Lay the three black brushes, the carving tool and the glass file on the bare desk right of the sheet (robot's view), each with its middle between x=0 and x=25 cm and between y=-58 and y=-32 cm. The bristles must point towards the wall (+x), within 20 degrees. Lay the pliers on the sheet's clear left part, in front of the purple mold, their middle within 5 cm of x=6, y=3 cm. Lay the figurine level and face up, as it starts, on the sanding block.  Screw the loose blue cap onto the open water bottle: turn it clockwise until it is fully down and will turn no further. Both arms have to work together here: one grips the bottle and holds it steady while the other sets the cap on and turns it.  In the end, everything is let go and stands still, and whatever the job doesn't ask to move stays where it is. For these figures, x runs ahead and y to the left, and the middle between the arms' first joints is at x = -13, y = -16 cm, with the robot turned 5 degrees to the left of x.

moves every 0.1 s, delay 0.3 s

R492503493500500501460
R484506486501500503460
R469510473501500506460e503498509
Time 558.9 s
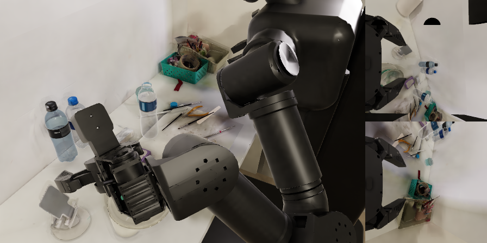C539 R545649540421557521525499597108e660600468 L450618362446558561576501565108e552622322

R460514464500501507460e502501516
R455521453499498505468
R452520452499497505478
R454517456499491495489e482535547
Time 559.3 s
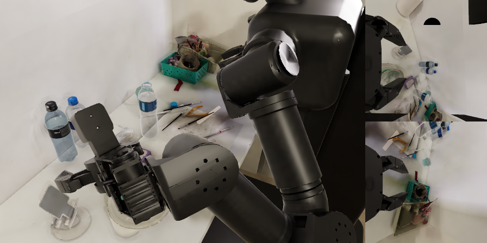C539 R537651535418552525527497596068e659601470 L450618362446558561576501565108e552622322

R459516462500486485500e467547568
R466503475503482480500
R473498484503483479500
R476495491504482477500e396546582
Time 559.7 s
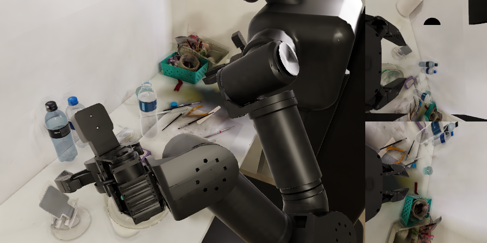C539 R521662518420557518521498598042e653612482 L450618362446558561576501565108e552622322

R475495491504481476500e381505619
R479500493505477470500e375465636
R481499494506473463500e362435638
R484496502508471460500e356418625
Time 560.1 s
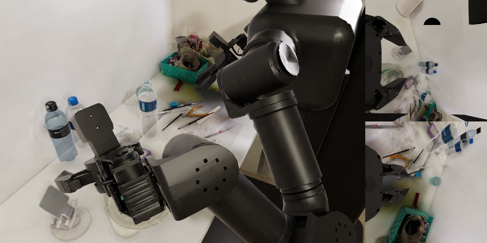C539 R513665509434575505503496600041e629629505 L450618362446558561576501565108e552622322

R489495516511473458500e356408602
R495494532513480461500e378409576
R497494541514486466500e400416552
R498492543513493476500e432434534
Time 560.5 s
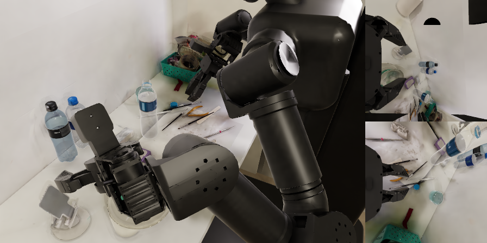C539 R505669495451586488478502598041e602625529 L450618362446558561576501565108e552622322

R497492537510498486500e462455519
R495495522505500496500
R500500503
hold
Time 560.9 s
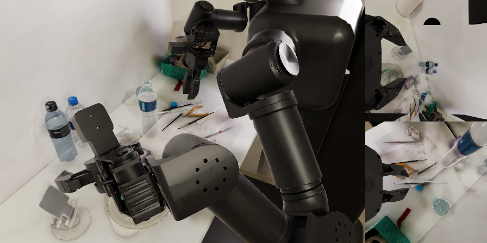C539 R505668501482598491463502593041e575607544 L450618362446558561576501565108e552622322

hold
hold
R499502492500500500485
R498505483500501500485
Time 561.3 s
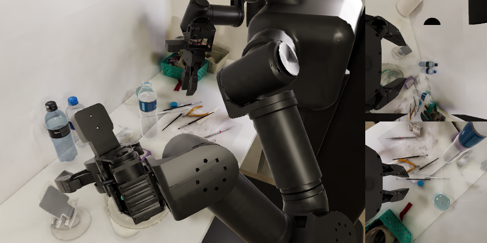C539 R504667504484598493463500593041e572603546 L450618362446558561576501565108e552622322

R499517483500500500489
R500528489e501507496
R502526494e503502500
R503517499
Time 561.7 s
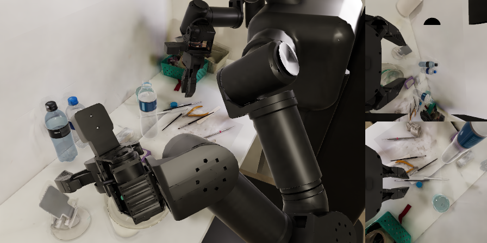C539 R503669501484598494464500593029e571604545 L450618362446558561576501565108e552622322

R501511500
R502509499
R501505498e500494504
R500502499e500492505
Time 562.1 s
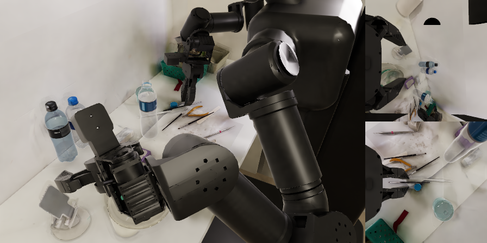C539 R503678499484598494464500593027e572606544 L450618362446558561576501565108e552622322

hold
hold
hold
hold
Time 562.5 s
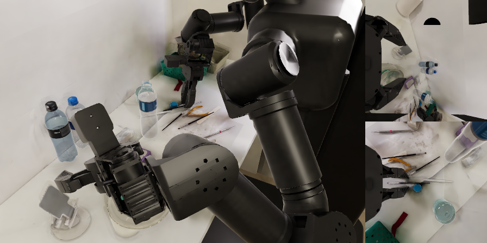C539 R503679499484598493464500593027e572605544 L450618362446558561576501565108e552622322

R501500501500500500473
R501500500500500500473
R500501501500500500481
R500499499
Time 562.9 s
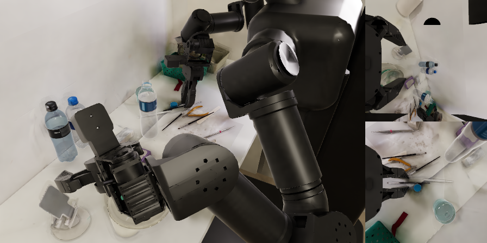C539 R503679499484598493464500593024e572605545 L450618362446558561576501565108e552622322

hold
hold
R500479499
R500459499
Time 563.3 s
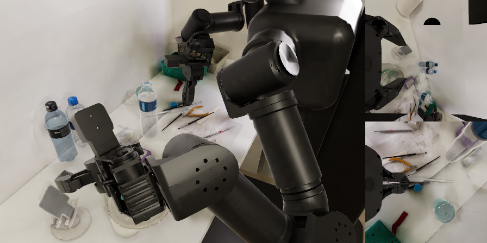C539 R503679499484598494464500593004e572604545 L450618362446558561576501565108e552622322

R496469501
R497489501
hold
hold
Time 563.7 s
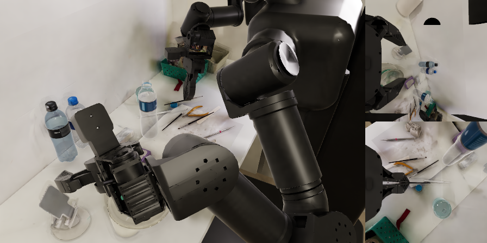C539 R504670499484599493464501593004e571600546 L450618362446558561576501565108e552622322

hold
R505499503500494500497
R510499508500489500497
R517499516500480501497
R524499519500473501497e528479515
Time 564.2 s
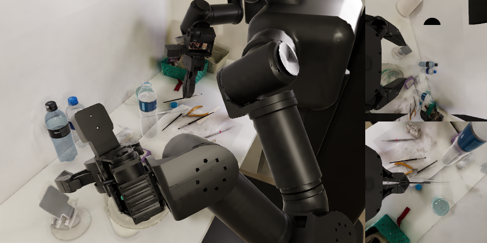C539 R504669499484599493462500592004e571599547 L450618362446558561576501565108e552622322

R530496526501467501497e544454524
R536495531501461500497e559439525
R544493535501453500497e575436521
R555491537501445498497e589441513
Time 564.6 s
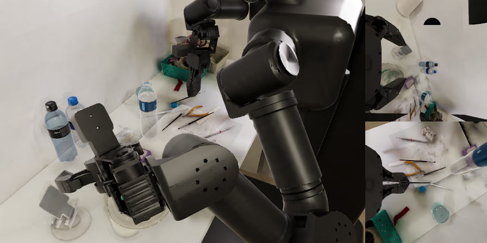C539 R509670503485598489443501582004e577596550 L450618362446558561576501565108e552622322

R567490538502439496497e598450504
R580491539504433494497e599459495
R591495542507431492497e592467489
R597501547510433491497e578474486
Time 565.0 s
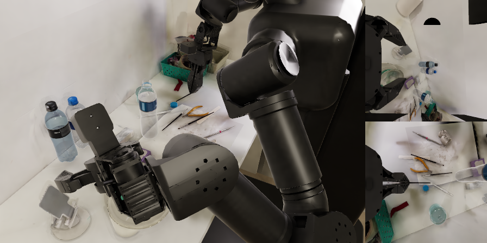C539 R510670511482597484424497565004e590584555 L450618362446558561576501565108e552622322

R594506552511438491497e559480486
R585508553510443492497e541485488
R575507552507447494497e525490492
R564505548505451496497e513494495
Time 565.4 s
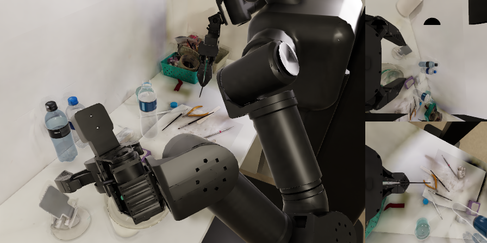C539 R524666518491597477401493511004e610575554 L450618362446558561576501565108e552622322

R556503545503454497497e504497499
R547501541502458498497
R537508534502465499497
R526516526501472500497
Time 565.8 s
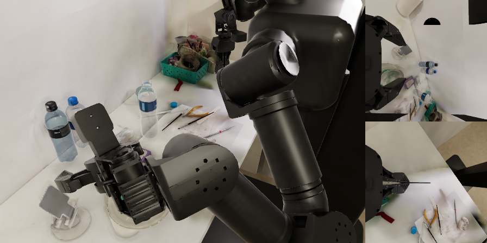C539 R546668531507598483412498453004e618572552 L450618362446558561576501565108e552622322

R513521513500484500497
R504524506500495500497
R501520500
R501514500
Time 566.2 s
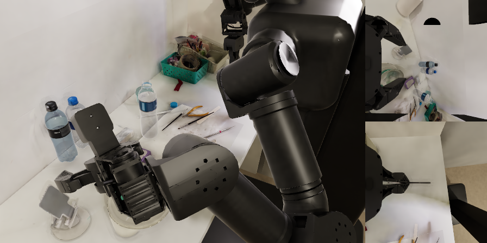C539 R559672543514599490443500418004e616573552 L450618362446558561576501565108e552622322

R500507500
R500503500
hold
hold
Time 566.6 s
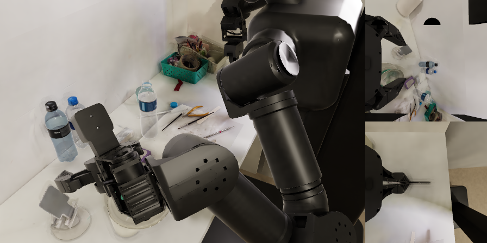C539 R560679544514599491445500417004e614575553 L450618362446558561576501565108e552622322

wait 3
R500500500500500499523
R500499500500500500523
R500488499500500500519
R501476500500500500508
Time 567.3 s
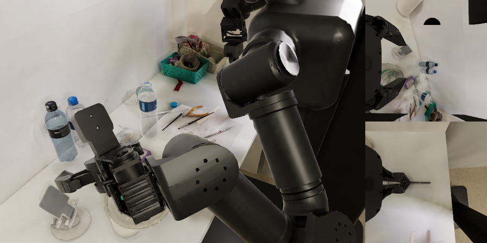C539 R560679544514599491445500417005e614575553 L450618362446558561576501565108e552622322

R484469487499509500500
R470468473498519500500
R460481459497526501500
R456494454496529500500
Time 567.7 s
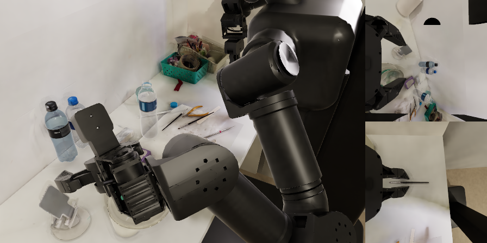C539 R560673543515598490442500418025e615574553 L450618362446558561576501565108e552622322

R455500449495530499500
R455502447496530499500
R456501446496530499500
R456501445495529499500
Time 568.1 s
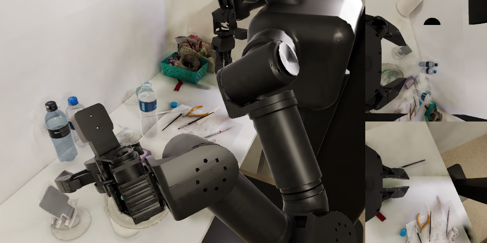C539 R543667528509598481415497447026e614574553 L450618362446558561576501565108e552622322

R455501446495529499500
R454500446495529499500e453537498
R455499445496529499500e446547491
R455500441494530500500
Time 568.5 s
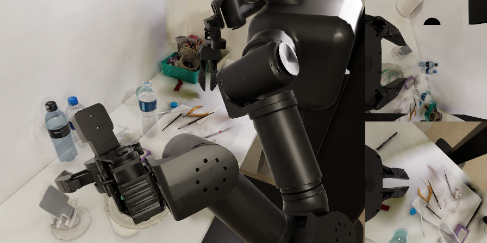C539 R523668508499596474400496491026e603580554 L450618362446558561576501565108e552622322

R458500445495527500500
R460499450495524500500
R470499462495519500500
R479499470496514499500
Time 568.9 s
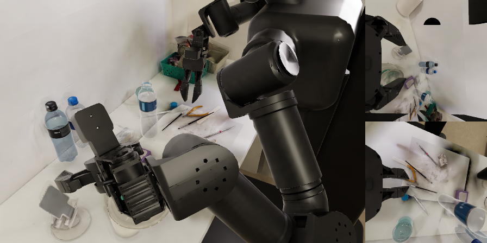C539 R504669489487595473407497536026e582596550 L450618362446558561576501565108e552622322

R490500484498507499500
R493496496e489495498
R496496500
hold
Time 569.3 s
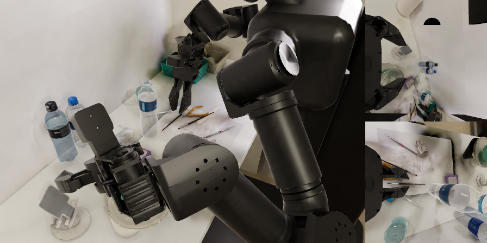C539 R495670476481594472418500557026e566610539 L450618362446558561576501565108e552622322

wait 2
R500508501
R500517502
R503521503
R504520502
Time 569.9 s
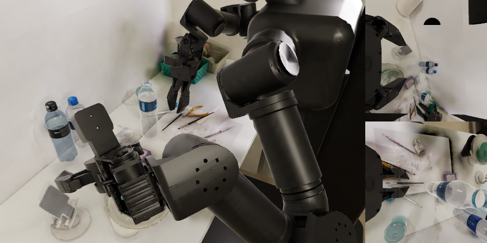C539 R493670476480594472419499558026e564609539 L450618362446558561576501565108e552622322

R503515501e503495505
R502513501e501493505
R500506503
R501503502
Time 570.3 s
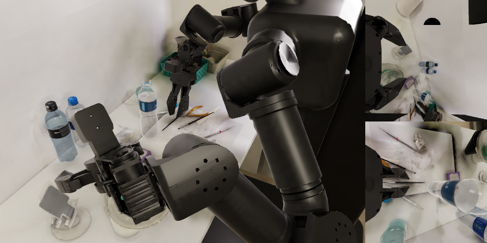C539 R493676476480594472419500558026e566609540 L450618362446558561576501565108e552622322

hold
hold
hold
R501500500500500500474
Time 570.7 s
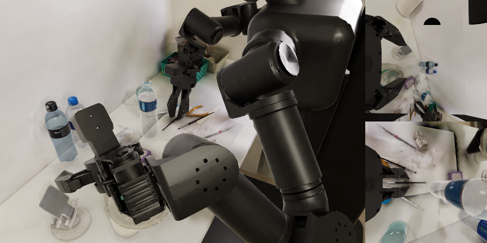C539 R493678476480594472419500558026e566608541 L450618362446558561576501565108e552622322

R501499500500500500474
R500479500499500500482
R500459500
R495466500
R495486498e493492502
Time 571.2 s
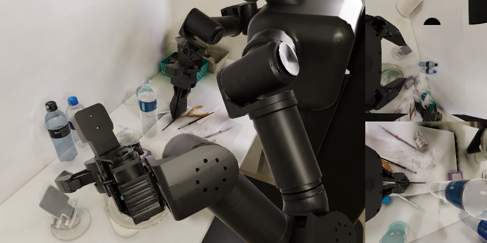C539 R494678476481594472419501558004e566607541 L450618362446558561576501565108e552622322

R500499498e496494502
R499499502
hold
hold
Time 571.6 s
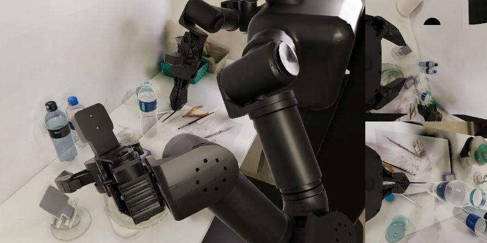C539 R493668476480594471419500558004e564605541 L450618362446558561576501565108e552622322

hold
R508500508501494500497
R517500515501488500497
R532500532501478500497
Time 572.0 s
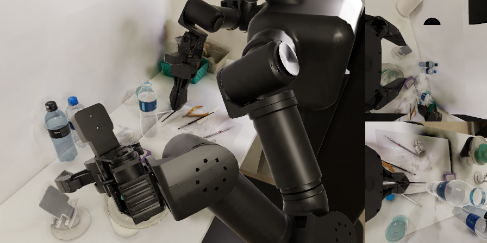C539 R493668476480594472419500558004e565603543 L450618362446558561576501565108e552622322

R544500541501470500497
R552502551503467500497
R554502548502466499497
R553502549501467499497
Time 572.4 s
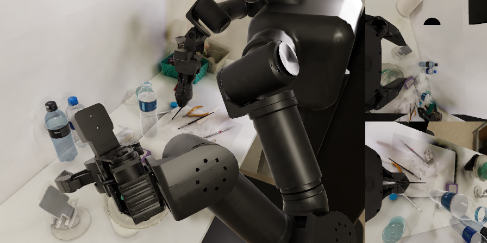C539 R501667483487593466407500537004e575591551 L450618362446558561576501565108e552622322

R550502550501468499497
R550501550501467499497
R549501548500467500497
R548501548500467500497
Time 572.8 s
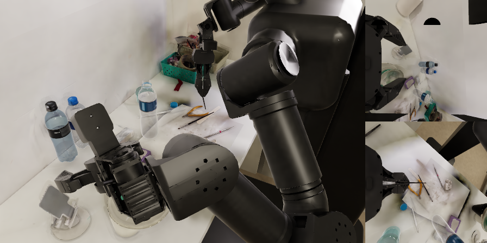C539 R523667501505594466401500486004e597579556 L450618362446558561576501565108e552622322

R548501548500467500497
R544507544500469500497
R542514541501472500497
R526522524500483499497e495512499
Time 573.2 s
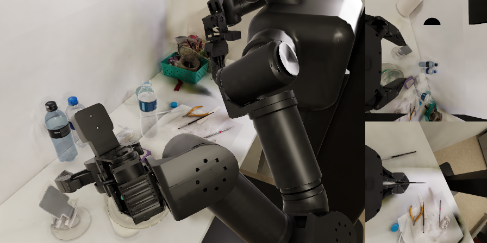C539 R543667520520594472420500440004e605577555 L450618362446558561576501565108e552622322

R512527509500493499497e492515499
R503522499
R502514498
R499506499
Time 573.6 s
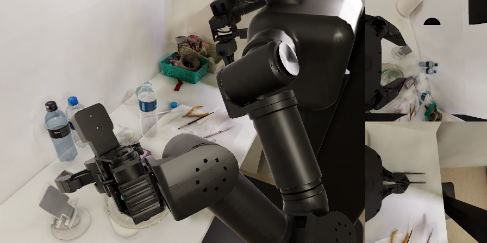C539 R557673534528594482444501417004e605579555 L450618362446558561576501565108e552622322

R500502499
hold
hold
R499500499499500500523
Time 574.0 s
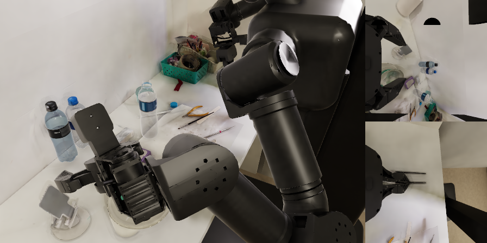C539 R557678533529594482445501417004e603581555 L450618362446558561576501565108e552622322

R499500499499500500523
R499488499500500500519
R500476499500500500508
R486470484500491503500
R473470469500483506500
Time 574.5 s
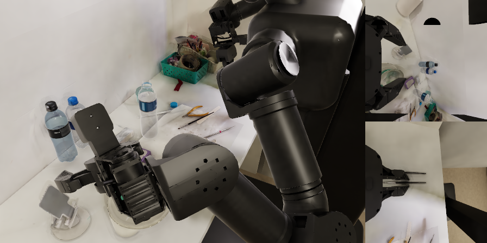C539 R557678533529594481445500417021e603581555 L450618362446558561576501565108e552622322

R461483452499475509500
R457496448499472509500
R456502444499470509500
R455502444499470509500
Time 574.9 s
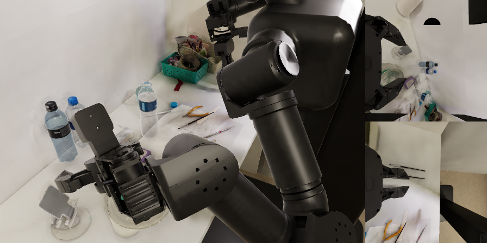C539 R551668525527595486458498409026e599581555 L450618362446558561576501565108e552622322

R456502444499471509500
R456502444499471509500
R456503445499471509500
R456503444500471509500
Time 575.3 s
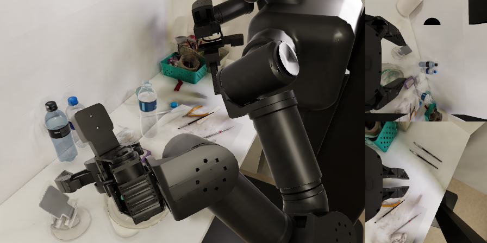C539 R534668504519598495498495400026e578588552 L450618362446558561576501565108e552622322

R459503448500473508500
R463502452500475508500e446496460
R472502465500482506500e460490469
R479500476501486504500
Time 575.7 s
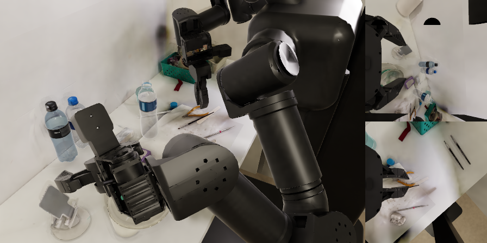C539 R517670482508600499539496408026e553594540 L450618362446558561576501565108e552622322

R489500490501493502500
R496500496
R499500501
hold
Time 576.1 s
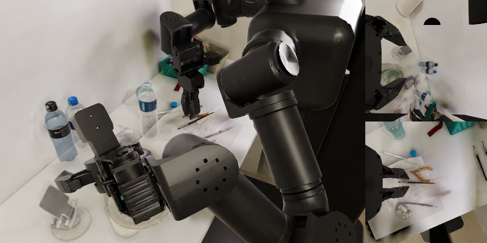C539 R507670469500600500560500420026e538593529 L450618362446558561576501565108e552622322

hold
R497509501500503500500
R496518501500505500500
R499520500500504499500
R500518499499502499500
R500513499
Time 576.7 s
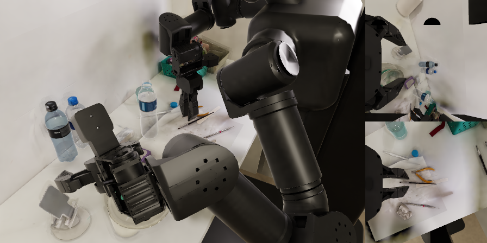C539 R505672469499600501559501419026e538594528 L450618362446558561576501565108e552622322

R501511499e499498500
R501505498e497494501
hold
hold
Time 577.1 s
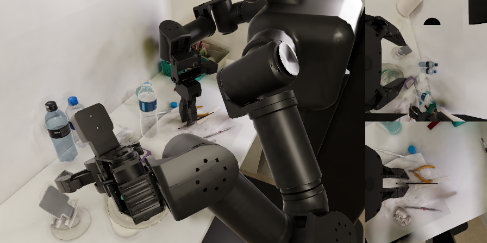C539 R505679468500600500556500417026e539598526 L450618362446558561576501565108e552622322

hold
hold
R500500500500500500474
R500499500500500500474
R500479500500500500482
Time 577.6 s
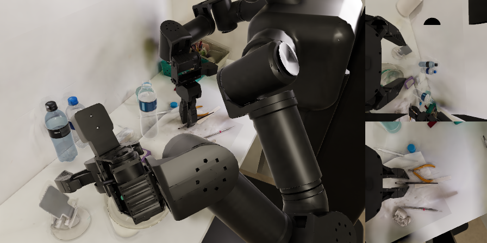C539 R505680468500600500556500417026e538597527 L450618362446558561576501565108e552622322

R500460500
R496470503
R497490504
R500501503
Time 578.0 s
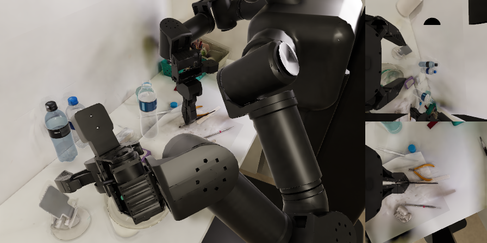C539 R506675467501600499556499417005e538595527 L450618362446558561576501565108e552622322

hold
hold
R506500511500506500497
R512500521500512500497
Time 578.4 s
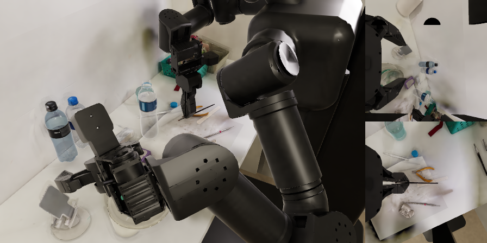C539 R505670468500600500556500417005e538590530 L450618362446558561576501565108e552622322

R524500538500520500497
R532500549500526500497
R537499557500530499497
R538499558500531499497
R538499559500532500497
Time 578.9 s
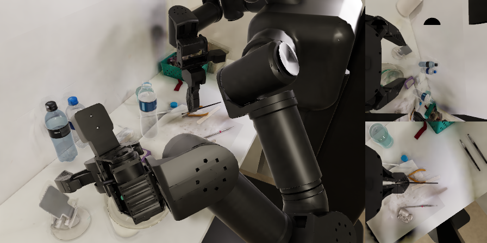C539 R511669479500600500538500407005e550589539 L450618362446558561576501565108e552622322

R538499559500532500497
R537499559500531500497
R537499560500531500497
R535507555501529500497
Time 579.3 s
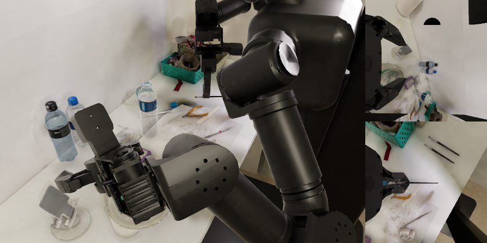C539 R525669502500600500494500400005e580585553 L450618362446558561576501565108e552622322

R532514550501527500497
R521522529500516499497
R512527515500507499497
R504521502
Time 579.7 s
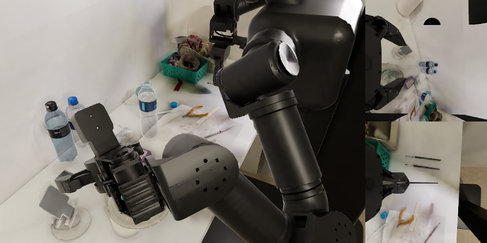C539 R538670524499600500454499411005e606577555 L450618362446558561576501565108e552622322

R503514500
R500507499
R501504499
hold
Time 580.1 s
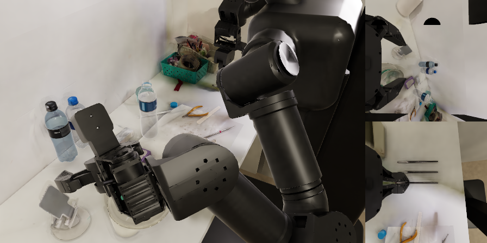C539 R543679530499600500445500417005e612576553 L450618362446558561576501565108e552622322

hold
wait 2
R500500500500500499523
R500500500500500499523
R499489500500500500519
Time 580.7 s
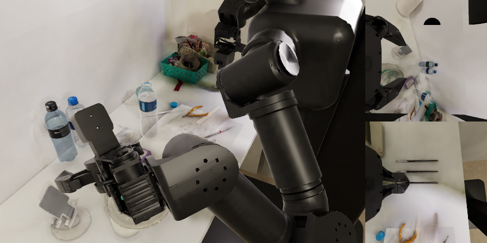C539 R543680530500600500445500417005e611577554 L450618362446558561576501565108e552622322

R500478500500500500508
R496469485501493501500
R493466468501486501500
R489479448499478501500
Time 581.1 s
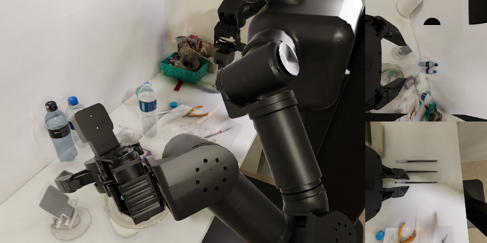C539 R543678530501600499445500417025e611577554 L450618362446558561576501565108e552622322

R487494439499474501500
R489501434500472500500
R490502433500472500500
R490502432499472500500e440538490
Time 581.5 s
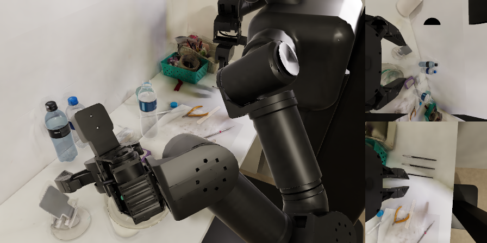C539 R540668516500600500464500407026e605578554 L450618362446558561576501565108e552622322

R490502433499472500500e436539483
R490502430498472500500
R490502433499472500500
R491502440500475500500
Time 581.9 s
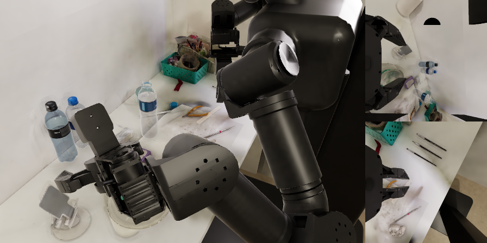C539 R536669490500600501502501400026e583589552 L450618362446558561576501565108e552622322

R491502446500477500500e435501463
R494501460500483500500e449491470
R494500474501487500500
R496500489501494500500
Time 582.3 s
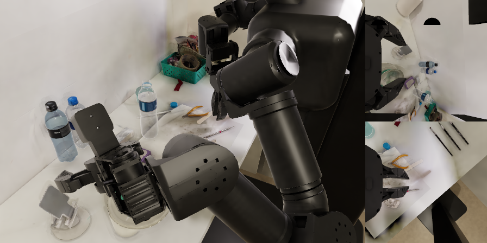C539 R533670464500600499537500407026e558599541 L450618362446558561576501565108e552622322

R498500496
Re497495500
Re497495500
R499499502
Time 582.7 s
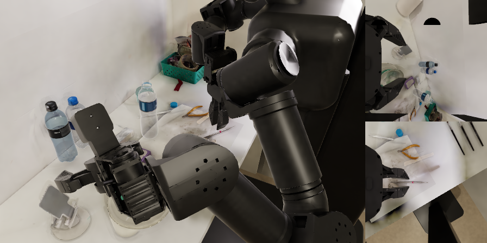C539 R531671455500600500551500414026e544598533 L450618362446558561576501565108e552622322

hold
hold
hold
R499509500
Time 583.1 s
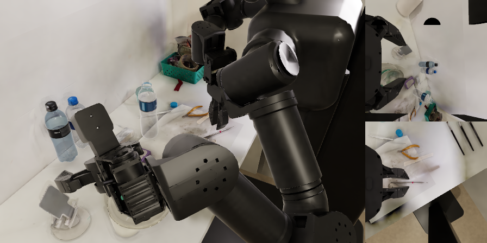C539 R531671455500600500550500414026e544597533 L450618362446558561576501565108e552622322

R499518500
R500521501
R501518500e496498498
R501514500e494494498
R499511502
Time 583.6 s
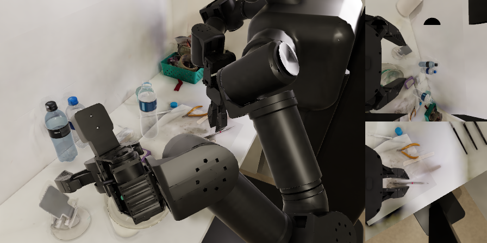C539 R530675455499600500551500414026e544598532 L450618362446558561576501565108e552622322

R499506502
R500502500
R500501500
hold
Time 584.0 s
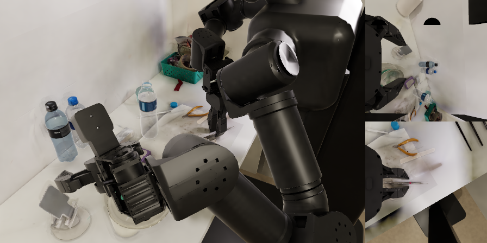C539 R530680455500600500551500414026e544598532 L450618362446558561576501565108e552622322

R500500500500500500474
R500500500500500500474
R500480500500500500482
R501460500500500500495
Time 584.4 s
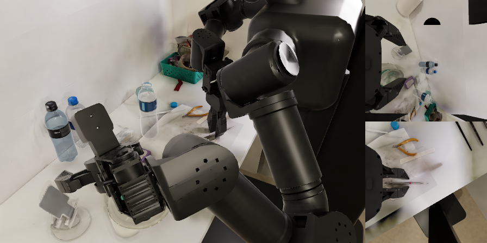C539 R530680455500600500551500414023e543597532 L450618362446558561576501565108e552622322

R497469501500500501495
R495489501500500501495e496487502
R498499501e497493500
R499500501
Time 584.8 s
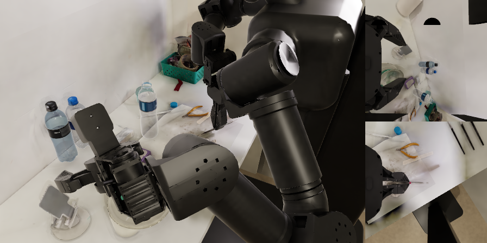C539 R531671455501600500551499414006e542594533 L450618362446558561576501565108e552622322

R500500501
hold
hold
R503499512500506500495
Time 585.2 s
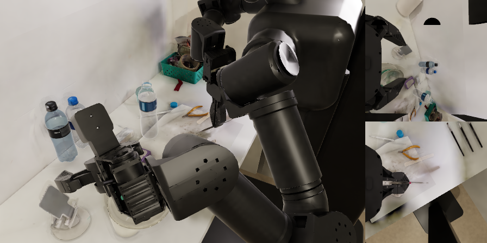C539 R530670455500600500551500414006e543591534 L450618362446558561576501565108e552622322

R506499525500513500495
R510499545500524501495
R515499558500531500495
R519499567500535499495
R518499569500536500495
R518499570501536500495
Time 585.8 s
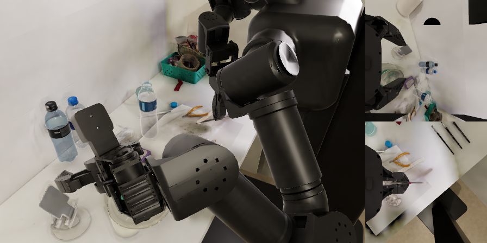C539 R533669468500600500529500404006e557589544 L450618362446558561576501565108e552622322

R519499570501537500495
R518505565500534500495
R517512562500532500495
R511521541501521500495
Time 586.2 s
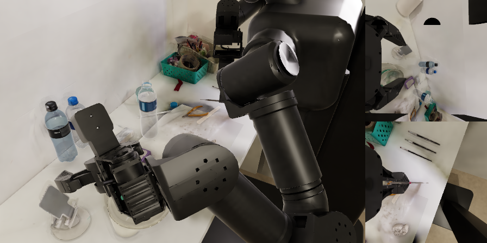C539 R540669495500600500479500402006e591582555 L450618362446558561576501565108e552622322

R507527521501510499495
R504522504499503499495
R502515501
R501508499
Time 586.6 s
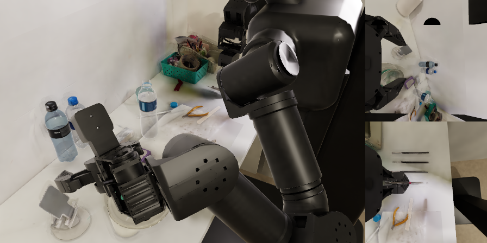C539 R545675515499600500446500416006e612576553 L450618362446558561576501565108e552622322

R501503499
hold
hold
hold
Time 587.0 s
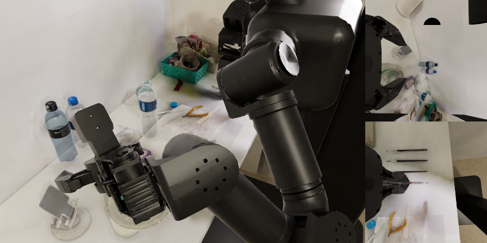C539 R545680515500600500445500417006e611577554 L450618362446558561576501565108e552622322

R501501500500500500527 L502503512498505499460
R501500500500500500527 L504507524497509499460
R500490500500500500523 L508513545494518498460
R500480500500500500510 L511517558492523497474
R499466508501492500500 L512519566491526496490
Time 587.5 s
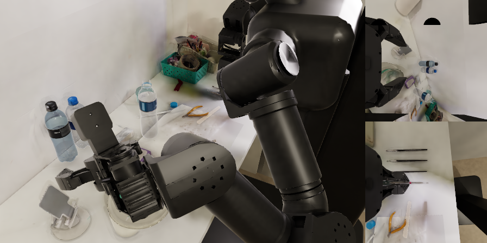C539 R545680515500600500445500417016e611577554 L450618364449559563578502562096e551621321

R500457515501484501500 L513520568491527496500
R498465525501477502500 L515520568491528496500
R499477531501472502500 L516520567491528496500
R499485529501473501500 L526518562494527496500
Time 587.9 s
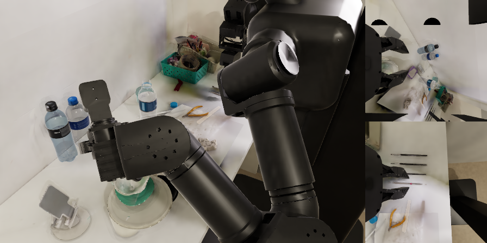C539 R547671516502600499452500412032e612575553 L454624387472568568594504534063e538614315

R498487526501476501500 L537516557496527496500
R498490519500482501500 L550513546500525497500
R498492514500488501500 L557510537503523498500
R498495507500494501500 L564508533505522497500
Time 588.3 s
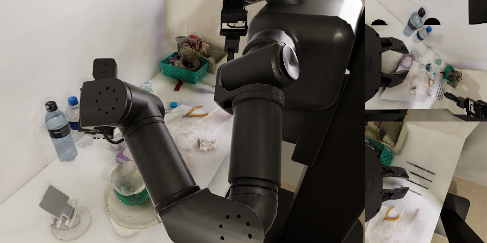C539 R549662526501600500488500401032e611573554 L463631413502575566600501496062e514605313

R498498503 L565507532505522497500
R499499501 L565507531505521497500
L565507531505522497500
L564508531504522497500
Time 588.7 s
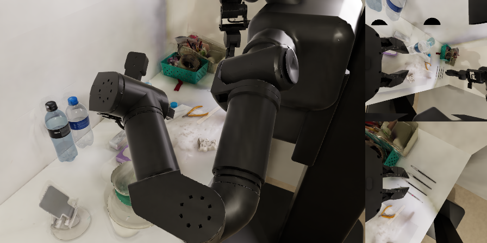C539 R548660530500600499502499400032e608573555 L485635429526572565593499464062e505600315

L564510532504523498500e474544543
L554519544498524506500e465566577
L541526553492524513500
L516532555487520521500e445520616
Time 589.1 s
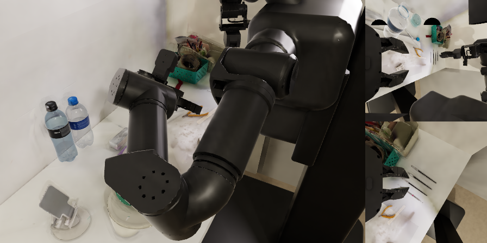C539 R548660530500600500503500400032e608573555 L508638441545567559580499440062e494600323

L497539552482516526500e447490619
L485542549480513529500e457468616
L480542545480512529500
L479539539482510526500
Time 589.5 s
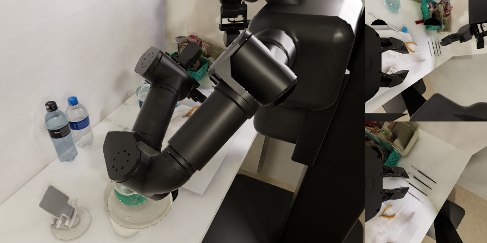C539 R548659530500600500503500400032e608573555 L519649460545581538562503422062e480615357

L478535535484508524500
L482527526488506518500
L486519519491504513500
L491510509495501507500
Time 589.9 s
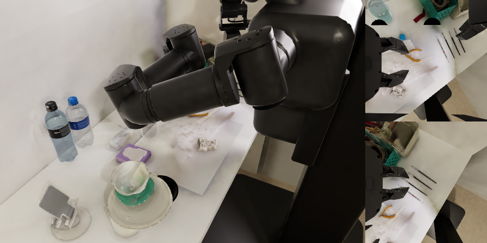C539 R548659531500600500503500400032e608573555 L513664478515598511547502412062e470602398

L496503503
L498500500
hold
hold
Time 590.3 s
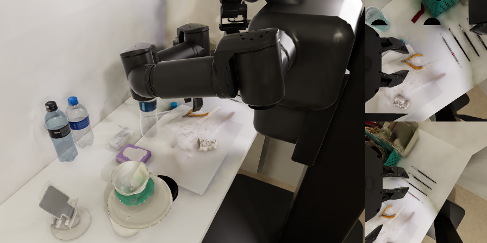C539 R548659531500600500503500400032e608573555 L509671485500600500543500410062e475596414

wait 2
L500510500
L500519500
L501522499500501499500
L501518499
L500514499
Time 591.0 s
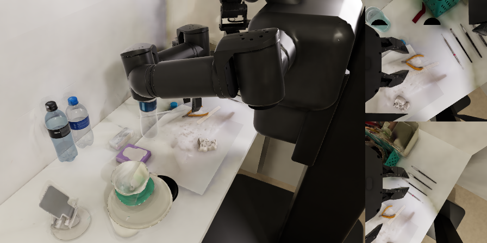C539 R548659531500600500503500400032e608573555 L508673485499600500543500410062e475596414

L500512499
L500507500
L500503500
hold
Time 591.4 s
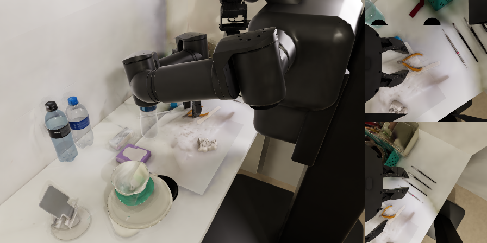C539 R548659531500600500503500400032e608573555 L508679485500600500542500409062e476600413

hold
hold
L500500500500500500460
L500500500500500500460
L500500500500500500460
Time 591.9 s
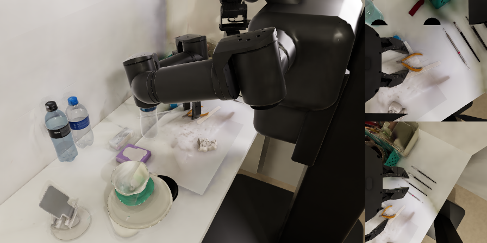C539 R548659531500600500503500400032e608573555 L508680485500600500542500409062e476601413

L500502500500500500464
L500501500500500500464
L500501500500500500464
L499495500
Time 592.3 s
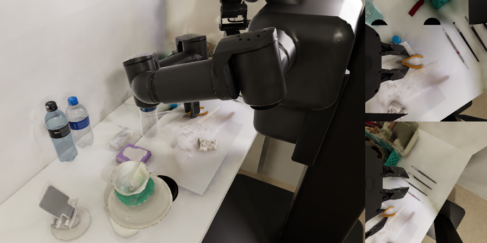C539 R548659531500600500503500400032e608573555 L509680485500600500542500409037e476601413

L499489500
L500484500
L500482500
L500482501
L500482501
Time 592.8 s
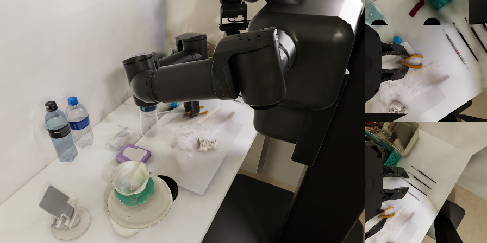C539 R548659531500600500503500400032e608573555 L508678484500600500542500409037e476600413

L500482501
L500485501
L500491501
L501496500
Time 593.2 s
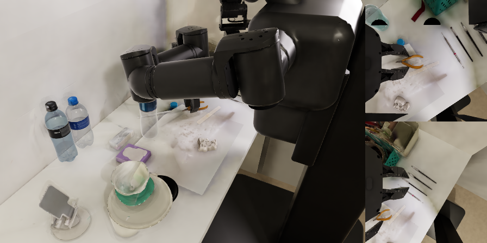C539 R548659531500600500503500400032e608573555 L508672484500600500542500409037e475596414

L501498499
L501498499
L500498500
L500498500
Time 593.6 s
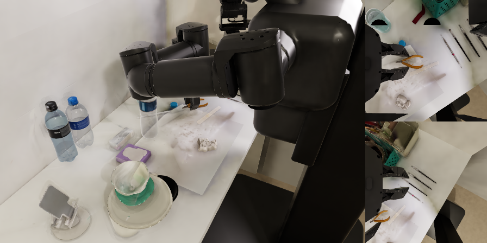C539 R548659531500600500503500400032e608573555 L508670485500600500542500409037e474595414

L500498500
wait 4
L498499488
L496499476
L492499457
L490499444
L489499435
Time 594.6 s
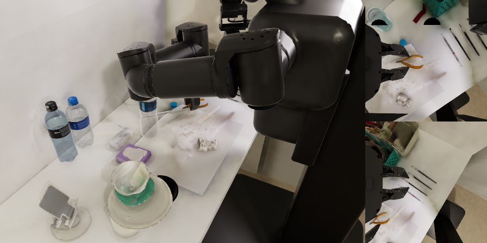C539 R548659531500600500503500400032e608573555 L508669482501600500543500410037e472595410

L490499434
L490499432
L490498432
L490500432500500500490
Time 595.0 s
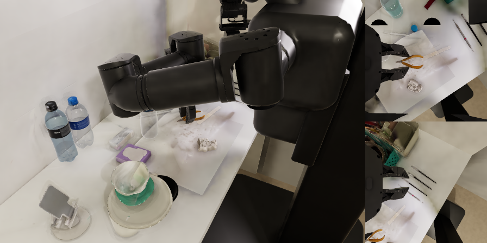C539 R548659531500600500503500400032e608573555 L503668459501600500543500410037e466593391

L490502433e515491417
L492511438500499500490e524494422
L495520442
L499526464
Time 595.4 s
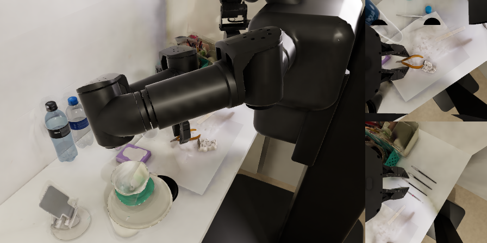C539 R548659531500600500503500400032e608573555 L497667432500600501543501410038e465589362

L501528483
L501522495
L502516497
L501508500
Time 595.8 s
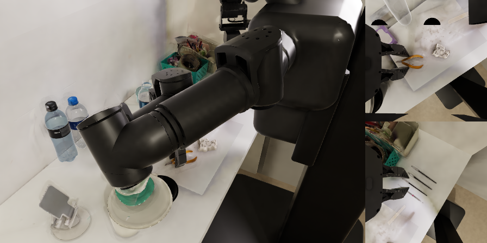C539 R548659531500600500503500400032e608573555 L495675415500600501544501410038e474587339

L501504499
L501502499
L501502499
L501502500
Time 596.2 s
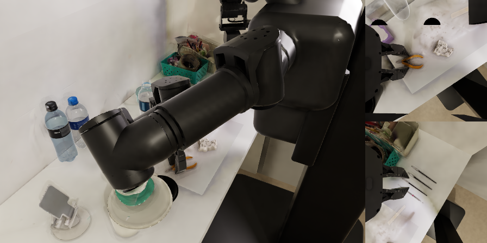C539 R548659531500600500503500400032e608573555 L495679414500600500544500410038e474589339

L501502500
hold
hold
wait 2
L500500500500499500533
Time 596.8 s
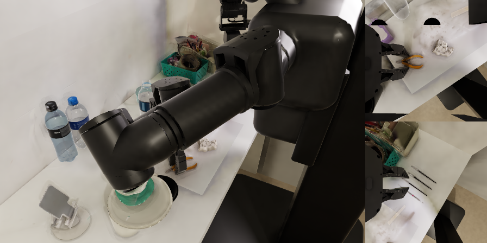C539 R548659531500600500503500400032e608573555 L495680413500600500544500410038e474589339

L500500500500499500533
L500489500500500500530
L500478500500500500514
L509467512500505500500
L520462522501510500500
L534476536502516501500
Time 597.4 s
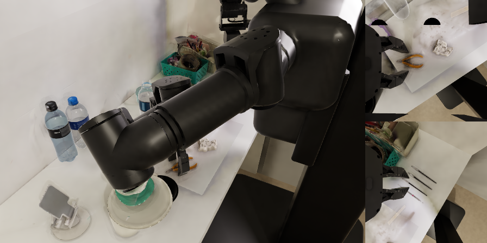C539 R548659531500600500503500400032e608573555 L496678413501600500544499410067e473589340

L542493543501520501500e478520574
L544502540500520500500e486522576
L540505536499517499500
L528503527499513500500
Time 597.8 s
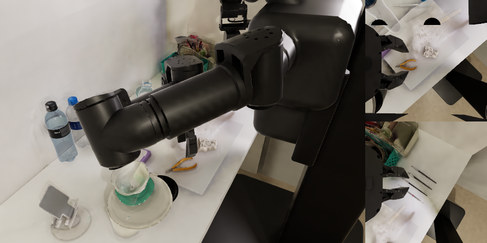C539 R548659531500600500503500400032e608573555 L505667424499600501529501404069e468588353

L519502519500509500500
L509501508500504500500
L503500502
hold
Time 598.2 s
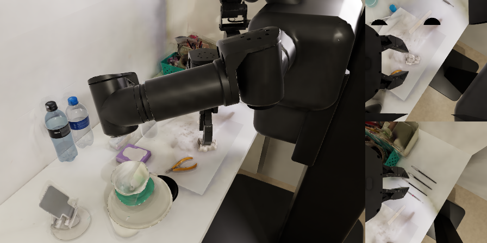C539 R548659531500600500503500400032e608573555 L519668437500600500506500400069e464594379

hold
L499511499
L499522500
L500525498
L499522498
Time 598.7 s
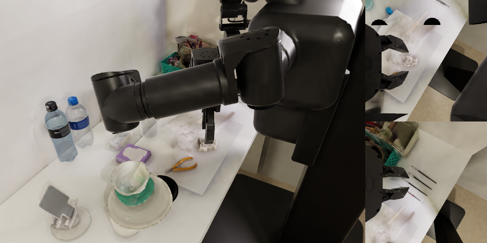C539 R548659531500600500503500400032e608573555 L521669438500600501504501400069e465595382

L500516499
L499513499
L500507499
L500503499
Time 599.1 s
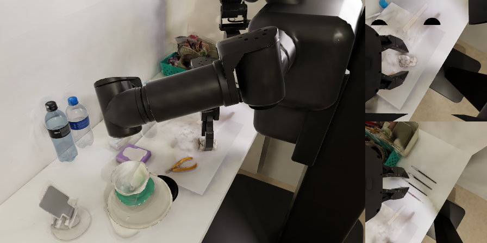C539 R548659531500600500503500400032e608573555 L520677439500600501504501400069e466599381

hold
hold
L500500500500499500460
L500500500500499500460
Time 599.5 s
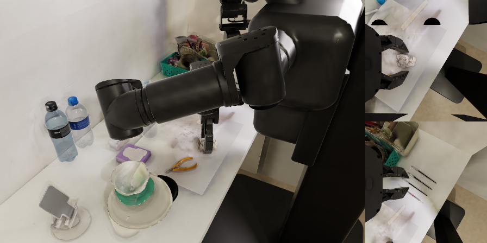C539 R548659531500600500503500400032e608573555 L520680438500600500504500400069e466600381

L500500500500500500460
L500500500500500500460
L500500500500500500460
L500500500500500500460
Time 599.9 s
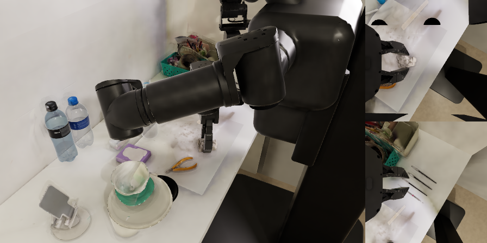C539 R548659531500600500503500400032e608573555 L520680438500600500505500400049e466600381

L500494500
L500488500
L500483500
L499483501
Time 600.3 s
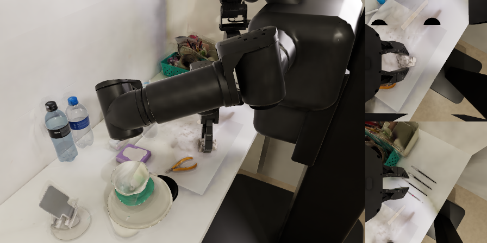C539 R548659531500600500503500400032e608573555 L520680438500600500504500400049e466600381

L499483501
L499483501
L499483501
L499486501
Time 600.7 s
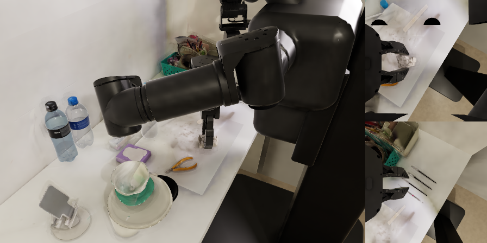C539 R548659531500600500503500400032e608573555 L521674438500600500504500400049e465598381

L499492501
L499497501
hold
hold
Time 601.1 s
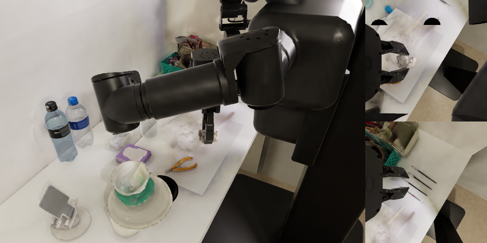C539 R548659531500600500503500400032e608573555 L521669438500600500504500400049e465595382

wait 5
L489497496500495500490
L478495493500490500490
L463491489500483500490
L453488486500478500490
L447486485501476500490
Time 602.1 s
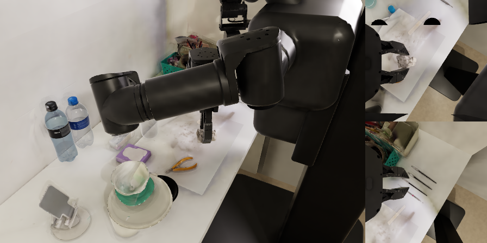C539 R548659531500600500503500400032e608573555 L518668437500600500509500400049e465594378

L447486485501476500490
L446487485501476500490
L445487486501476501490
L445487486501476501490
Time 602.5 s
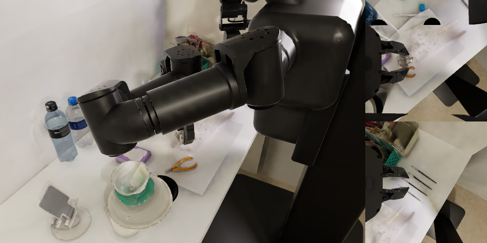C539 R548659531500600500503500400032e608573555 L499663431500600499538499408049e466591359

L445487485500475501490
L444492493500476501490
L445496501500478500490
L453507521501485500490
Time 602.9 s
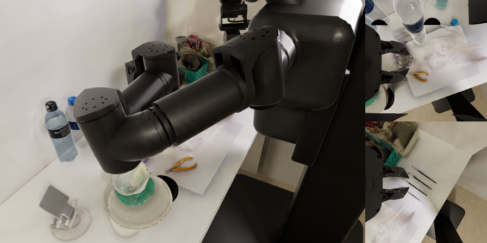C539 R548659531500600500503500400032e608573555 L478658425500600500567500425049e470587346

L462517537501492501490
L471523543500496500490
L471523542499496500490
L477522533499496500490
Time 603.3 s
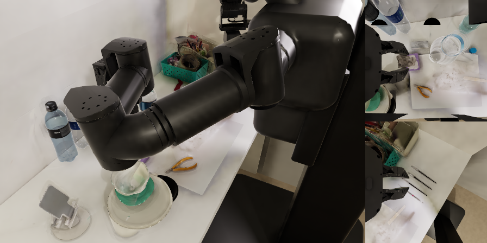C539 R548659531500600500503500400032e608573555 L458658429500600501583500445049e469587349

L482520524499497500490
L491517512
L497514504
L501509499
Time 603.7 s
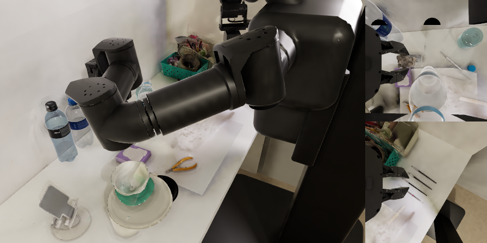C539 R548659531500600500503500400032e608573555 L447666444499600500586501449049e465592365

L502505500
L501503501
L501503501
L501502500
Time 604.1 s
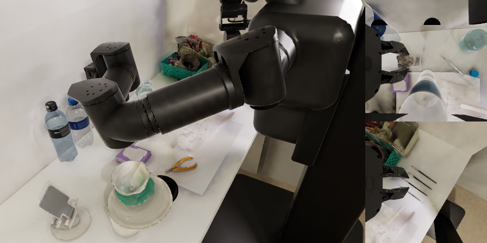C539 R548659531500600500503500400032e608573555 L446670446500600500587500450049e465594369

L501502500
L501502500
hold
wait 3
L500503501
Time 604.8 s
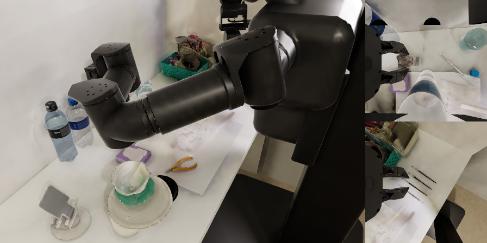C539 R548659531500600500503500400032e608573555 L446670446500600500586500450049e465594369

L501507501
L501508501
L501508501
L500505501
L500502500
hold
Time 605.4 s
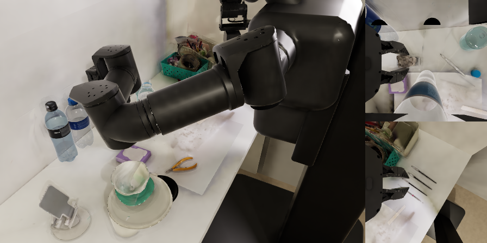C539 R548659531500600500503500400032e608573555 L446673446500600500586500450049e465595369

hold
R494503489501494500500 L499500500500500500518
R489506478501488500500 L499500500500500500518
R480511456499479499500 L500495500500499500516
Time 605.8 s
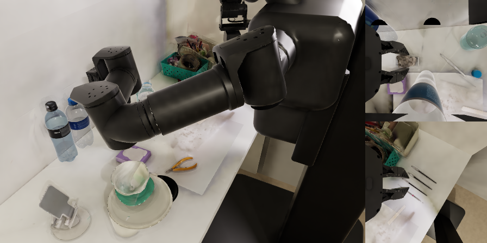C539 R548659531500600500503500400032e607573555 L446674447500600500586500450049e465596370

R474514444499472499500 L500491500501500500507
R471516435499468500500 L503477500504500498500
R471517434500467500500 L504465499507500496500
R473516437500469499500 L509462499518499491500
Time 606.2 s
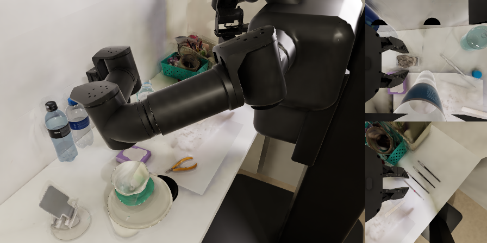C539 R542662520500600501523501403032e595576555 L446673446500600500587500450065e465596369

R474515442500471499500 L515466497526499486500
R481511457500478500500 L516470493528498485500
R487508467499484500500 L517471494528499485500
R494505484500492499500 L517472493528498485500
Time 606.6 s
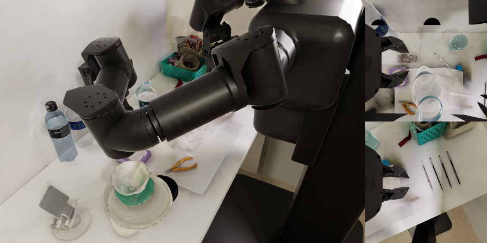C539 R530668495500600501562501422032e566582550 L450661446511598517586499450066e467594358

R497502493 L515473491528497485500e531502456
Re497489501 L514478492526498486500e527503467
Re498486502 L514484494525498486500
L512496498518499489500
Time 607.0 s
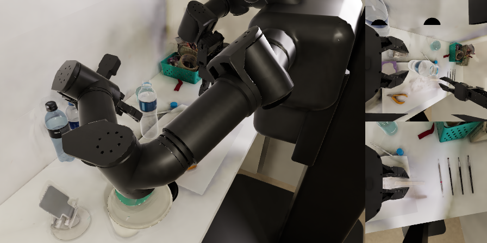C539 R526671484500600500576500435032e551586543 L459649445531578555587500450066e478596337

L509507501512499492500
L505505503507499496500
Re500491502 L501504500
Re500491502
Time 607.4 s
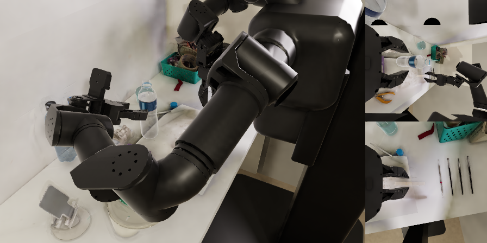C539 R526671485500600501576500435032e550583543 L465643444541551576588501452066e486598328

hold
hold
hold
R501509499499501500500
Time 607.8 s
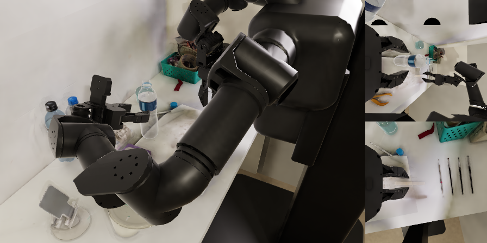C539 R526671484500600501576500435032e550582543 L466645444542547578588500452066e486599328

R502518497500502500500
R504520497
R502518499
R501514499e499497500
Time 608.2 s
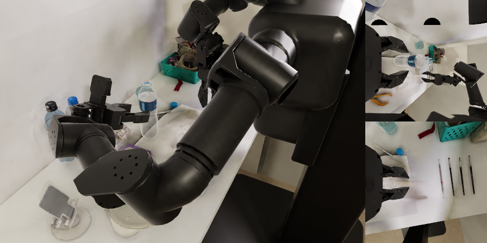C539 R525673484500600500575500434032e550583542 L466645444542547578588500452066e486599328

R501511499e498492501
R500504502
hold
hold
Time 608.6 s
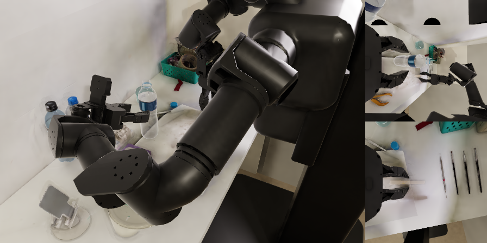C539 R526680483500600500574500433032e550586542 L465645444542547578588500452066e486599328

hold
hold
R500500500500501500468
R500500500500501500468
R502480499499500500477
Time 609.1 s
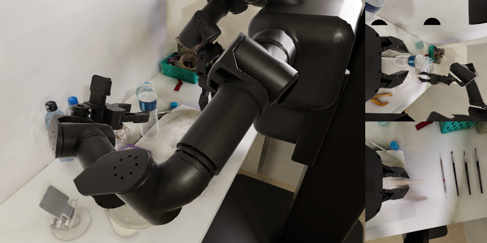C539 R526680484500600501575500433032e549584542 L465645444542547578588500452066e486599328

R503461500499500500487e498465505
R495469503500500502487e498470503
R493488504501500502487
R498498501
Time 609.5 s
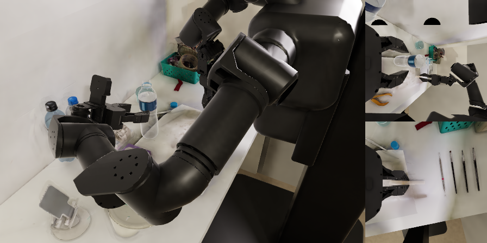C539 R528676483502600499574498433015e549582542 L465645444542547578588500452066e486599328

R498499500
R498499500
R498499500
R498499500
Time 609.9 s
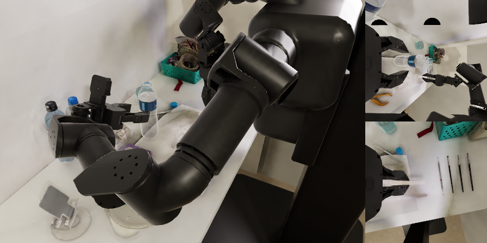C539 R527670483500600500574499433015e549575543 L465645444542547578588500452066e486599328

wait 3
R501499503500506500490
R503499506500511500490
R507500513501520500490
R511500516500526499490
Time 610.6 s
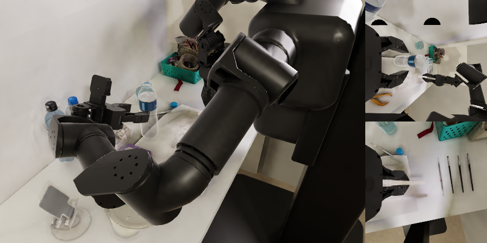C539 R526670483500600500573500432015e550575544 L465645444542547578588500452066e486599328

R513500519500530499490
R513500520500532500490
R514500519500532499490
R514500519500532499490
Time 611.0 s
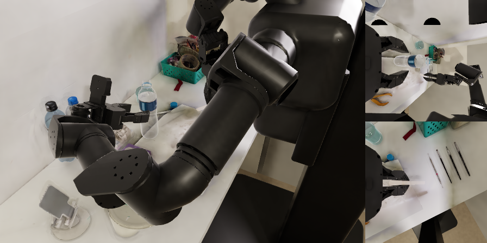C539 R528670488500600500550500413015e559574549 L465645444542547578588500452066e486599328

R514500518500532499490
R515500517499532499490e552509507
R514500517499532500490e552509504
R514500517499532500490
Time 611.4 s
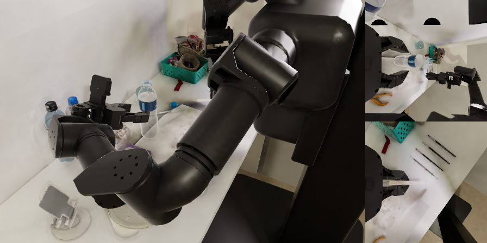C539 R532669496499600501506501400015e577574555 L465645444542547578588500452066e486599328

R514508515500529499490
R512517514500527499490
R510524507499515499490
R507525501499505499490
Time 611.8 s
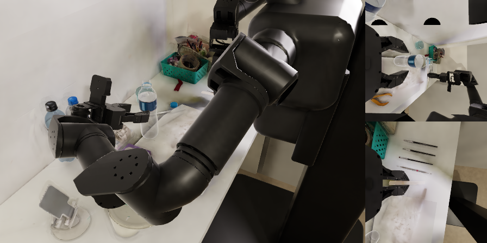C539 R536669503499600500461500408015e595576556 L465645444542547578588500452066e486599328

R504520499
R503514499
R502507499
R502503500
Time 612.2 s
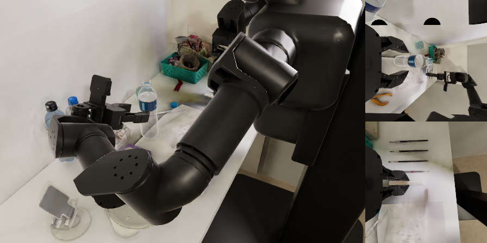C539 R538677506500600500444500417015e601578555 L465645444542547578588500452066e486599328

R502501499
R502501500
R502501500
hold
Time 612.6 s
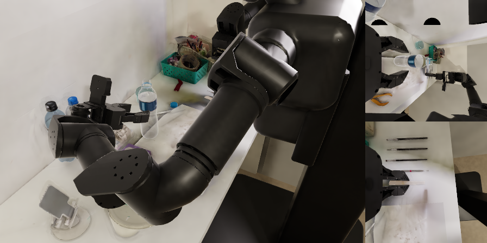C539 R539680506500600500444500417015e600579555 L465645444542547578588500452066e486599328

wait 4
R500500499500500500520 L500500500500500500540
R500500499500500500520 L500500500500500500540
R500489500500499500518 L500500500500500500534
R499479500500499500508 L500500500500500500516
R481470498499502499500 L500500500500500500505
R465467496498504497500
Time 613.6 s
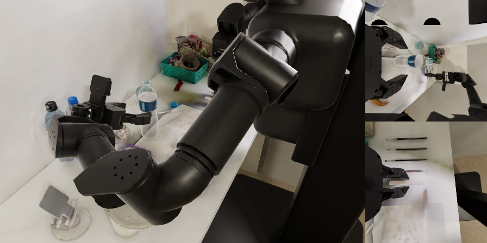C539 R539679505501600500445500417029e599579556 L465645444542547578588500452097e486599328

R444479495496505496500
R434494494495506495500
R431502494495506494500e433514489
R433502492495506494500e436517483
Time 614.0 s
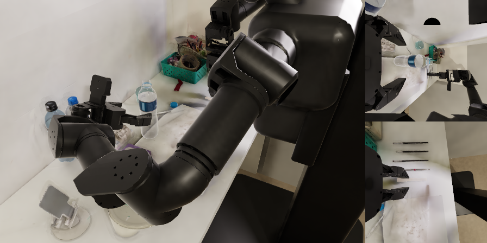C539 R532669503506600496442500419034e593577556 L465645444542547578588500452108e486599328

R440503491494506494500
R446503492495505494500
R459502495497504496500
R470501495498503497500
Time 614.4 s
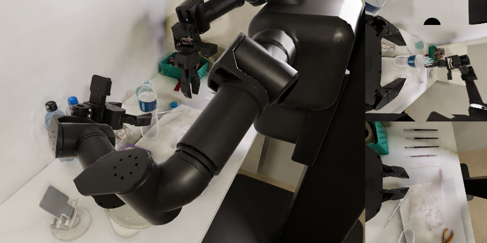C539 R507669501514598488435500424034e568581552 L465645444542547578588500452108e486599328

R485500498
R494500499
hold
hold
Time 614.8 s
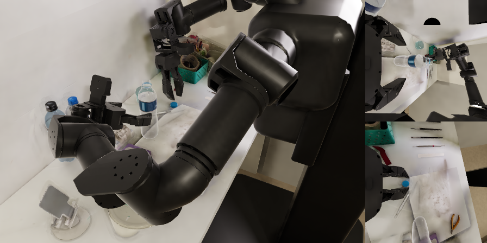C539 R492670499519597483431500427034e554583545 L465645444542547578588500452108e486599328

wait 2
R500509499500500500514 L506500511
R501518499500500500514 L511500522
R502521499500500500511 L519498533
R502519500 L522498538
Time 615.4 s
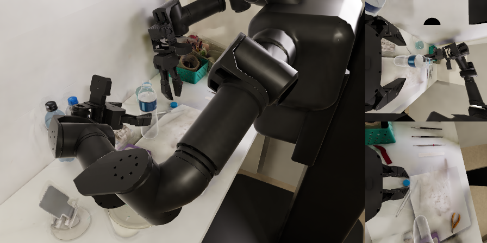C539 R491670499519597482431500428035e553584544 L465645445542547578588500453108e486600329

R502514500 L519498529
R502511500 L513498519
R501506500 L505500508
R501503500 L504499504
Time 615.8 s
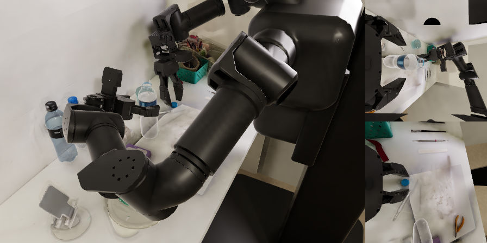C539 R491677498519597482431500428048e552587543 L471645457541547578588500453108e485604333

L502500501e502505502
Le502505502
L502499501
L502499501
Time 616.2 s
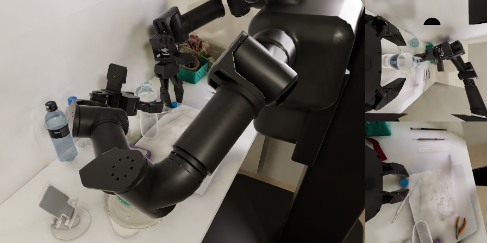C539 R492679498519597482431500428048e552588542 L473645460542547578588500453108e484606335

hold
hold
hold
hold
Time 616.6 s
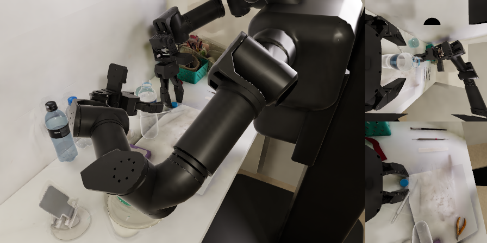C539 R492679498519597482431500428048e552588542 L473645460542547578588501453108e485607335

R500500500500500500460
R500500500500500500460
R500500500500500500461
R500500500500500500473
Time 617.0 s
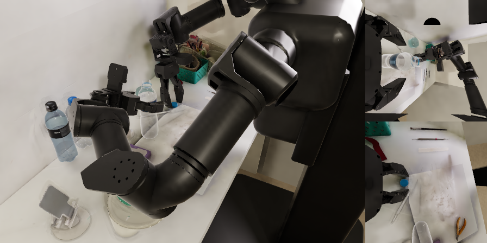C539 R492679498519597482431500428044e552588542 L474645460542547578588500453108e485607335

R500500500500500500473
R500500500500500500473
R500480500
R500460500
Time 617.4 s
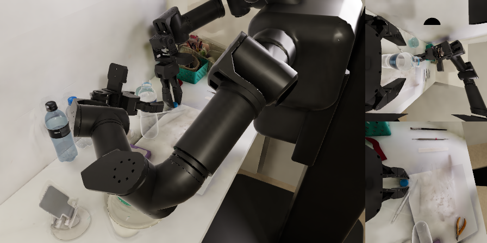C539 R492679498519597482431500428029e552587543 L474645460542547578588500453108e485607335

R496467501
R496487502
R500498501
hold
hold
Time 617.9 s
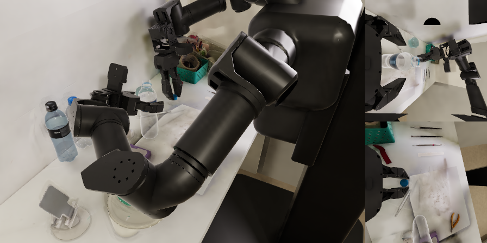C539 R492670498519597482431500427029e553584544 L474645460542547578588500453108e485607335

hold
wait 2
R500492494 L500500500500500500460
R501484486 L500500500500500500460
R501470473500498500490 L500500500500500500460
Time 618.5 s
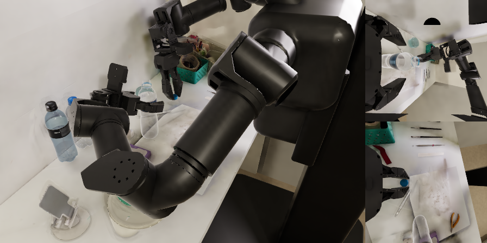C539 R492669498519597482431500427029e553583544 L474645460542547578588500453108e485607335

R502460464 L500500500500500500460
R502453457500497501490 L500500500500500500460
R503451456500496502490 L500500500500500500460
R502450455500496502490 L500500500500500500460
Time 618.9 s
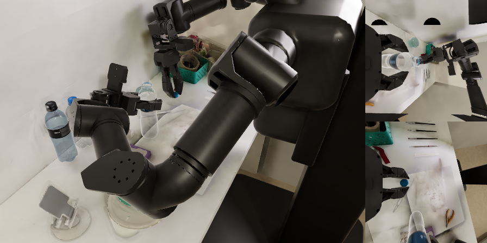C539 R493662492520596483431501428029e553580545 L474645460542547578588500453067e485607335

R502450455500497501490 L500500500500500500460
R502450455500497501490 L500500500500500500460
R501451455500496501490
R487456458500492501490
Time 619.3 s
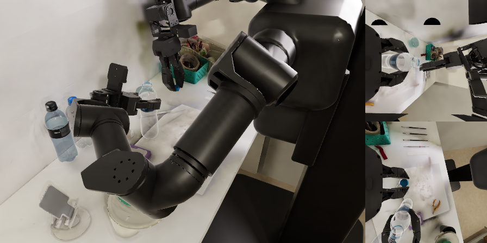C539 R494643474520596483433501426029e548573542 L474645460542547578588500452060e485607335

R474462461500488501490e464474461
R467475471499488501490e468478460
R466485482500489501490
R474494491501493500490
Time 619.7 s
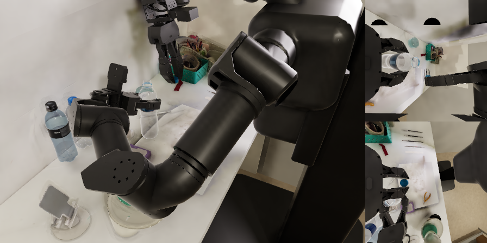C539 R492624457522596485440501420029e538565533 L474645460542547578588500452060e485607335

R484497492500495500490
R493499495e496490490
R497500497e499489496
R498500502
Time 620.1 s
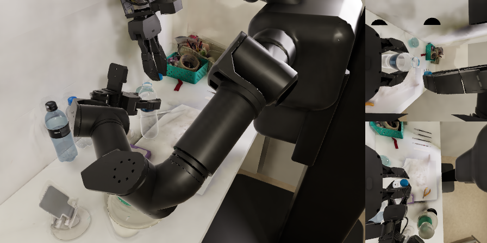C539 R481618451523597488451501413029e528560521 L474645460542547578588500452060e485607335

hold
hold
hold
R493501503
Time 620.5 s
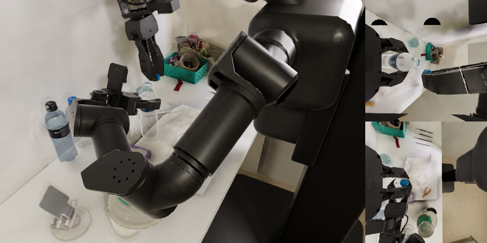C539 R480618450523597488452500412029e527558518 L474645460542547578588500452060e485607335

R486502507
R482505509
R482506509e495495489
R488507506e497490491
R493506505
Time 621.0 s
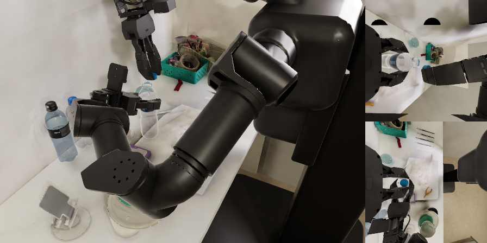C539 R477618452523597488453500412029e526558517 L474645460542547578588500452060e485607335

R498506502
R500506500
R500507500
R501508500e501493499
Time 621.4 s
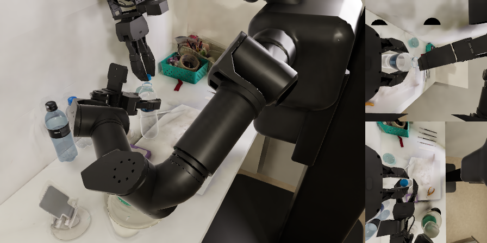C539 R473621454523596488452500412029e525557514 L474645460542547578588500452060e485607335

R501506500e501492498
R499502501
hold
hold
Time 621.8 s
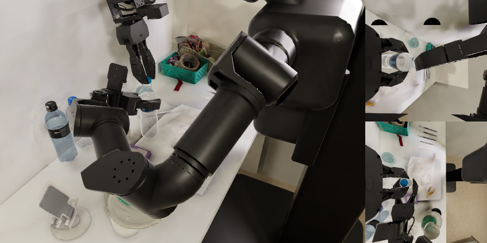C539 R473623454523596487453500412029e525556513 L474645460542547578588500453060e485607335

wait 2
R500503501500507500490
R500504501500514500490
R500504501500522500490
R501505502501527500490
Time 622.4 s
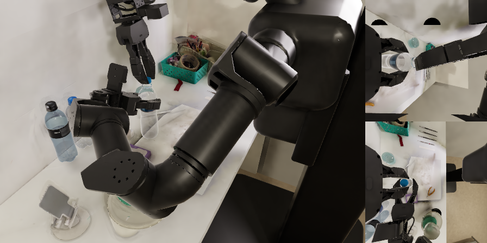C539 R473623454523596487451500413029e525555514 L473645460542547578588500453060e485607335

R501504502501528500490
R502504502501528500490
R502504502501527500490e511496514
R502504502501526500490e508500511
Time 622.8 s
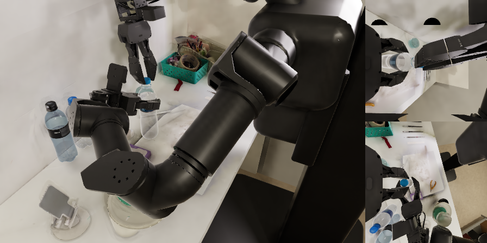C539 R472623453517596480425499433029e530550520 L473645460541547578588501453059e485607335

R502503501500525499490
R502502501500523499490
R502501501501522500490
R501501501501522500490
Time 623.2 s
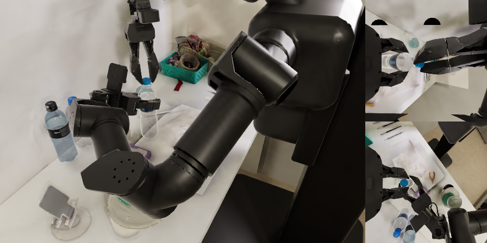C539 R471624453508596475405499467029e534547524 L473645460541547578588501453059e485607335

R501501501500521500490e497509501
R501501500500521499490e495514500
R501501500500521499490
R501501500500521499490
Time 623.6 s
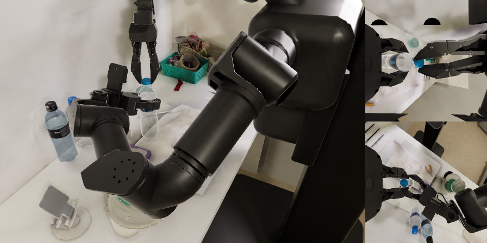C539 R471624453499597474400499500029e534546524 L473645460541547578588501453059e485607335

R500501499500518500490
R500501499499516500490
R500501499499509499490
R500501499499503499490e499497498
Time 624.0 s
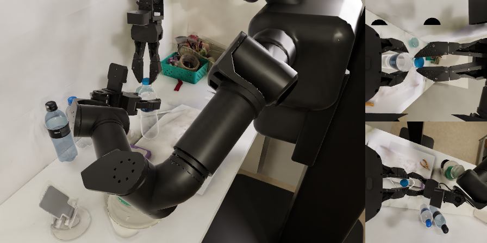C539 R471624453492597476404499529029e532551523 L474645460542547578588501453059e485607335

Re501493499
hold
hold
hold
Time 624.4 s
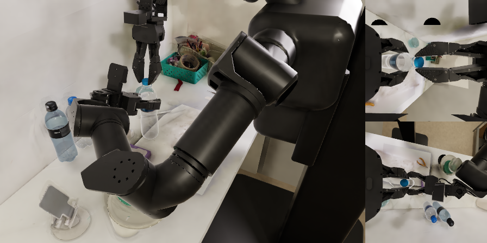C539 R471624453489597476408500540029e530554522 L474645460542547578588501452059e485607335

R500500501500507500490
R500500501500513500490
R500500501500519499490
R500500501499523499490e500489496
R499501501499525499490e507473500
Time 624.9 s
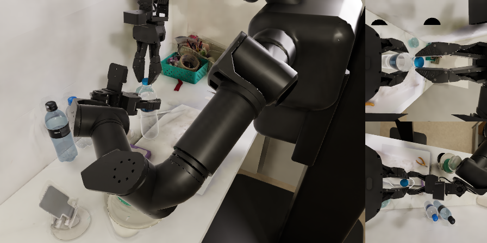C539 R471624453487597477411499546029e530554521 L474645460542547578588500452059e485607335

R499501503500527499490e509470502
R500501504500525499490
R500501503500523499490
R501502503500521500490
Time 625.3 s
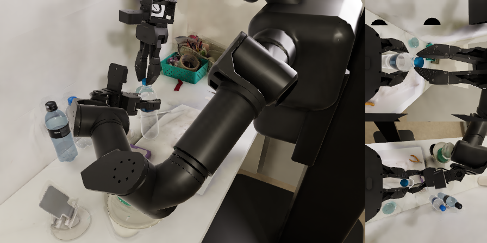C539 R470624453481596481429500570029e530552520 L474645460542547578588500452059e485607335

R501502503501521500490
R501501502501521500490
R501501502500521500490
R501501502500521500490e500509505
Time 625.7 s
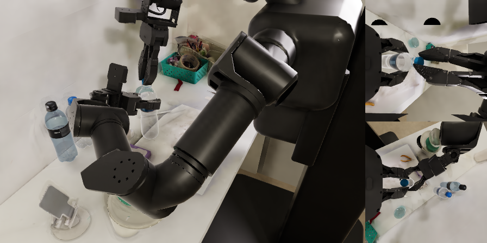C539 R470624454476596488456500590029e532546521 L474645460542547578588500452059e485607335

R501501502500521499490e498514505
R501501500499521499490
R501501500499522500490
R501501501500524500490e496514500
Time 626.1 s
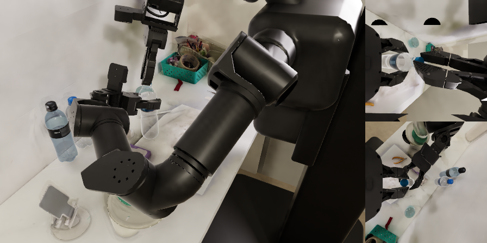C539 R470624455474597497485499599029e532545522 L474645460542547578588500452059e485607335

R502501501500525500490e493518498
R502501499499526500490
R502501499499527500490
R501501499500522500490
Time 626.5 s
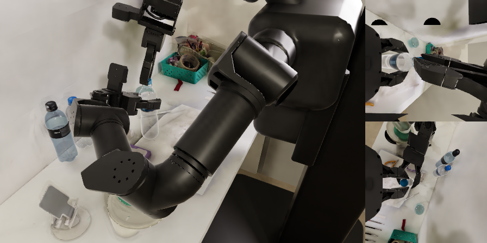C539 R470624455474596505519499598029e531549521 L474645460542547578588500452059e485607335

R501501499500517500490e492512491
R501501498499509500490e495512496
R501501497
R501501498
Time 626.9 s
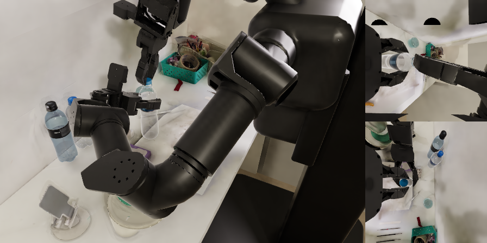C539 R470624456477596514551500586029e528552518 L474645460542547578588500452059e485607335

R501501498
R501501498
R501501498
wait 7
R501500498500499499533 L500500500500500500540
R501500498500499499533 L500500500500500500540
R501491499500500500529 L500500500500500500540
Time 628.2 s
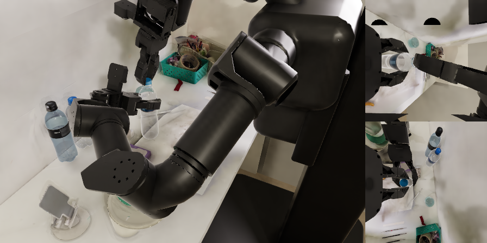C539 R470624456478596515556500583029e527555517 L474645460542547578588500452059e485607335

R499480501500500500513 L500499500500500500529
R512474512 L500499500500500500514
R523474524 L500499500500500500506
R536483534 L494497490
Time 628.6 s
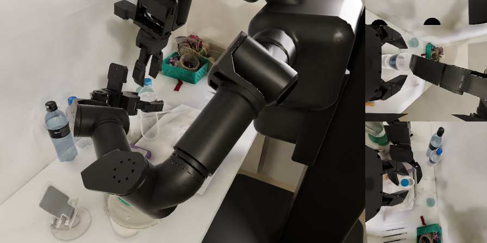C539 R471623455479597514555500584058e528554518 L474645460542547578588500452098e485607335

R543491538 L488495480
R542495536 L480493468
R537495532 L478491462
R526496524 L480493466
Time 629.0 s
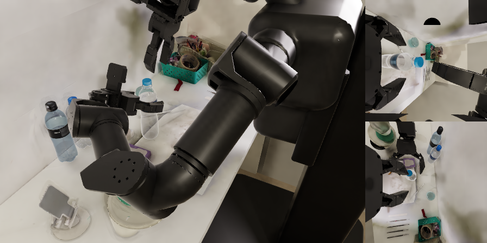C539 R481616464479597514555500584060e535551528 L473643458542546578588501452108e485606334

R519497518 L484495474
R509497509 L492498487
R503497504 L496500495
R500497501
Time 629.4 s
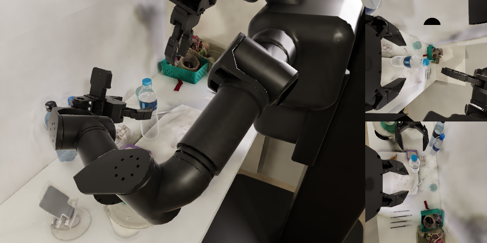C539 R495615475479597514555500584060e547551539 L466640445542546578588501452108e486599328

R500498501 Le502504501
R499498501 Le502504501
R499498501
R500498501
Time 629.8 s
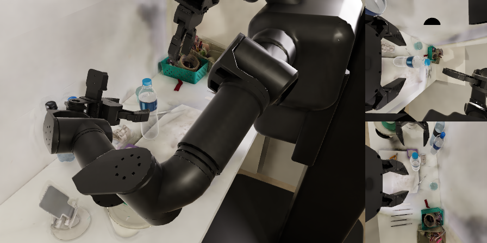C539 R496615477479597514555500584060e550551541 L464640443542547578588501452108e487598327

hold
hold
hold
hold
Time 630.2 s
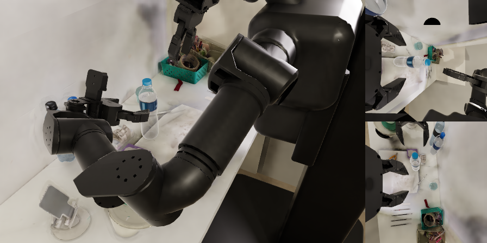C539 R496615477479597514555500584060e550551541 L464640442542547578588500453108e487598327

hold
hold
hold
hold
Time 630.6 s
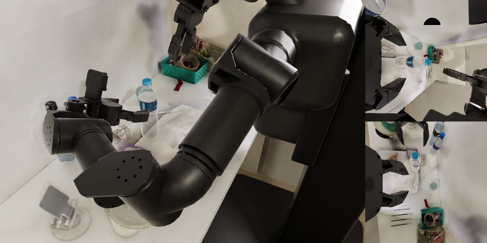C539 R496615477479597514555500584060e550551541 L464640442542547578588500453108e487599327

hold
hold
hold
hold
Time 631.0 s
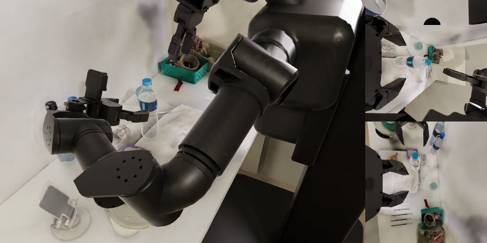C539 R496615477479597514555500584060e550551541 L464640442542547578588500453108e487599327

hold
hold
hold
hold
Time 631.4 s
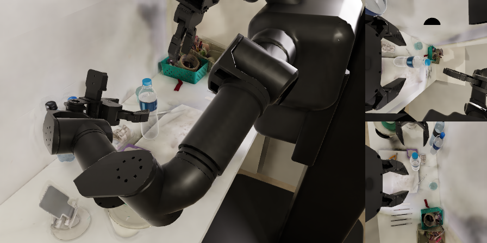C539 R496615477479597514555500584060e550551541 L464640442542547578588500452108e487599327

done
